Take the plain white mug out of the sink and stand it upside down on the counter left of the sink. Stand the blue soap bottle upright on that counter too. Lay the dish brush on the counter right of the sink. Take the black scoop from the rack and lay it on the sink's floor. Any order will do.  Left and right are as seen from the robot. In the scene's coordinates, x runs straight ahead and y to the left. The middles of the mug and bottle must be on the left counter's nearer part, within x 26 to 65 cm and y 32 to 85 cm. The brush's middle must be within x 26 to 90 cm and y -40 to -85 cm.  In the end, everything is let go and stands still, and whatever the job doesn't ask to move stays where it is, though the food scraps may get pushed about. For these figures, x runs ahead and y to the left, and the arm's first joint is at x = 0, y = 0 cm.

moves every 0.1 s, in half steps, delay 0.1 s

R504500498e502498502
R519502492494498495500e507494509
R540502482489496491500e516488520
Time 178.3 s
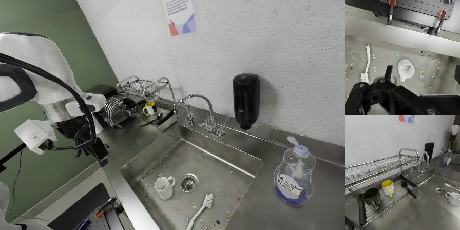C532 R418573323484599495418490556088e331490258

R569504471479492486500e529482533
R597502462472486481500e543474549
R623500455464482478500e556468564
R646498449458478476500e570464578
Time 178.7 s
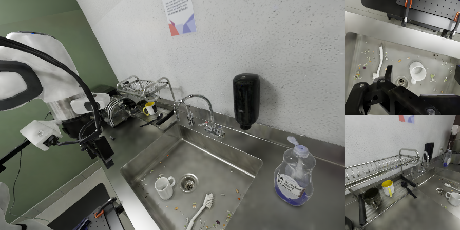C532 R426573318492599486415501553088e334489261

R664494447452472475500e583464587
R680492451448466476500e596468597
R692490456444462478500e608474602
R703490465440458480500e620480605
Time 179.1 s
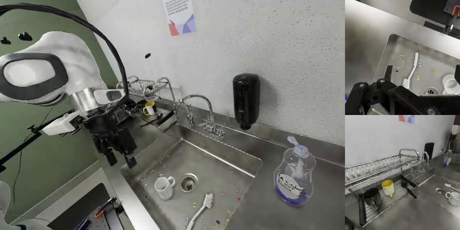C532 R449573310510592463411525539088e344485271

R710492476438452481500e628490606
R714496490437448485500e636502605
R717504505437444489500e640514601
R715516519437442491500e645526596
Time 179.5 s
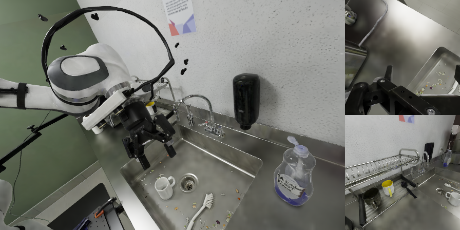C532 R478571305532575441410543506088e360483284

R710528532436440495500e645538590
R700544545438438499500e644550584
R689560556441438504500e641560573
R676574563445440506500e634568564
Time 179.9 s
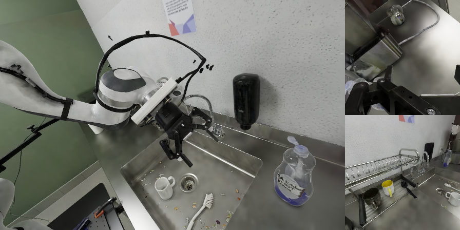C532 R506575309554552434417541464088e379487297

R660586567449442509500e627574556
R644594569453444511500e618578547
R625600569457446512500e609580538
R610602566461450512500e595578530
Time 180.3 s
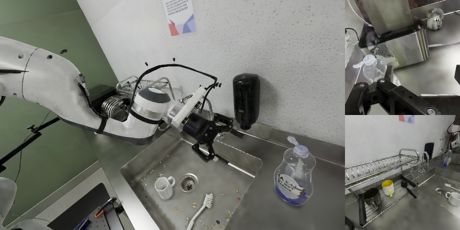C532 R528587318572537441432525431088e396497305

R592598560465454512500e584574523
R575592552471460511500e573568516
R560580544475466509500e559558510
R547562535481474508500e546548507
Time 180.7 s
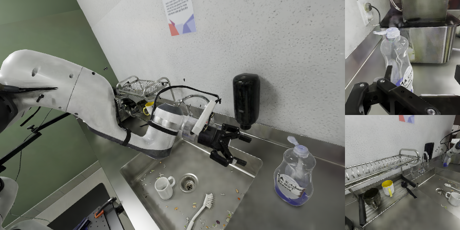C532 R539602326582531453448508415088e407506309

R535542526487482507500e532534503
R524524519493488505500e520520500
R517510512498492504500
R513504507498494504500
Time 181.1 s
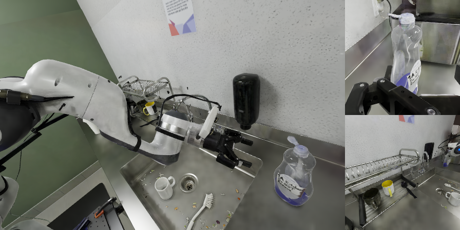C532 R543608329585530457455501411088e411511310

R510504505500496504500
R508506505
R508506503
R506506503
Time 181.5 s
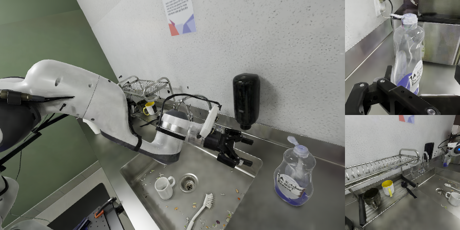C532 R544608330585530458455501410088e412511310

R506504501
R504504502
hold
hold
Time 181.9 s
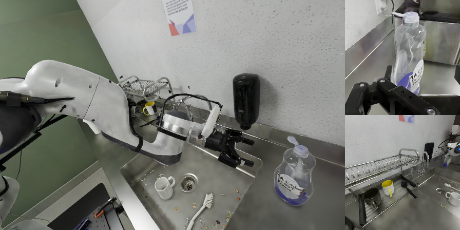C532 R545608330585531458456500410088e412512309

hold
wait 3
R521510492
R544520485
R564530481
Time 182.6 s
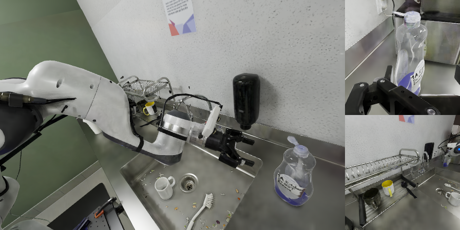C532 R546609330586531459456500410088e413513309

R577540476
R583540477
R587538479
R587528477
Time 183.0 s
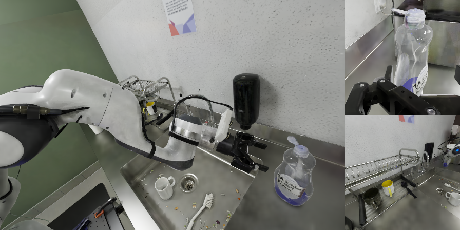C532 R555613325585531458456500410088e419520308

R589518477
R581510476
R575506478
R562506482
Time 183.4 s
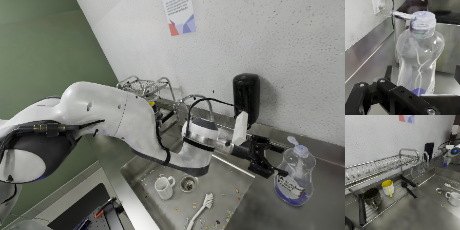C532 R567616321585531458456500410088e424528307

R552506487
R535508496
R520508502
R510506505500500500460
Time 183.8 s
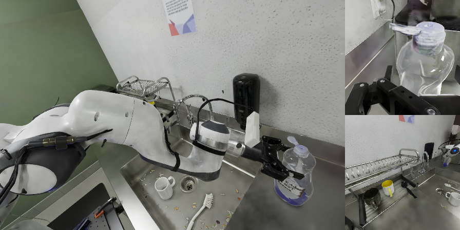C532 R574616318586530459457500410088e428533305

R503506506500500500460
R502504504502500500460
R500502504500502500460
R500502502500502502460
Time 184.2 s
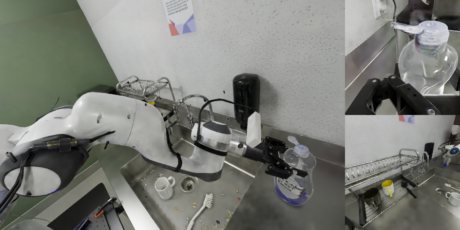C532 R575616318586530459457500410067e428535305

R498502504500502500460
R498502502500500500460
hold
hold
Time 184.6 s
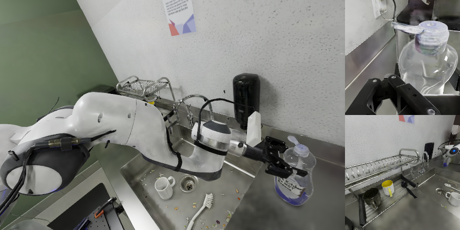C532 R575616319586530459457499410067e428535306

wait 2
R490476499
R484452500
R458442500
R432436497
R406438492500498500490
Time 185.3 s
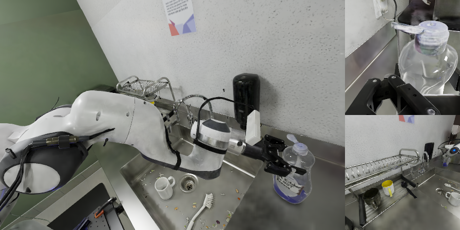C532 R574615320586531459457500410067e427533306

R391442488
R381444483
R379444481496498496490
R377444481495498493490
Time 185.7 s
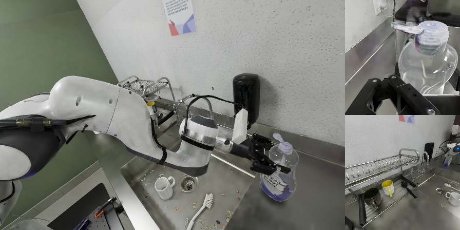C532 R563612321585534461458501409067e421522306

R377442481495498493490
R379440483495498493490
R381438483495498491490
R381436483495496491490
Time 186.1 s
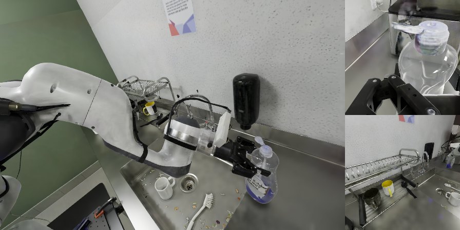C532 R548611320585535461459500409067e414512306

R383436484495496489490
R389438484495496489490
R401438488495496489490
R415440489495496489490
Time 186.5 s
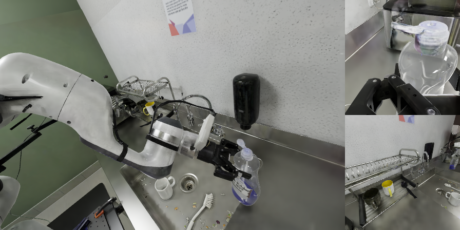C532 R534610319585536462459500409067e406504304

R439442492495496489490
R448444493495496487490
R456446493495496487490
R460446496495496487490
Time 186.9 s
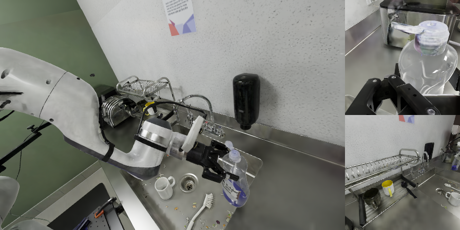C532 R526608319585536462460500409067e401499303

R462448498495496487490
R466446498495496487490
R468446499495496487490
R468446499495496487490
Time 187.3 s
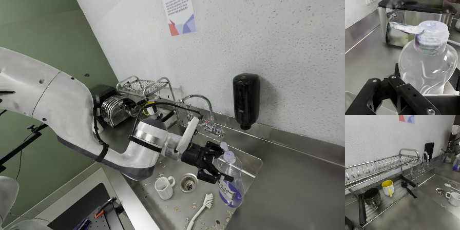C532 R522608318585536462460500409067e398498303

R470448499495496487490
R476448497495496487490
R482450498495496487490
R486450499495496487490
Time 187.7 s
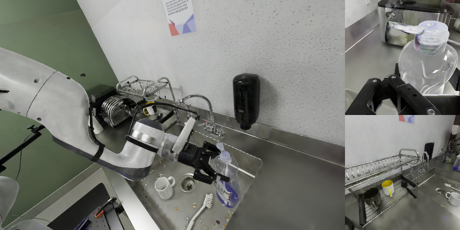C532 R520607318585536462460500408067e397496303

R490450499495496487490
R490450499495496487490
R492450501495496487490
R490458501497496490490
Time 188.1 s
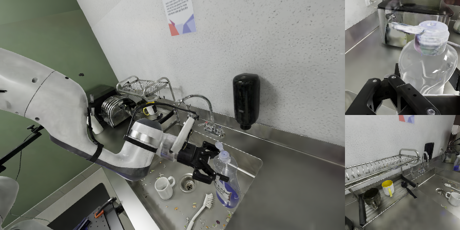C532 R519606318586534462460500408067e396496302

R492470499499498494490
R494484497
R498496496
R502504498
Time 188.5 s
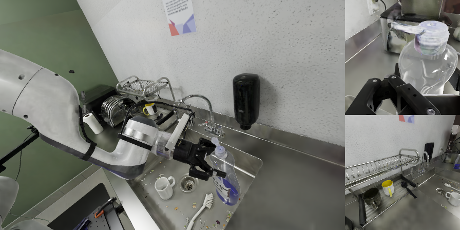C532 R518600318588531463461500408067e392494301

R504508498
R506508501
R506506501
R506506501
R506506501
R506506503
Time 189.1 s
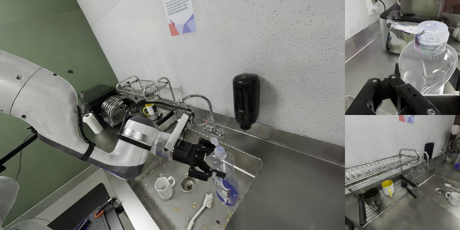C532 R517600318588530463461500408067e392493301

R506506503
R506504503
R508502503
R508500503
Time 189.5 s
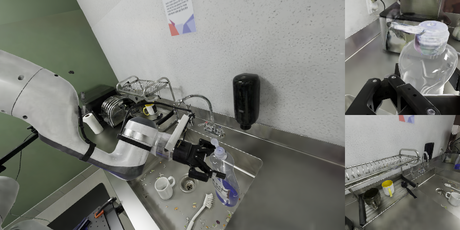C532 R517601318588531463461500408067e392494301

R506500503
R504500502
hold
hold
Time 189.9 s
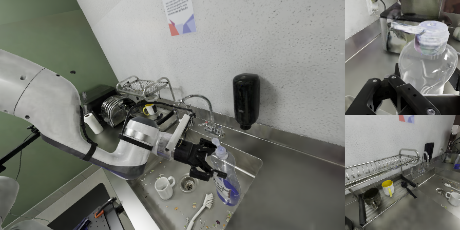C532 R518601318588531463461500408067e393494301

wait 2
R495500510500498500490e498498502
R488500537500492500490e493498507
R473500582500484500490e486498517
R454500632500476500490e477496530
R427500681500466500490e466494541
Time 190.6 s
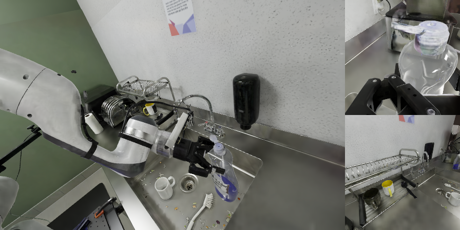C532 R517601324589530467465500406067e392494303

R397500718500458500490e455492548
R364500743500452500490e445490548
R331500754500446500490e433488547
R369498671498462500490e447488531
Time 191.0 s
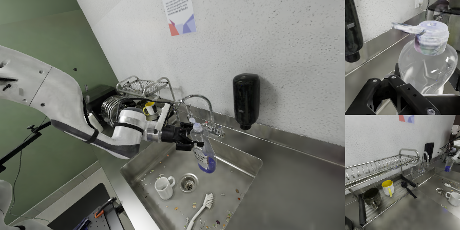C532 R503602360594531488487500401067e388494310

R346494667498460500490e439486526
R315490674498454498490e429484521
R260488700498444498490e413482521
R306486644500456498490e429482509
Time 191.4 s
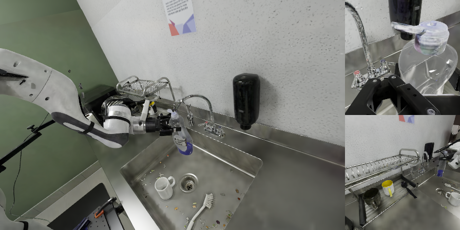C532 R479603393594532511512500401067e380494317

R278484638500454498490e421482504
R254484625500450498490e418480495
R315484581500462498490e435482489
R274484583500456498490e427482486
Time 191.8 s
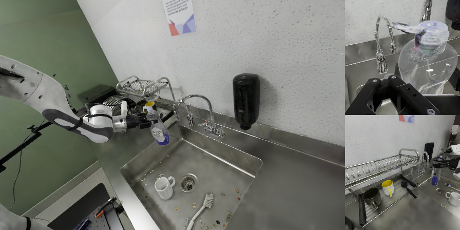C532 R443604420588532536538500408067e369493321

R247484574500452496490e424482480
R203484569500444496490e416482475
R277484537502458496490e436482473
R275482519502458498490e439482467
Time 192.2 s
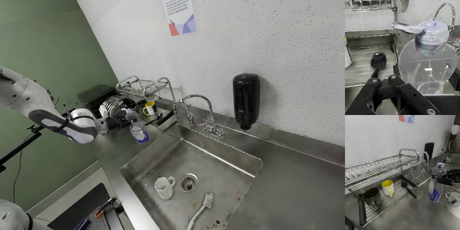C532 R403604436575532558561500421067e359492322

R279484501500458498490e444482462
R260484491500454498490e442482458
R255484478502452498490e445482454
R280484465502458498490e453484453
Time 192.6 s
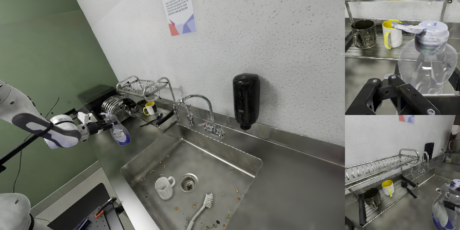C532 R366604441559532574578500438067e349492321

R325484458502464498490e464484456
R378484459502474498490e476486459
R429482464502484498490e490486465
R475482471502492498490e499488472
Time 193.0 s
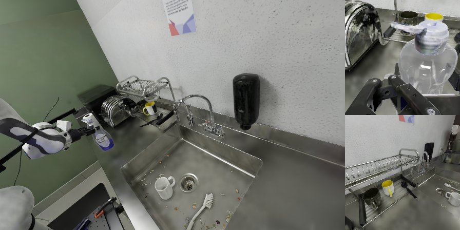C532 R336604438543532584589500455067e342491318

R502482478
R512484481
R512484481
R510484481
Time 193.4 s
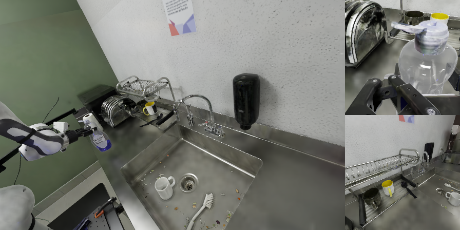C532 R333604437541532585590500457067e342491317

R510484481
R508484483
R505488486
R501492492
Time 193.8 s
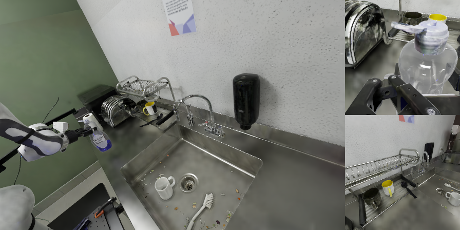C532 R334603435541531585590500456067e342490315

R498498498
hold
R498504504
R500504504
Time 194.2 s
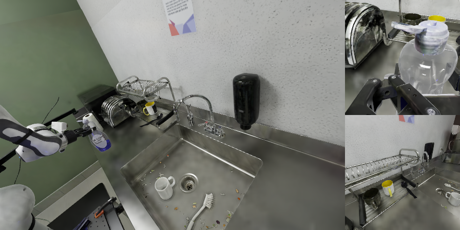C532 R334602434541531586590500457067e342489314

R500504504
R500504504
R500504504
R500504504
R500504504
R500504504
R498530504
R498554504
R498572504
R495580506
R493566509
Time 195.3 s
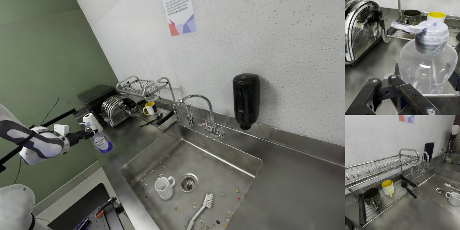C532 R335608433541531586590500457067e341491317

R493550511
R493528513
R493512511
R493504509502500500522
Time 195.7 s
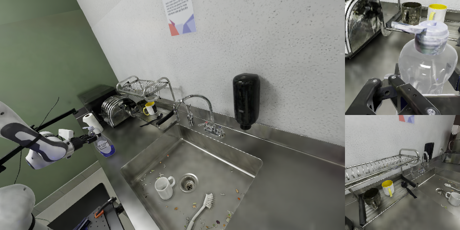C532 R335616433542531586590499456067e338494323

R493500507502500500522
R493500505500500500522
R494504501498500502514
R498510498
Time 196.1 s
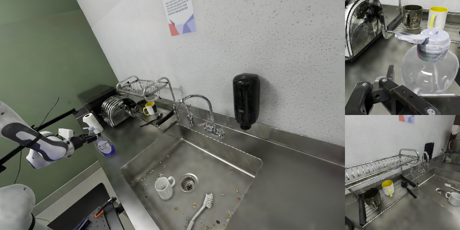C532 R334614435542529586590500456086e338495324

R501512494
R501512494
R501512494
R502510496
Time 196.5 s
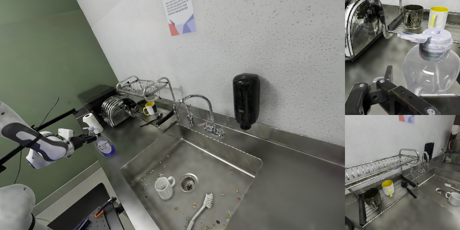C532 R334615435541530586590500457089e338495324

R502506496
R502504498
R504500498
R492500477
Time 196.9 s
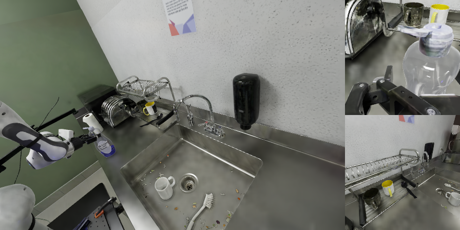C532 R334616435541531586590500457089e338495324

R481498454
R471498433
R468492420
R471480412504500496500
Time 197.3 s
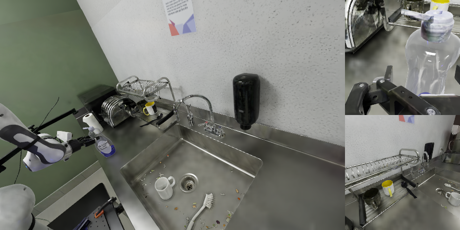C532 R330619430541534585590500457089e337495323

R477474409506502497500
R499466409508502497500
R521462414508502497500
R546460426508502497500
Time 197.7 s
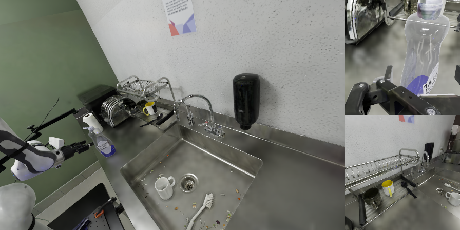C532 R326619419541534585590499457089e336493319

R557458438506502497500
R556458450506500499500
R542462466508500499500
R535464474508498499500
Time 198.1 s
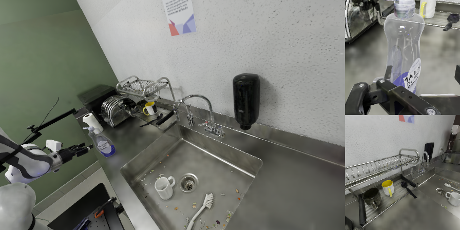C532 R332617411542533584590499456089e338490313

R530468479506498499500
R528472481506498499500
R528474483506498499500
R526474485506496499500
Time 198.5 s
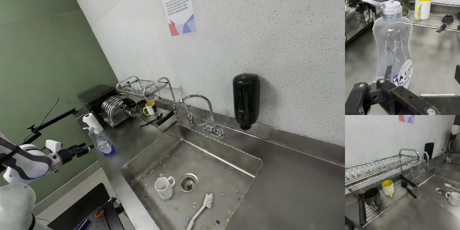C532 R335615408543533584589499455089e340488310

R524474484506496501500
R524474484506496501500
R520476486506496501500
R515478490
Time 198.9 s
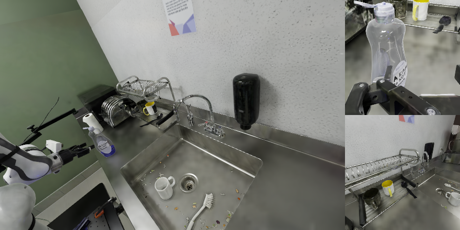C532 R338615407543532584589499455089e342487308

R511480493
R509480495
R506480497
R506482497
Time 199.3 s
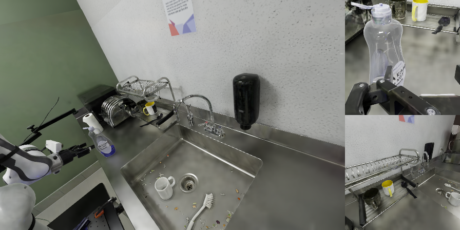C532 R339614406542532585590499456089e342487307

R506484497
R504488496
R500492496
R498496498
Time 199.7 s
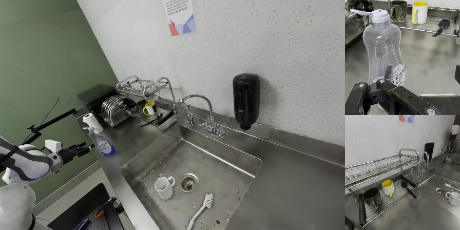C532 R340612406541531586590500456089e343486305

hold
R496502502
R496504502
R496504502
R496504502
R498504502
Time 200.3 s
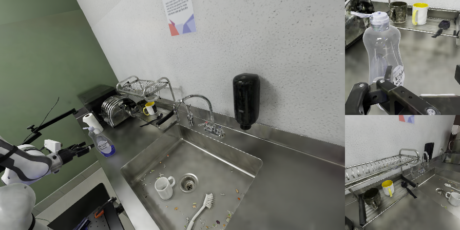C532 R340611405541530586590500457089e344486304

R498504502
R500504502
R500504502
R506506501498504500500e497502506
R519514496496510502500e499502510
R539524490493520505500e501504512
R565538479489532511500e504504517
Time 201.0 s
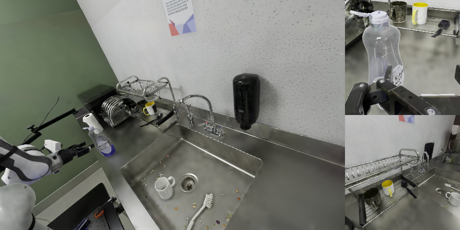C532 R340612405542531585590500456089e344486304

R588550469484542516500e508504521
R603562459482552522500e511506525
R610570445479562528500e513506528
R612576433479572532500e517508532
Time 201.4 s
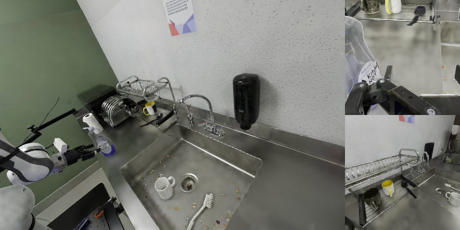C532 R354619399556540573579503438089e345486306

R609582423480580538500e520510536
R604586414483586543500e524512541
R592588409485592547500e530512543
R578586408489598549500e534514544
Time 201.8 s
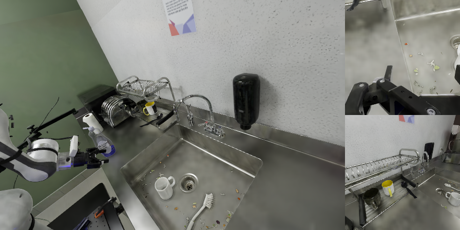C532 R371630386570558542547507412089e348487310

R564584410495602552500e540514542
R549578421501606552500e544516543
R537574432507608551500e548516541
R530568449511612549500e552518538
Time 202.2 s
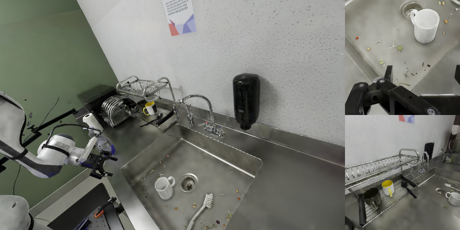C532 R381642371564576504493510401089e354488314

R528560465517612546500e557518536
R530554483522614542500e559518532
R536546498526614539500e562520527
R547540509526612535500e564520523
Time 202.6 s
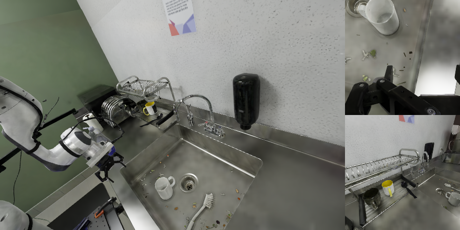C532 R386650364539590480437510423089e362490318

R558534518529610529500e564520519
R572528522530606523500e563520515
R582524521528602517500e561520510
R591520516527596513500e557518508
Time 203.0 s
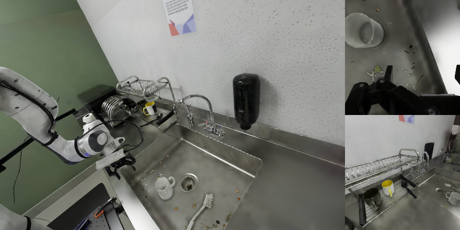C532 R395653366513597481405506470089e370492319

R593518510525590509500e556518504
R594516504523582506500e552516503
R589514497520574504500e546516501
R581512494518564504500e540514500
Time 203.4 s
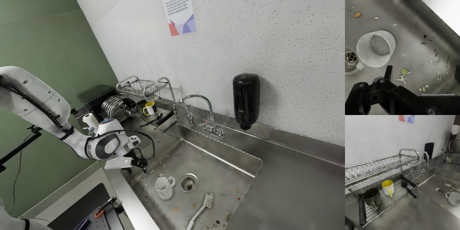C532 R410655367502600491401503517089e378494319

R567510493514552501500e534514500
R551510495510540501500e528512501
R532510497506528503500e522510502
R516508502504518502500e514508505
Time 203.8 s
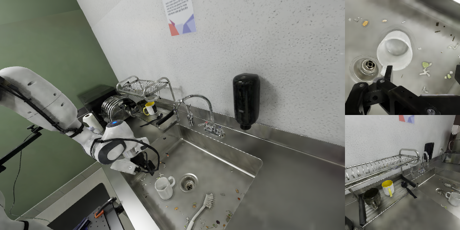C532 R421655365501600498409502541089e382495318

R506508505502510502500
R501508506502506502500
R499508506
R499508506
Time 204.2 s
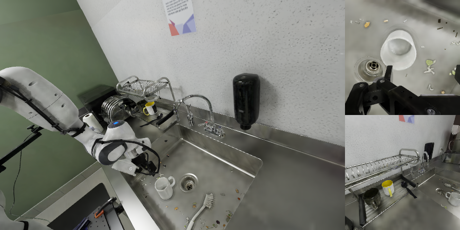C532 R422655364501600499411501546089e383495318

R497508506
R497508506
R497506506
R500504504
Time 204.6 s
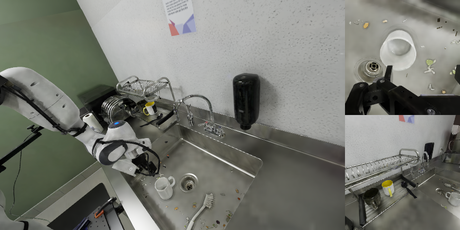C532 R422656365500600499412501547089e383496318

hold
hold
hold
hold
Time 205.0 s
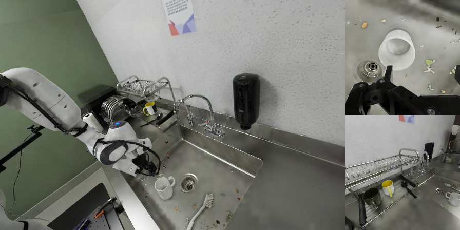C532 R422657365500600500412500548089e384496319

hold
hold
hold
hold
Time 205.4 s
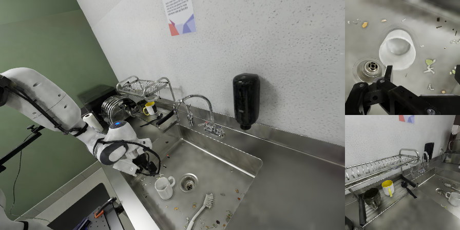C532 R422657365500600500412500547089e384496319

hold
R502522502500500500462
R504548504500500500462
R507572509500500500466
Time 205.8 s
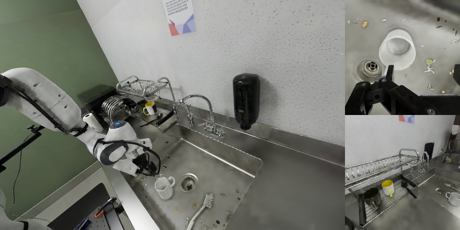C532 R422657365500600500412500547080e384497319

R509590511500500500476
R511598513498500502487
R510602515
R511600513
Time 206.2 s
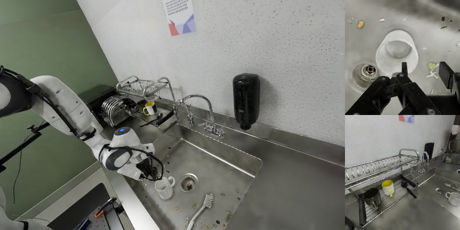C532 R423668366500600500412500547050e390504326

R509598511
R507590509
R505582507
R505570507
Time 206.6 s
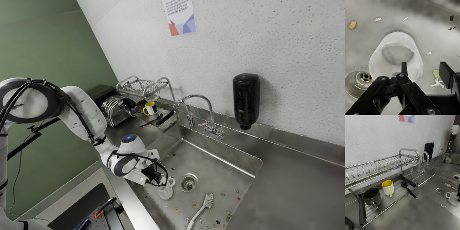C532 R423680367500600499412500547050e396514333

R506562505
R504542504500500500460
R504526504500500500460
R502514502500500500460
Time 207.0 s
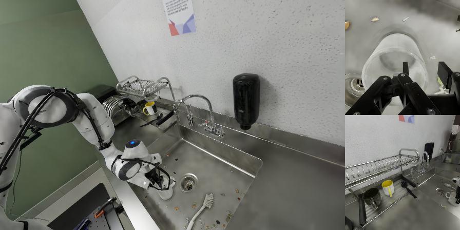C532 R424688367499600499412500547042e399521337

R502506502500500500464
R500504500500500500474
R500504500500500500485
R500504498500500500494
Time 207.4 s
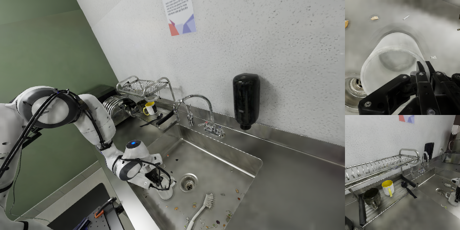C532 R424689368500600499412500547007e400522338

R500504498500500500494
R500504498500500500494
R500504498
R500504498
R500504498
R500504498
R496458504500496500494
R493412507500494500494
R477376528500482500494
R459348542500470500494
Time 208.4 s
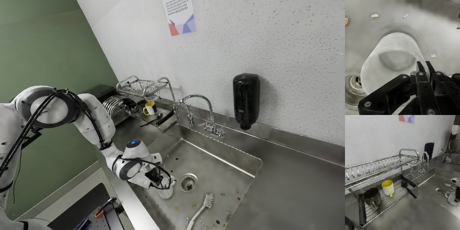C532 R424687369500600500411500545007e399520337

R458368532498474500494
R446372537496466500494
R436380539494458499494
R428380551494450499494
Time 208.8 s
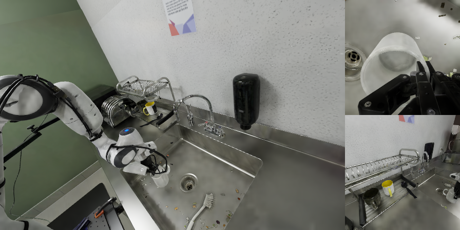C532 R420672378500600502405499532007e391509332

R425374561496446498494
R429372563496444498494
R433370563496442498494
R439370564494442495494
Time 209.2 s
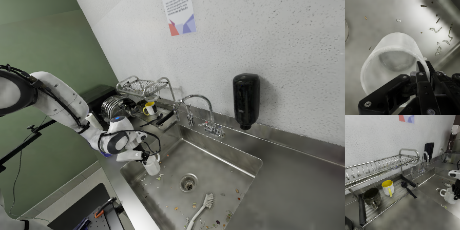C532 R409659389498600502400498506007e383502328

R443372566495444493494
R445374569495444493494
R443376568497444494494
R463404544497460494494
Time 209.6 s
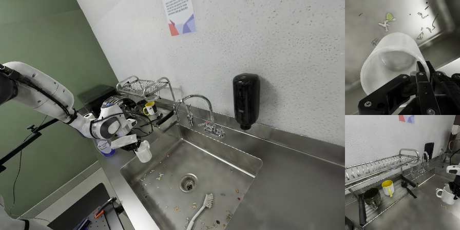C532 R399645402497600501403498477007e377496324

R484434518497476494494
R500458496495488493494
R507472487494494495494
R507472487494496495494
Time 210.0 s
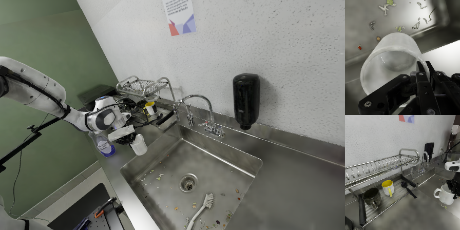C532 R395638407498600502406499465007e374494322

R507472489494498495494
R507472491497500494494
R507476495
R502484496
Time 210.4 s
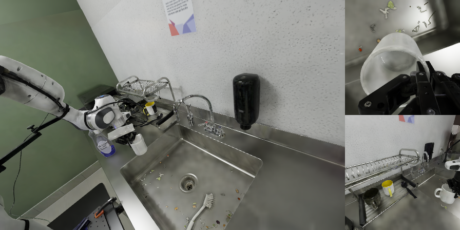C532 R396636406499600500407499463007e373494321

R498494496
R494502497
R494506495
R496508496
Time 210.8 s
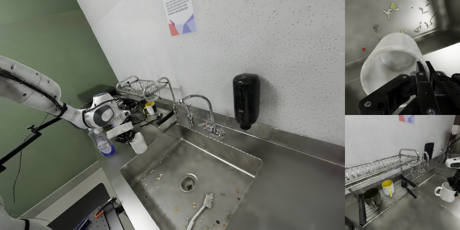C532 R396634406500600499407500464007e372493319

R498506498
R500504500
hold
R502502504
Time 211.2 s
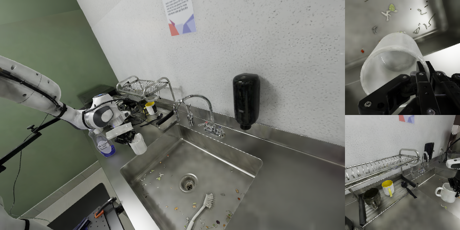C532 R396634405500600499407500464007e372493319

R502502504
R502502504
R502502504
R502502504
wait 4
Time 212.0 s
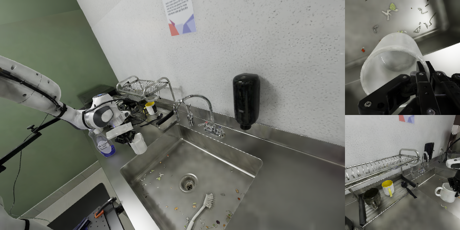C532 R396634405501600499407500464007e372493320

hold
R518502518500490502494
R538502538500482502494
R546502563500472502494
R546502581500464502494
R512504580498462502494
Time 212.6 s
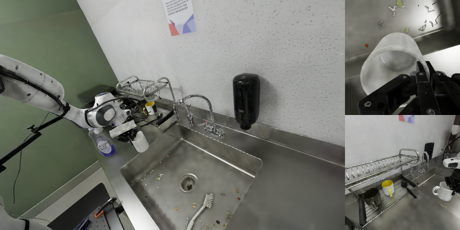C532 R399634410501600501410502457007e374494321

R476504574496464504494
R442504558494468503494
R419502546494472503494
R412502537494476503494
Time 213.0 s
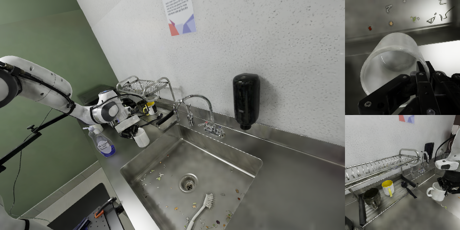C532 R397635419501600502418502443007e376498327

R412502531494478503494
R426518530494484501494
R438532532496488502494
R459548530496492502494
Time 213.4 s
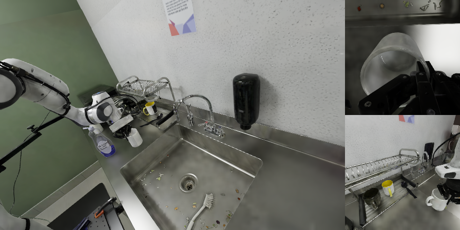C532 R384636423501600501424502435007e373499330

R473558529
R489554527
R497548524
R504530521
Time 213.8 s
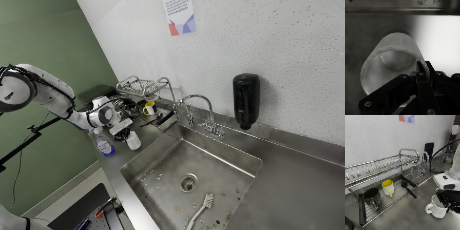C532 R379644425500600500427500432007e374503334

R504514519
R502502516500502500540
R501498514500502500540
R499498512500502500539
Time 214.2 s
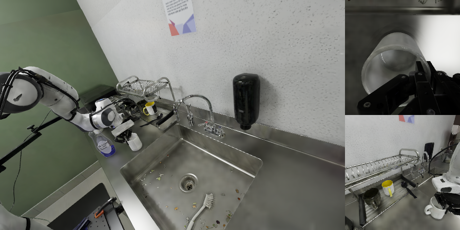C532 R379646426500600500426500432014e375505337

R498502504498502500529
R498506498496502500520
R499508494496500500510
R501508494
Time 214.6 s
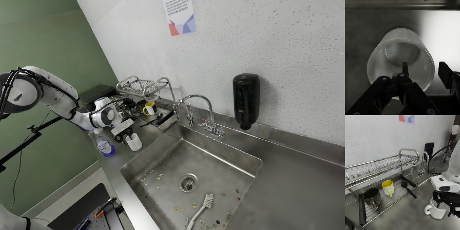C532 R379646428500600501426501433049e375505337

R500506496
hold
hold
hold
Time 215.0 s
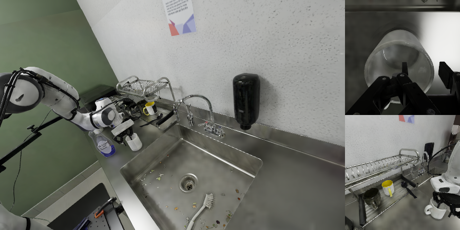C532 R379647427500600500426500433049e375506337

hold
hold
R500454498502500502500
R502410498504500504500
R513402495514500516540
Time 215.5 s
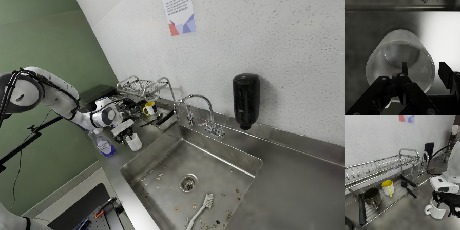C532 R380645428501600500426500433049e375505337

R519408488525498527540
R531438477533496534536
R538466468538496536526
R538486468542496537516
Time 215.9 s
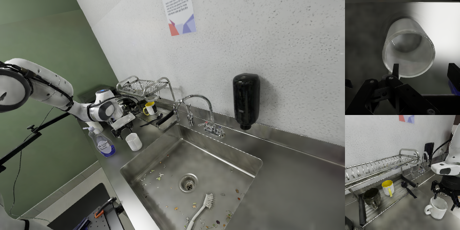C532 R382633430487599510426498433077e378500329

R535492472543496535507
R533494475543498535500
R532498483545498533500
R529504489545498535500
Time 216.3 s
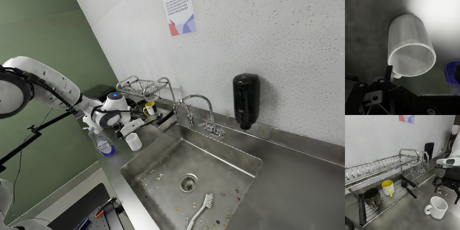C532 R387632427467590528428495431089e390500320

R529510493545500535500
R526516497545500535500
R524518501547502535500
R522522504546502537500
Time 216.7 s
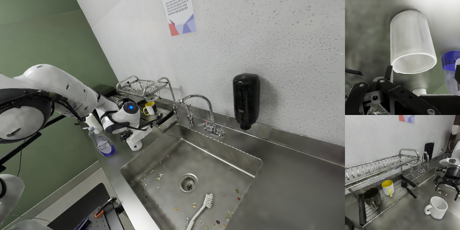C532 R391633424451576543430495429089e407508311

R519522508548504537500
R519522512548504539500
R518518516550504541500
R518518516550504541500
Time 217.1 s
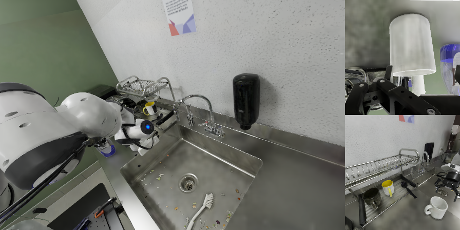C532 R393639422438557555431495427089e425526300

R522520516550504541500
R523524514546504537500
R521526512543504533500
R519522512537504526500
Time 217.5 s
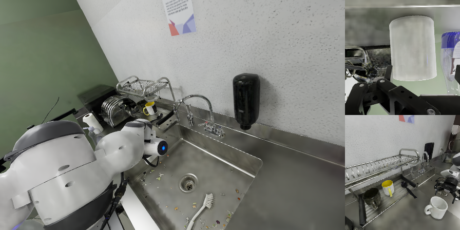C532 R394644422429530564432495427089e434548291

R519516512532502519500
R519510510527502515500
R519506508523502512500
R519504506521502510500
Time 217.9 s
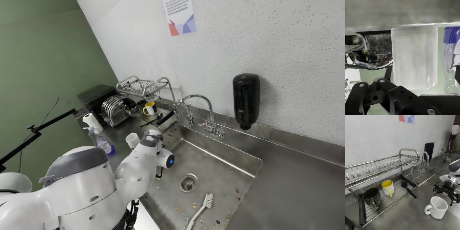C532 R395649423427513567432496426089e436564288

R518504502521502510500e498536504
R518502502519502508500e497526508
R518500504516504504500
R515494508510504499500
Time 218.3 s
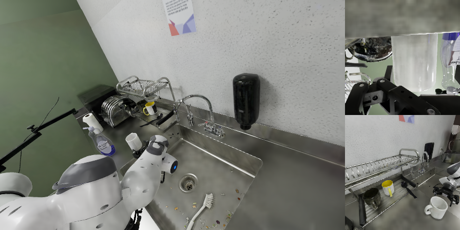C532 R395651422426503567433496426089e436571288

R513490509508504499500
R511486509506504497500
R511486507506504497500
R510490505
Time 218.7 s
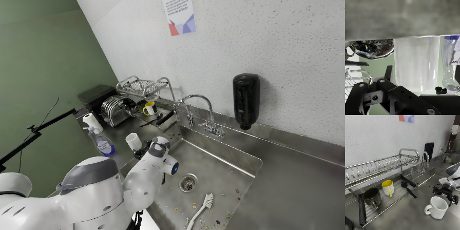C532 R396652423426500568432498426089e436573288

R508492501
R504494498
R502494498
R498496496
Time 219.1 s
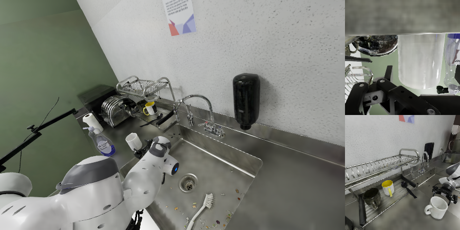C532 R397651423427499569431500427089e436572289

R496498496
R496500496
R494500495
R494502495
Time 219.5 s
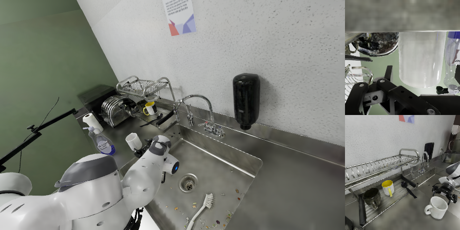C532 R397650424427500568432501427089e436571289

R496502496
R498502496
hold
hold
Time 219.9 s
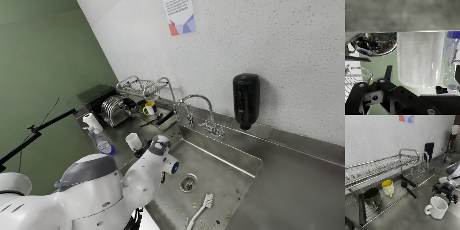C532 R397650423427500568432500427089e436571289

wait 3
R487502511
R471506523
R460510534
R455512546e495510544
R454510554e493512550
R456510556
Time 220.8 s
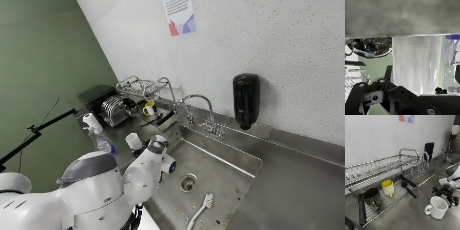C532 R392651425426500568432499426089e436571292

R473510543
R482508540
R488506539
R488506539
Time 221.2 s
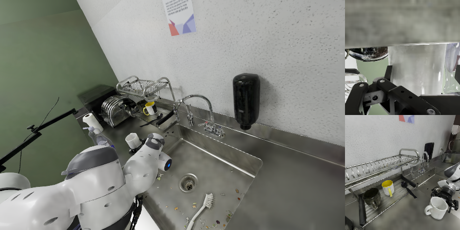C532 R386651429426501567433499426089e435571297

R490506535e493512527
R488508535e493512529
R486508535
R487512533
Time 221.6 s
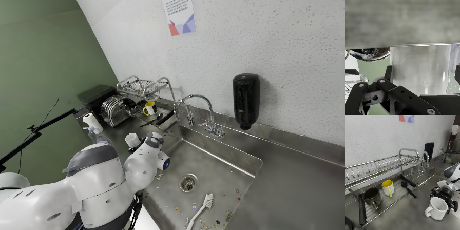C532 R384650432426500568432499426089e435571299

R487512533
R487512533
R491512531
R495510528
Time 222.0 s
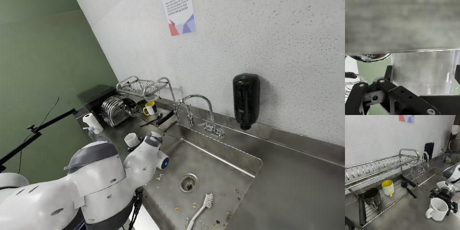C532 R382650433426500567433499426089e435571301

R499510524
R502510522
R502510522
R502510522
R502508522
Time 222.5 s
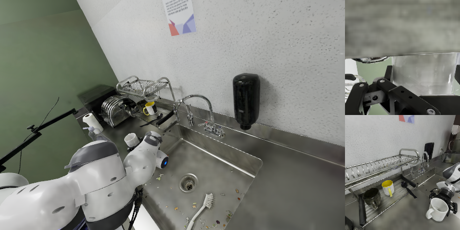C532 R381651434426501567433499426089e434571302

R502506518
R503504512
R504502504
R504500500
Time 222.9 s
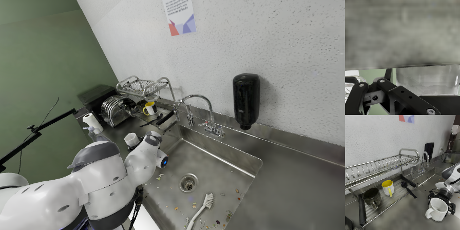C532 R381652437427500568432500427089e434573303

R504498498
R502498498
R502498496
R500498496
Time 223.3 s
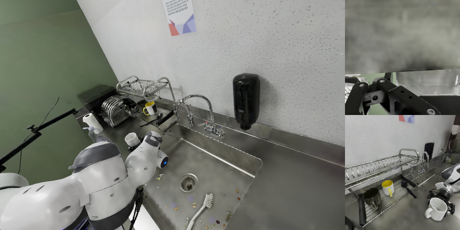C532 R382652437427500569431500427089e434574303

R500498496
R500498496
R500498496
R500498496
R500498496
R498498496
R496498496
R496498496
R496498496
R490498499
R486498501
R486498501
R483500504
R483502510
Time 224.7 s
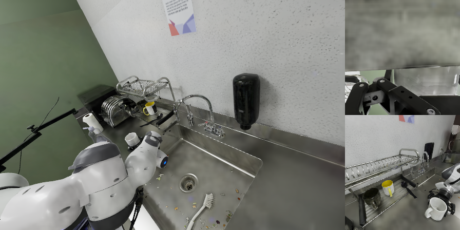C532 R381651437427500568432500427089e434574303

R485504510
R489506509e496496518
R491506507e496496516
R493508507
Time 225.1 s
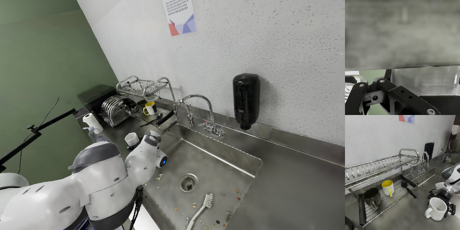C532 R380651437427500568432500427089e434573303

R493508507
R493508507
R495508506
R498508504
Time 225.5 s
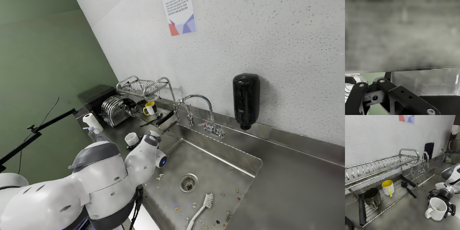C532 R379651438427499568432500427089e434573304

R500508502
R504506500
R504504498
R504500498
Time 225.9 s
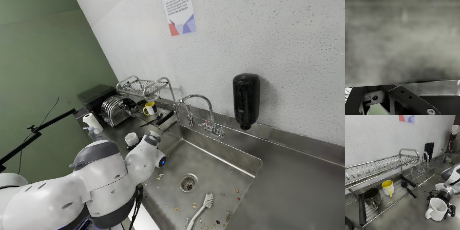C532 R378652438427500568432500427089e433574305

R504498498
R502496498
R500496498
hold
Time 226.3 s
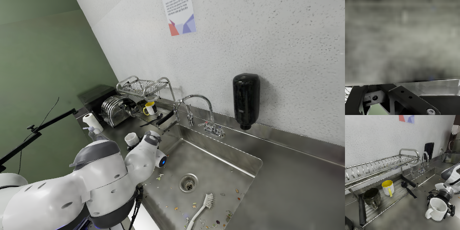C532 R379652438427500569431500427089e433573305

R498498498
R496498498
R496498498
R496498498
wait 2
R498498498500498502460
R498498498500498502460
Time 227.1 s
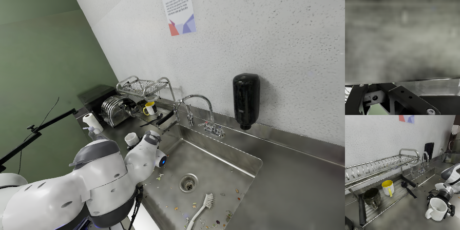C532 R379652439427501568432500427087e433573305

R500498498500500500460
R500498498500500500460
R500498498500500500460
hold
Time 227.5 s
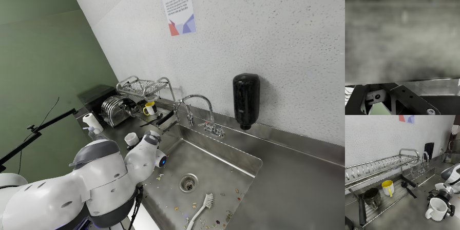C532 R379652438427500568432500427084e433573305

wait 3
R500470498
R500442500
R500416500
R502396502
R504418500465500530490
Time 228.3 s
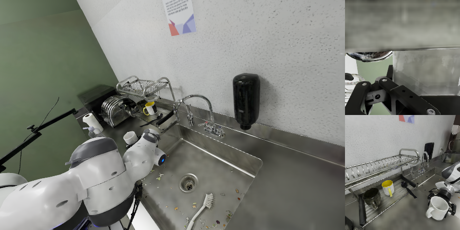C532 R379646438426500568432501426084e434569304

R504446500431502561490
R502472498407500583490
R500486500398500594490
R498490502395498600490
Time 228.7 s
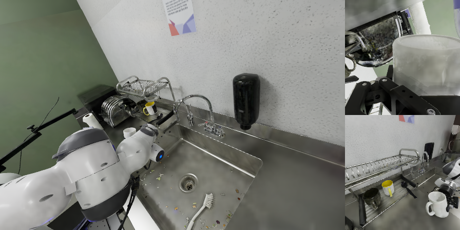C532 R379639438427500569438457434084e434560304

R498488504393498601490
R499486508393498601490
R501486510391498601490
R503486510391498603490
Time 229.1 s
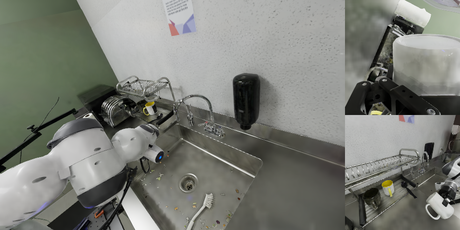C532 R379639437427500568476406475084e432554309

R503488512391498603490
R501488512391500603490
R501490512390500605490
R499490512390500605490
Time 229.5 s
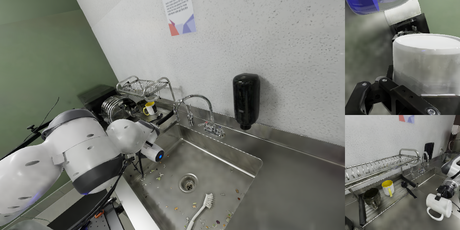C532 R379639437427501568527409530084e430549313

R499492510390500607490
R497492510390500607490
R497494510390500607490
R497494510422498576490
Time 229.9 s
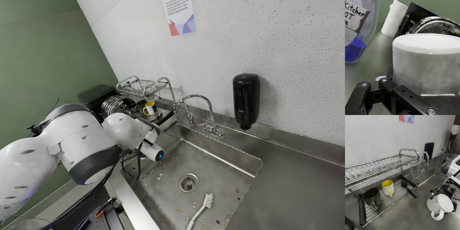C532 R380638437427501569564463568084e427545316

R495494510455498546490
R495494510477498524490
R495496510488500515490
R495498510495500512490
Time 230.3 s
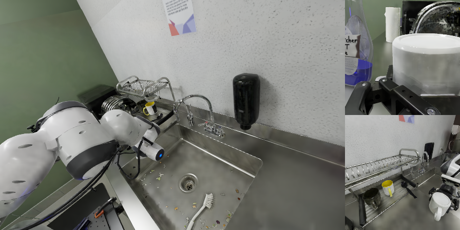C532 R380638438427501568568496573084e426543318

R493498507497500510490
R495500508497500508490
R497500508
R499502506
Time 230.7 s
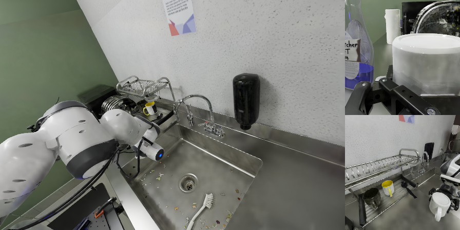C532 R379637438427501568568500573084e426543319

R500502504
hold
hold
hold
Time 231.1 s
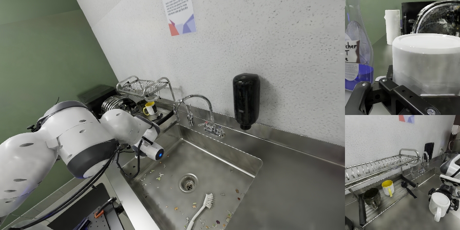C532 R379637438427500568568501573084e426544319

hold
hold
hold
hold
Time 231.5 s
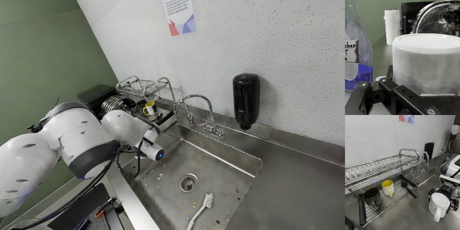C532 R379638439427500568568501573084e426545319

hold
R500524500
R500550500
R500566500
R498572500
R494564499
R492550499502496496490
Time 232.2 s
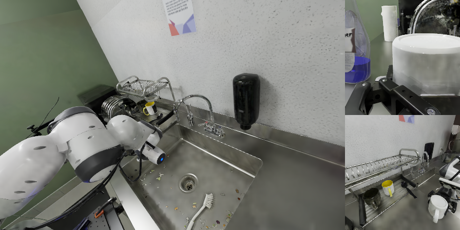C532 R380645439428499570570502572084e427550320

R494532499502494496490
R494518499502494496490
R494510499503494494514
R492510497501494494500
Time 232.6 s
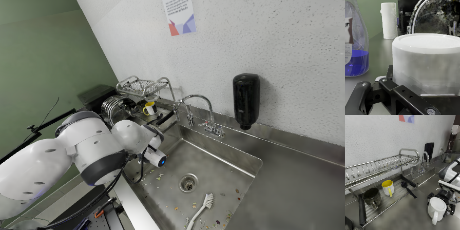C532 R380649439429498570570502571084e427554321

R490510495501494494500
R491512493501494494500
R493514493498496496500
R494514495
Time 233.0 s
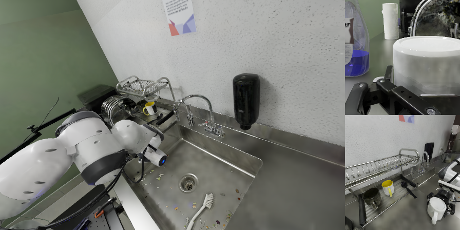C532 R380649439427498569569501573089e427555322

R498512496
R498512496
R498510498
R500506498
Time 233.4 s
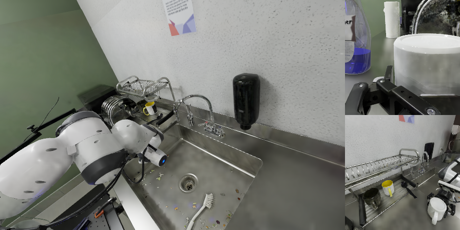C532 R379650439427499568568500573089e427555322

R520504480
R542502462
R562496446500500498500
R573484435
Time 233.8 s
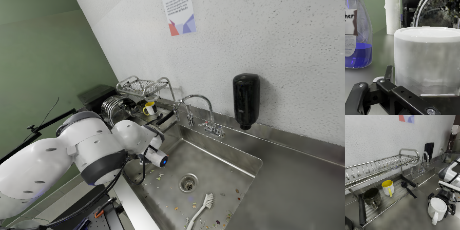C532 R381652436426501568568500574089e427554321

R564456450499494486500
R546434469497486474500
R517414488494480461500
R498406498491474455500
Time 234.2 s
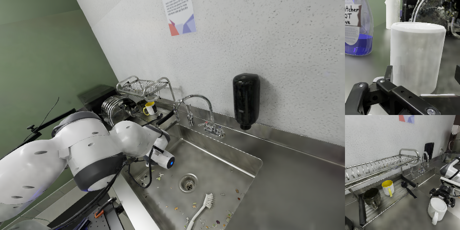C532 R392650431426505567566493575089e428550317

R486408503487474450500
R484416502485476448500
R486426499484478446500
R490434495486480446500
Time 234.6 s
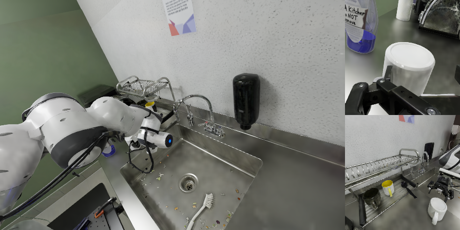C532 R392637434421524556553480583089e421533320

R496444496485480448500
R498450496487482448500
R502460500487482448500
R504468502487482448500
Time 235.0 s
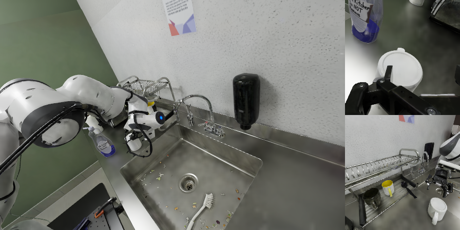C532 R392629437424546546536471589089e411519323

R506474505487482448462
R507474511489484449462
R510476517491484449466
R512478521491484449476
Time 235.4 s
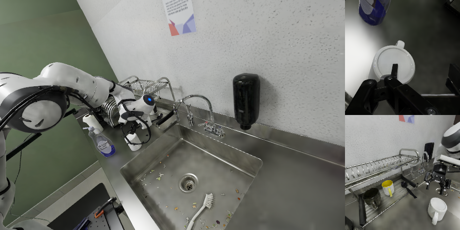C532 R391625440434567535516467593069e401512326

R514482524491484451487
R515486528493484451500
R515490530493484451500
R515492530493484451500
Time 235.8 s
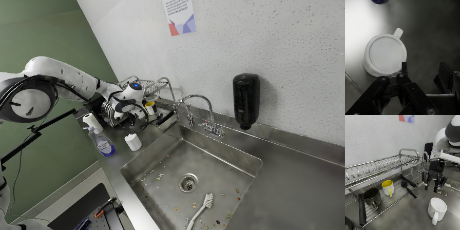C532 R392622445451583526497468595050e392508330

R515496532493484453500
R515496534495484453500
R516500536495484453500
R516502536495484453500
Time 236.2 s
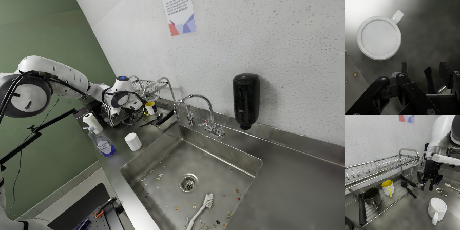C532 R393622450471594519478474594050e385507334

R516504536495484453500
R514506538495482453500
R511508527497490470500
R511512527497490472500
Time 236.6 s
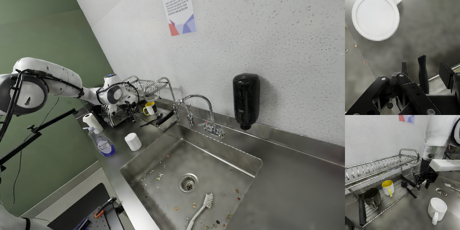C532 R394620455494599515463484591050e378508339

R515516526497490474500
R517518526497490474500
R510520519498494482500
R508520517498496484500
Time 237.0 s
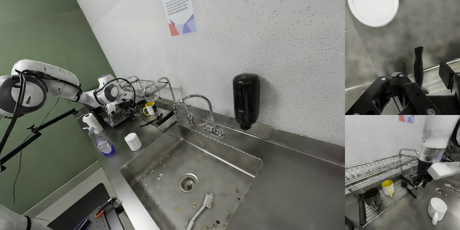C532 R395620459508599514455491589050e373509341

R508520517498496484500
R510518519496494481500
R508518521496494481500
R506520515495496485500
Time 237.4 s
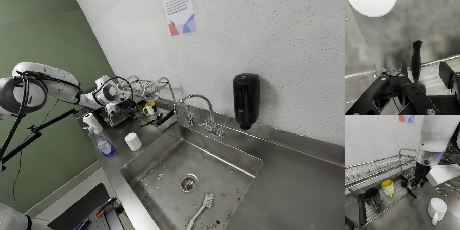C532 R396620462517598514450496587050e371510343

R505520507497498492500
R506520501
R508518497
R507518495
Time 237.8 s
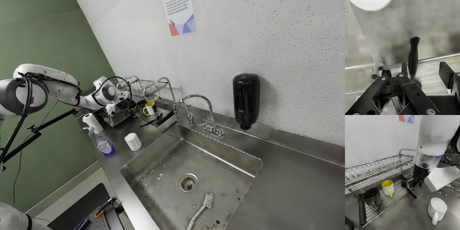C532 R396620464522597515448499585050e369512345

R505518494
R503516494
R502512496
R502506498
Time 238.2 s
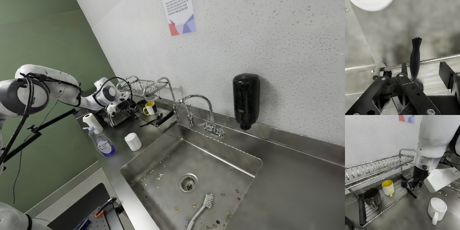C532 R397622463522597514448500586050e369512345

hold
hold
hold
hold
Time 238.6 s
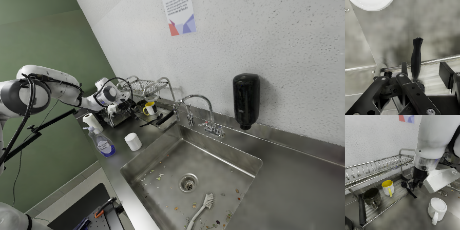C532 R397623463522597513449500586050e369513346

hold
R496498500
hold
hold
hold
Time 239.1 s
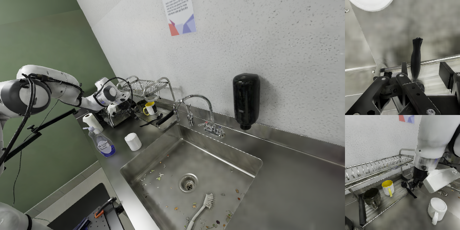C532 R397622463522597513449500586051e370513346

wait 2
R506524503498498500491
R509550507498498500491
R515572514500496500494
R516588520
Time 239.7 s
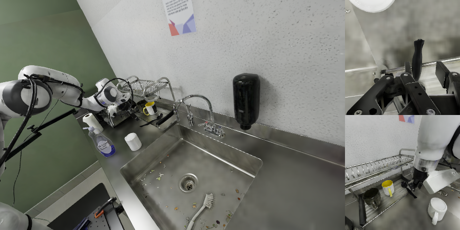C532 R397625463522597512449501586041e370514347

R519592528504496498500
R523592531504496498500
R521578530504496498500
R519564530506496499500
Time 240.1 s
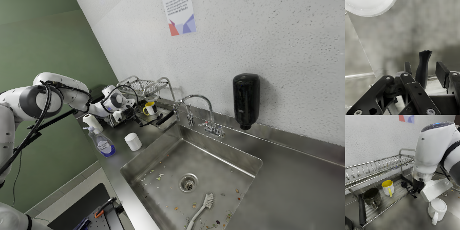C532 R399638463521597511448502585041e372521351

R515550528506496499500
R514540524506496499500
R510526521504496498460
R508516519504496498460
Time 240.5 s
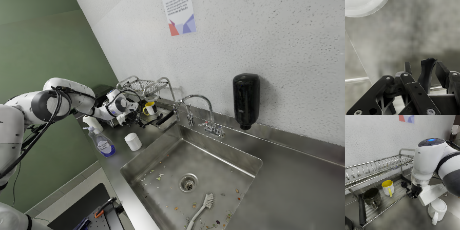C532 R401646465521597511448502586040e373526354

R506508517504496498463
R506504515504496498473
R505504511504496498483
R505504511504496498483
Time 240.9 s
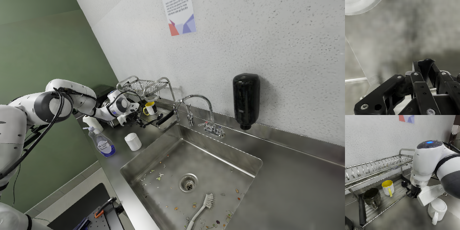C532 R401647466521597511448501586018e373528355

R503504510504496498483
R501504506
R500502504
hold
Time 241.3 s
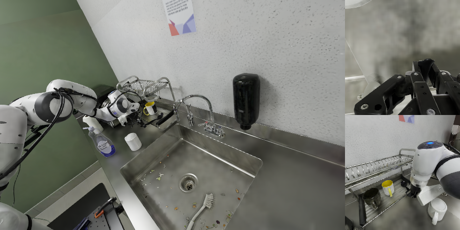C532 R402647467521597513447500585018e373528355

hold
R492474497
R488446495
R477424486
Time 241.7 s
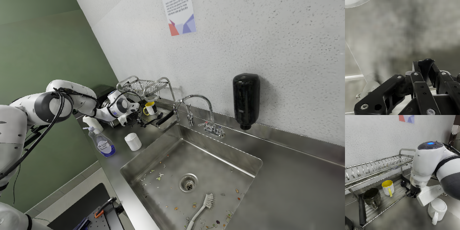C532 R402646468522597514446500584018e372528355

R467408472
R455408449
R445414426494502503490
R460434401492504503490
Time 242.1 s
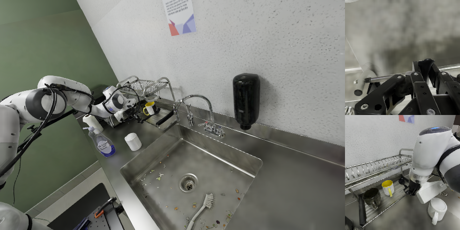C532 R399636470522596517445498584018e370523352

R478450381492506503490
R503468372494506503490
R522480370496506504490
R531488373498506504490
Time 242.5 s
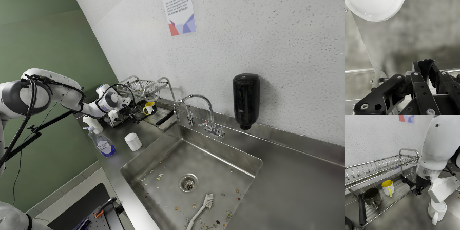C532 R396631459522596514445500583018e369513346

R535492377
R535492381
R532492383
R530490385
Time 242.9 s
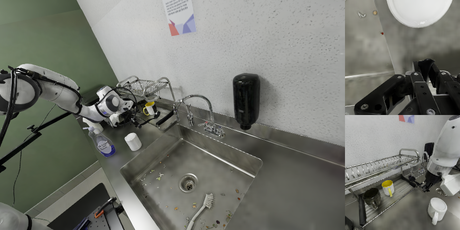C532 R403632446522597513447501585018e370506340

R530488387
R530488387
R532488389
R519484414
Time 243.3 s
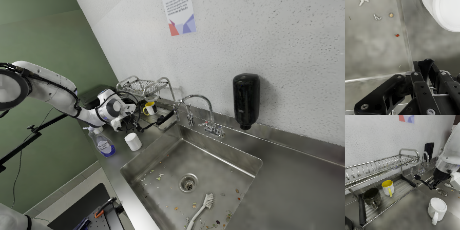C532 R410633433521597513447500585018e372502334

R517484419
R512484425
R512486427
R508486441
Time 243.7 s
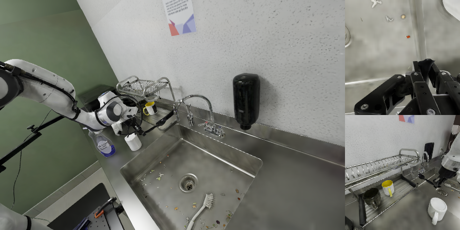C532 R414634425521597513447500585018e373499330

R506484444
R505484450
R505484452
R505484454
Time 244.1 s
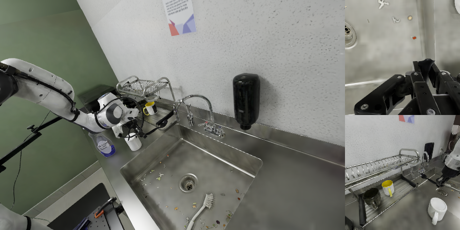C532 R416634420521597513447500585018e373498328

R503484456
R502484458
R502484460
R502484462
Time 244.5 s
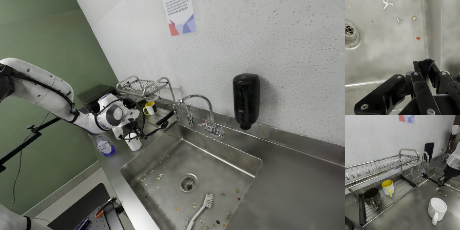C532 R418635416521597513447500585018e374497326

R500484466
R497482472
R495482475
R494482477
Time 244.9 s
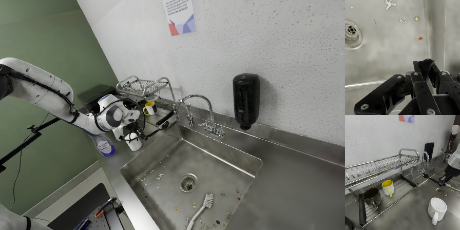C532 R419635415521597513447500585018e374496325

R494484477
R494484477
R494484479
R494488485
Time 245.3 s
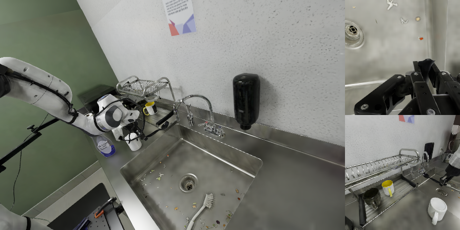C532 R419634413521597513447500585018e373496324

R495492493
R496498500
R498502502
R500504504
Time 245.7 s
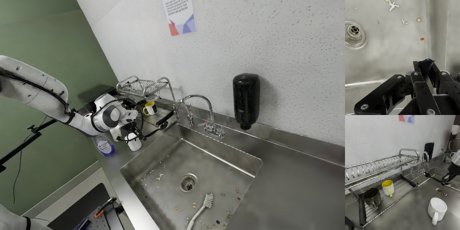C532 R418632411521597513446500584018e373494322

R502504504
R502504504
R502504504
R502504504
R502504504
R502504504
R502504504
R516530498500504500490
R529556489500506500490
R542576484500508498490
R548588483500510498490
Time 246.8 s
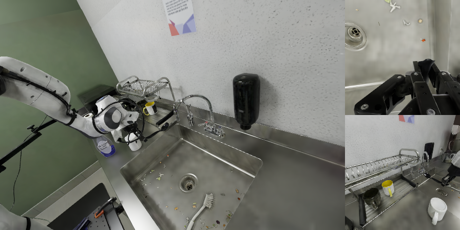C532 R419636410521597513448500585018e374495324

R548592485500510498490
R545590491500510498490
R541590496500510498490
R538590500500508498490
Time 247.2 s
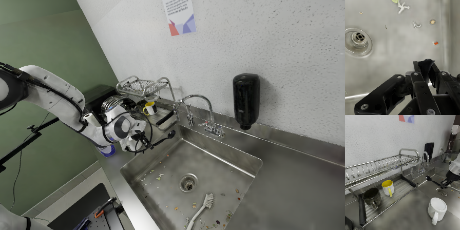C532 R426649405521597512452500588018e379502331

R534592502500508498490
R532594503500508496490
R528596505500508496490
R525598507500508496490
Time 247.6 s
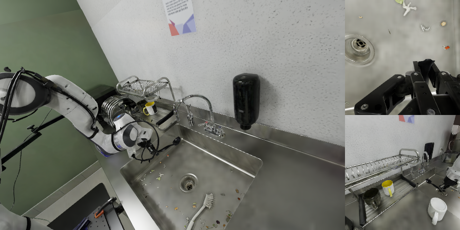C532 R430662403521597511456500590018e383511339

R521598510500508496490
R521600510500508496490
R521598512500508496490
R521600514500508496490
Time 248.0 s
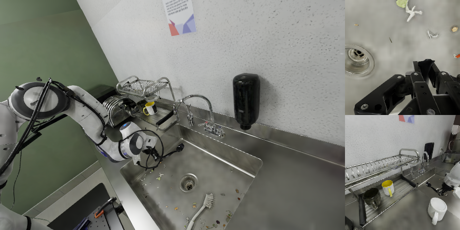C532 R431677402521597510459500591018e384522347

R523600514500506496490
R523600514501506494490
R522594516501504494490
R522590516501502494490e502592534
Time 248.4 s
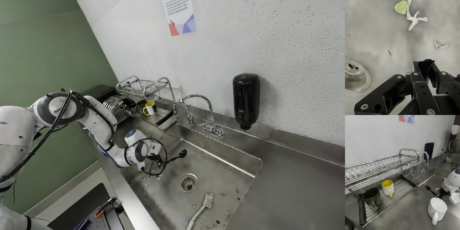C532 R432691402521597509462500592018e386534353

R520572518
R518554516
R519532512
R517514510
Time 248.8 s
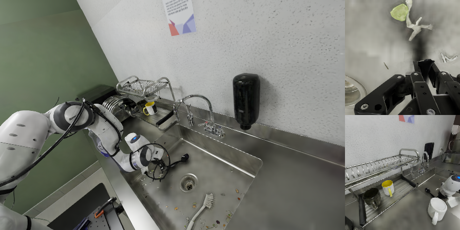C532 R433702403522597509463500593018e387544356

R515504508500500496526
R514500505500500496526
R512500503500500496525
R510500501500498496516
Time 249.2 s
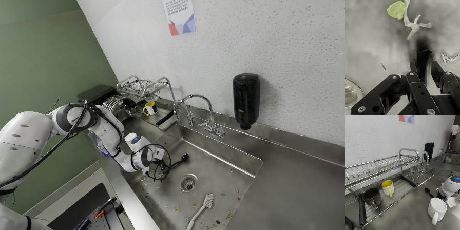C532 R434703404522597509463500593033e387546357

R506502501500498498506
hold
hold
hold
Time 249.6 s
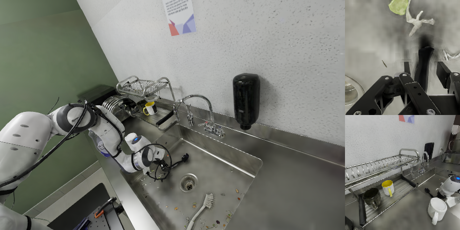C532 R435703404523597510462500593044e387546357

hold
hold
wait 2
R499460488
R496422477498498500500
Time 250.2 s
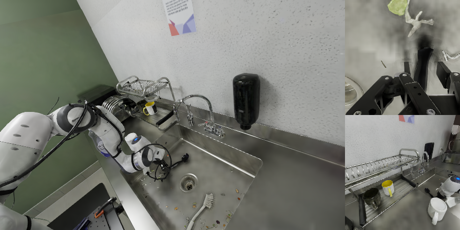C532 R435703405523597510462500592044e387545357

R511396453496494504500
R522380428493490505500
R530390407491486509507
R533408393491484511507
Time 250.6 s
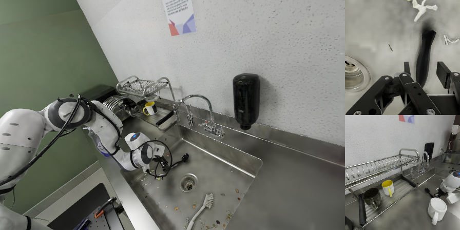C532 R439693402524596511459500591045e389538353

R518432407491486511505
R513448411491484511500
R509460412491482511500
R511466411491480511500
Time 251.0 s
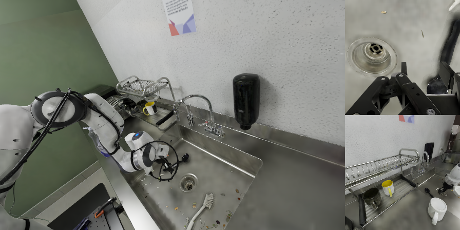C532 R446685390520597510454500589051e398528343

R518470405491480511500
R522470404491480511500
R524470406491480511500
R524470408491480509500e541458414
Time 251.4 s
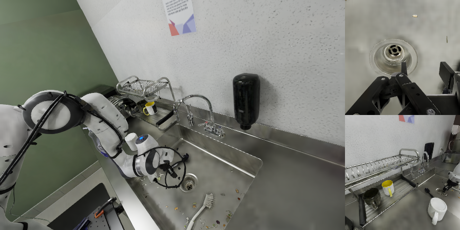C532 R451684377516598509447501585051e407525334

R524468410491480509500e535460415
R521468412491480509500
R519470414491480509500
R521470414491480509500
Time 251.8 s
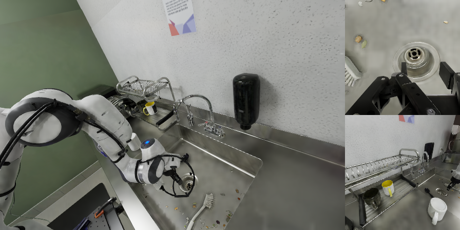C532 R457683364512599507440501580051e414523323

R521470412491480509500
R523470412493480509500
R523468412493480509500
R523468412493480509500
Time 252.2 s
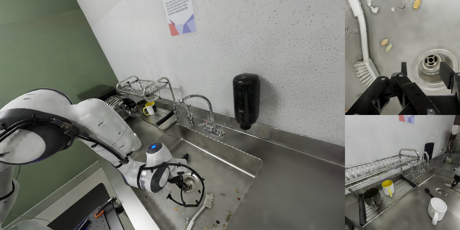C532 R463682352508600505434502575051e419522311

R523468412493478509500
R512472439493482507500
R512472445493484507500
R511474453493484507500
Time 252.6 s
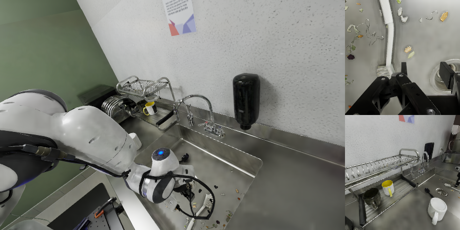C532 R468681340504600503429501571051e422521300

R513474455493484505500
R512474465496488504500
R512476467496490504500
R509476471496490504500
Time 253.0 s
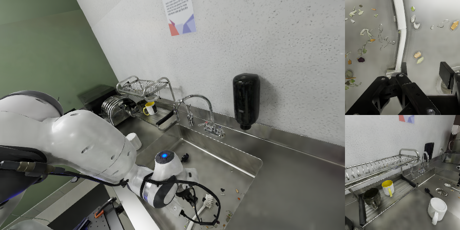C532 R470681334503600502426501567051e423521295

R509476473496490504500
R509476475496490504500
R508476477496490504500
R508478477498490504500
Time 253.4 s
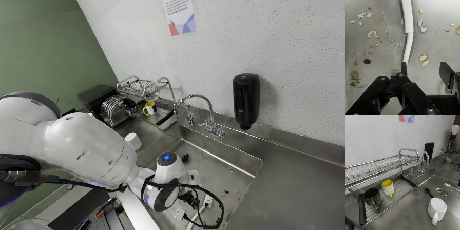C532 R472680331502600501425501566051e423520292

R508478477498492504500
R506478479498492504500
R504480484498494504500
R501480490498494504500
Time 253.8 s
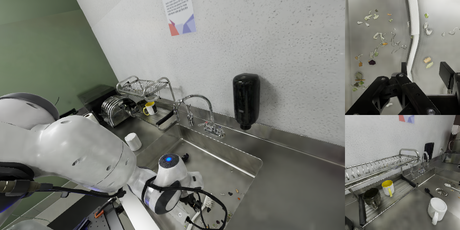C532 R473680328501600501423500564051e424520290

R498480496498494504500
R498480498498494504500
R498480498498496504500
R498480496
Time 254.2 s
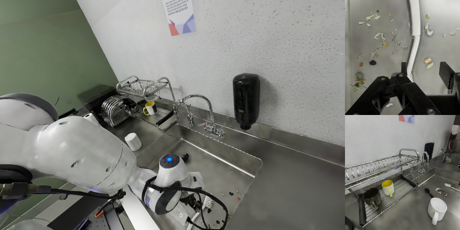C532 R473680328501600501423500563051e424520289

R501482494
R498486496
R496492498
R494496499
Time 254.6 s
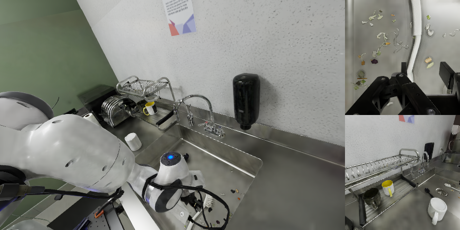C532 R474678327500600500422500562051e423519288

R492500501
R492502499
R494500499
hold
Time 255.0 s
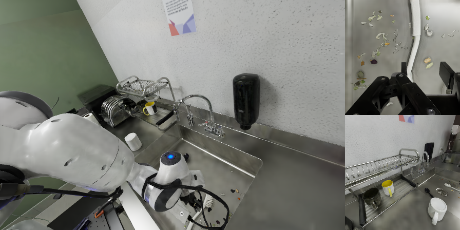C532 R473677327499600500422500562051e423519288

hold
hold
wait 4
R498530498500512498500
R497556494500522498500
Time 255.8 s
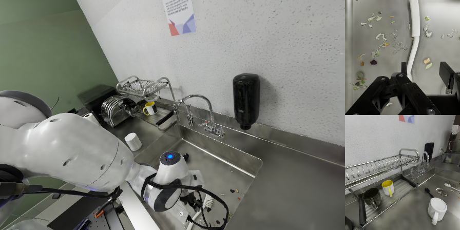C532 R473677327499600500422500563051e423519288

R495582493500530498500
R494602499500534500500
R499612506502528500500
R509618509500520498500
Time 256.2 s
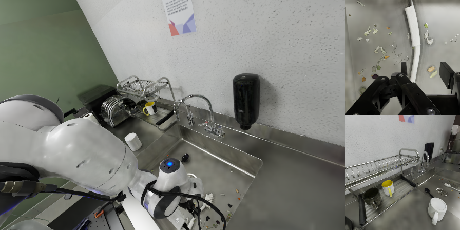C532 R470685324499600499431500572051e425523291

R517610512500512496500
R519602512500508496500
R519586512
R519574510
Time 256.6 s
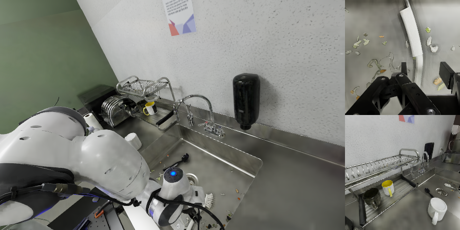C532 R469697324498600500435499576051e429533295

R517556508
R515540508
R513530509500502498460
R511526509500502498460
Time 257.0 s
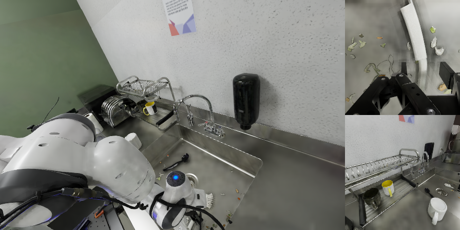C532 R470702324498600500436499576049e431538296

R509524509500502498460
R507524509500502498464
R505524507498500498474
R506518505498500498484
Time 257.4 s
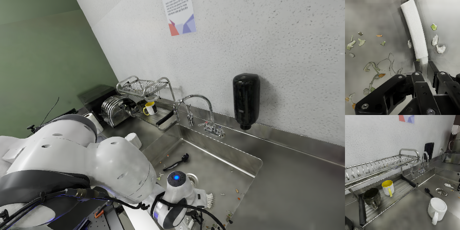C532 R471703325499600500436499577014e431539296

R504514502500500498488
R502514502500500500488
R502516500500500500488
R502516500
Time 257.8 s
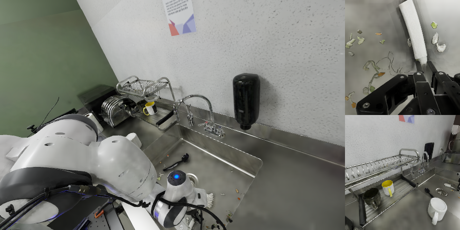C532 R472703325499600499436500577012e431538297

R502514500
R502514500
R502514500
R504470496
R507426493
R521390476
R529358457
R533344433
R533344417498496504490
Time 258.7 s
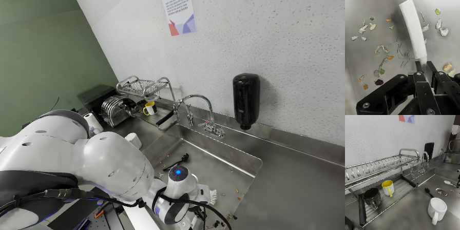C532 R478693325501600501437500578012e429532292

R529350413497496506490
R525358414497494506490e434398435
R525362418497494506490e433406447
R524364424497494506490
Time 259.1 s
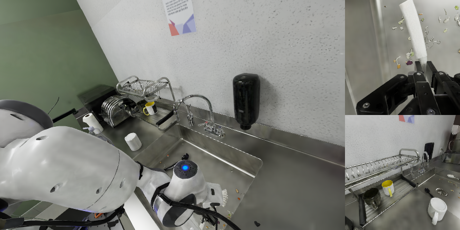C532 R489674313502600501438501579012e423520281

R524366426497494506490
R526366424497494506490
R514400443499494506490
R500434466500494504490
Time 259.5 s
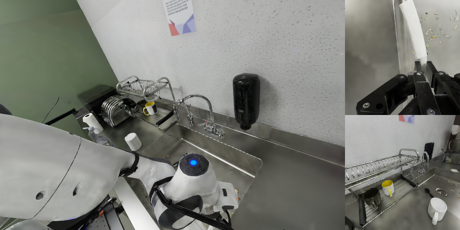C532 R496658303502600500438501579012e417512275

R486466484499494506490
R478482496499494506490
R478486498499494506490
R480484496499494506490
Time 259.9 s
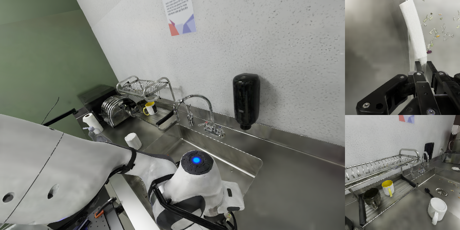C532 R498653300501600500438501578012e414509274

R483484492
R487484491
R491488491
R492492495
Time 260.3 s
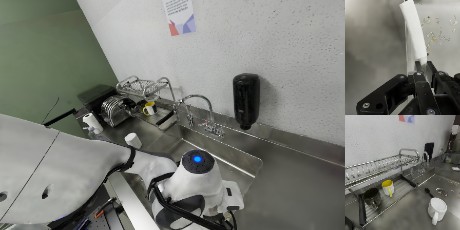C532 R496652300499600500436499577012e414508273

R494496499
hold
hold
hold
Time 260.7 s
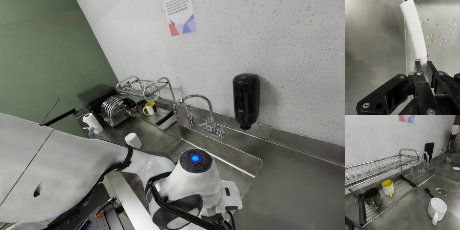C532 R495651300499600500436500577012e413507273

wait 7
R522502480
R540502460
R556504442
R568508431
R572514431
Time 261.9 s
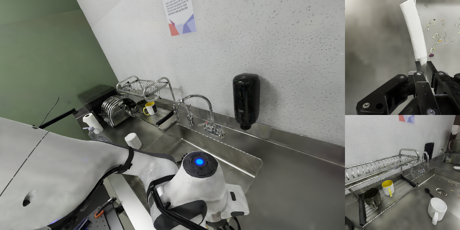C532 R499649294500600499436501577012e413508272

R573520435
R573524437
R573524439
R571536441
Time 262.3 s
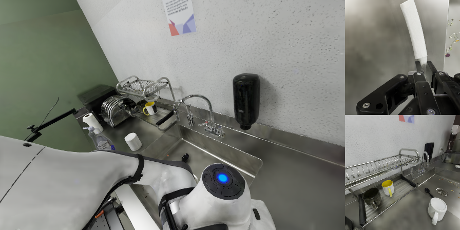C532 R508649283500600499436501577012e416512268

R568546443
R555566456
R544584468
R530582483
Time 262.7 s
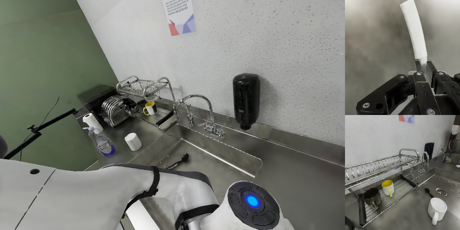C532 R515653275500600500436500577012e420518264

R523572492
R521550496e527540509
R521532496e519526512
R520520498496498496532
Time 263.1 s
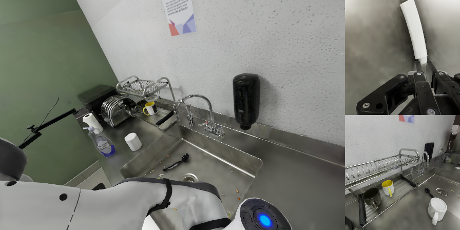C532 R516661274498600501437498577012e423524263

R518516498498498496532
R514518497498498498530
R510518499498500498520
R508514501500500498511
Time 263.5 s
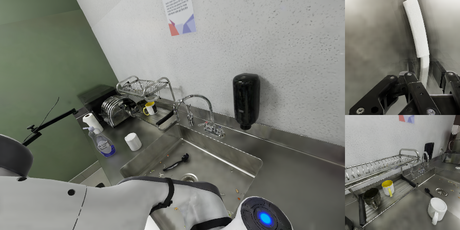C532 R517662274499600500436500577038e424525264

R506510501
R502504500
hold
hold
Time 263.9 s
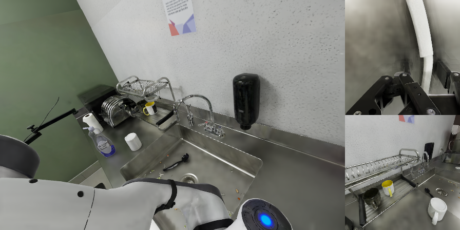C532 R519664274500600500436500577044e425527265

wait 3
R496462500
R494424501
R482394500500500502540
R462374502500500504540
R438370499497498506540
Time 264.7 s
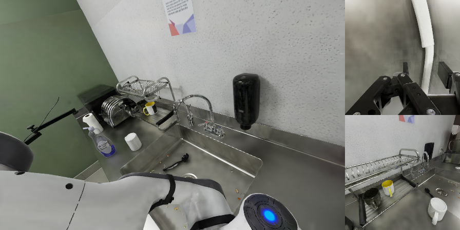C532 R521656274502600501436501577052e423523265

R420374500497498506531
R424410498497498506521
R434446497497500506512
R446474498499500506500
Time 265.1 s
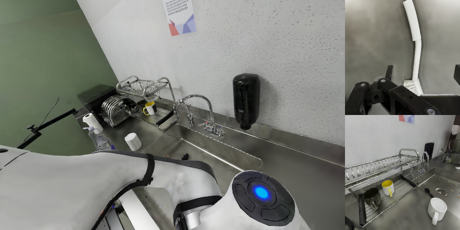C532 R517640274503600500436501577088e416513266

R456490499499500506500
R466494500499500506500
R470492499
R476488497
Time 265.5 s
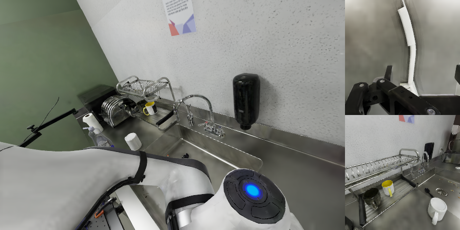C532 R514640274501600500436501577089e413510266

R482488498
R490490497
R496494500
hold
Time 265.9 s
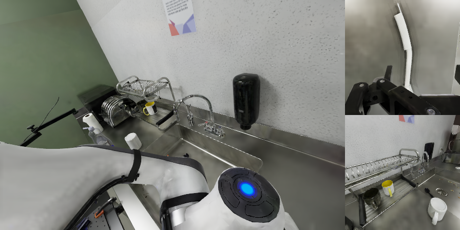C532 R511638274500600500436500577089e412508266

R502504500
R504504500
R504504498
R506504499
R506504499
R506504499
R506504499
R506504499
R506504499
R506504499
R506504499
R506502499
R506502499
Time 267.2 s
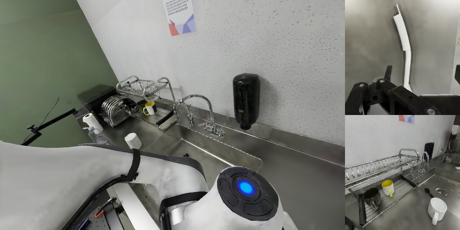C532 R511638274499600500436500577089e412508266

R504500498
hold
hold
hold
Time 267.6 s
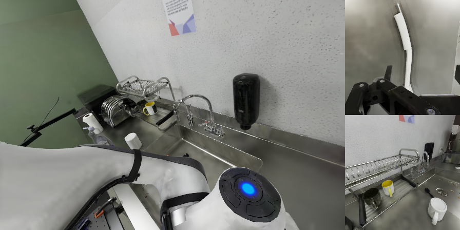C532 R511638274500600500436500577089e412508266

hold
hold
hold
hold
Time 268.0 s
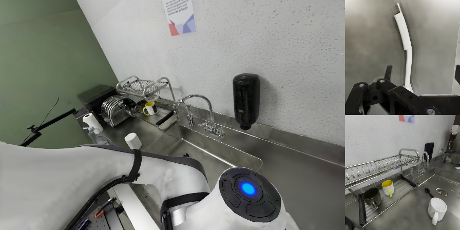C532 R511638274500600500436500577089e412508266

done
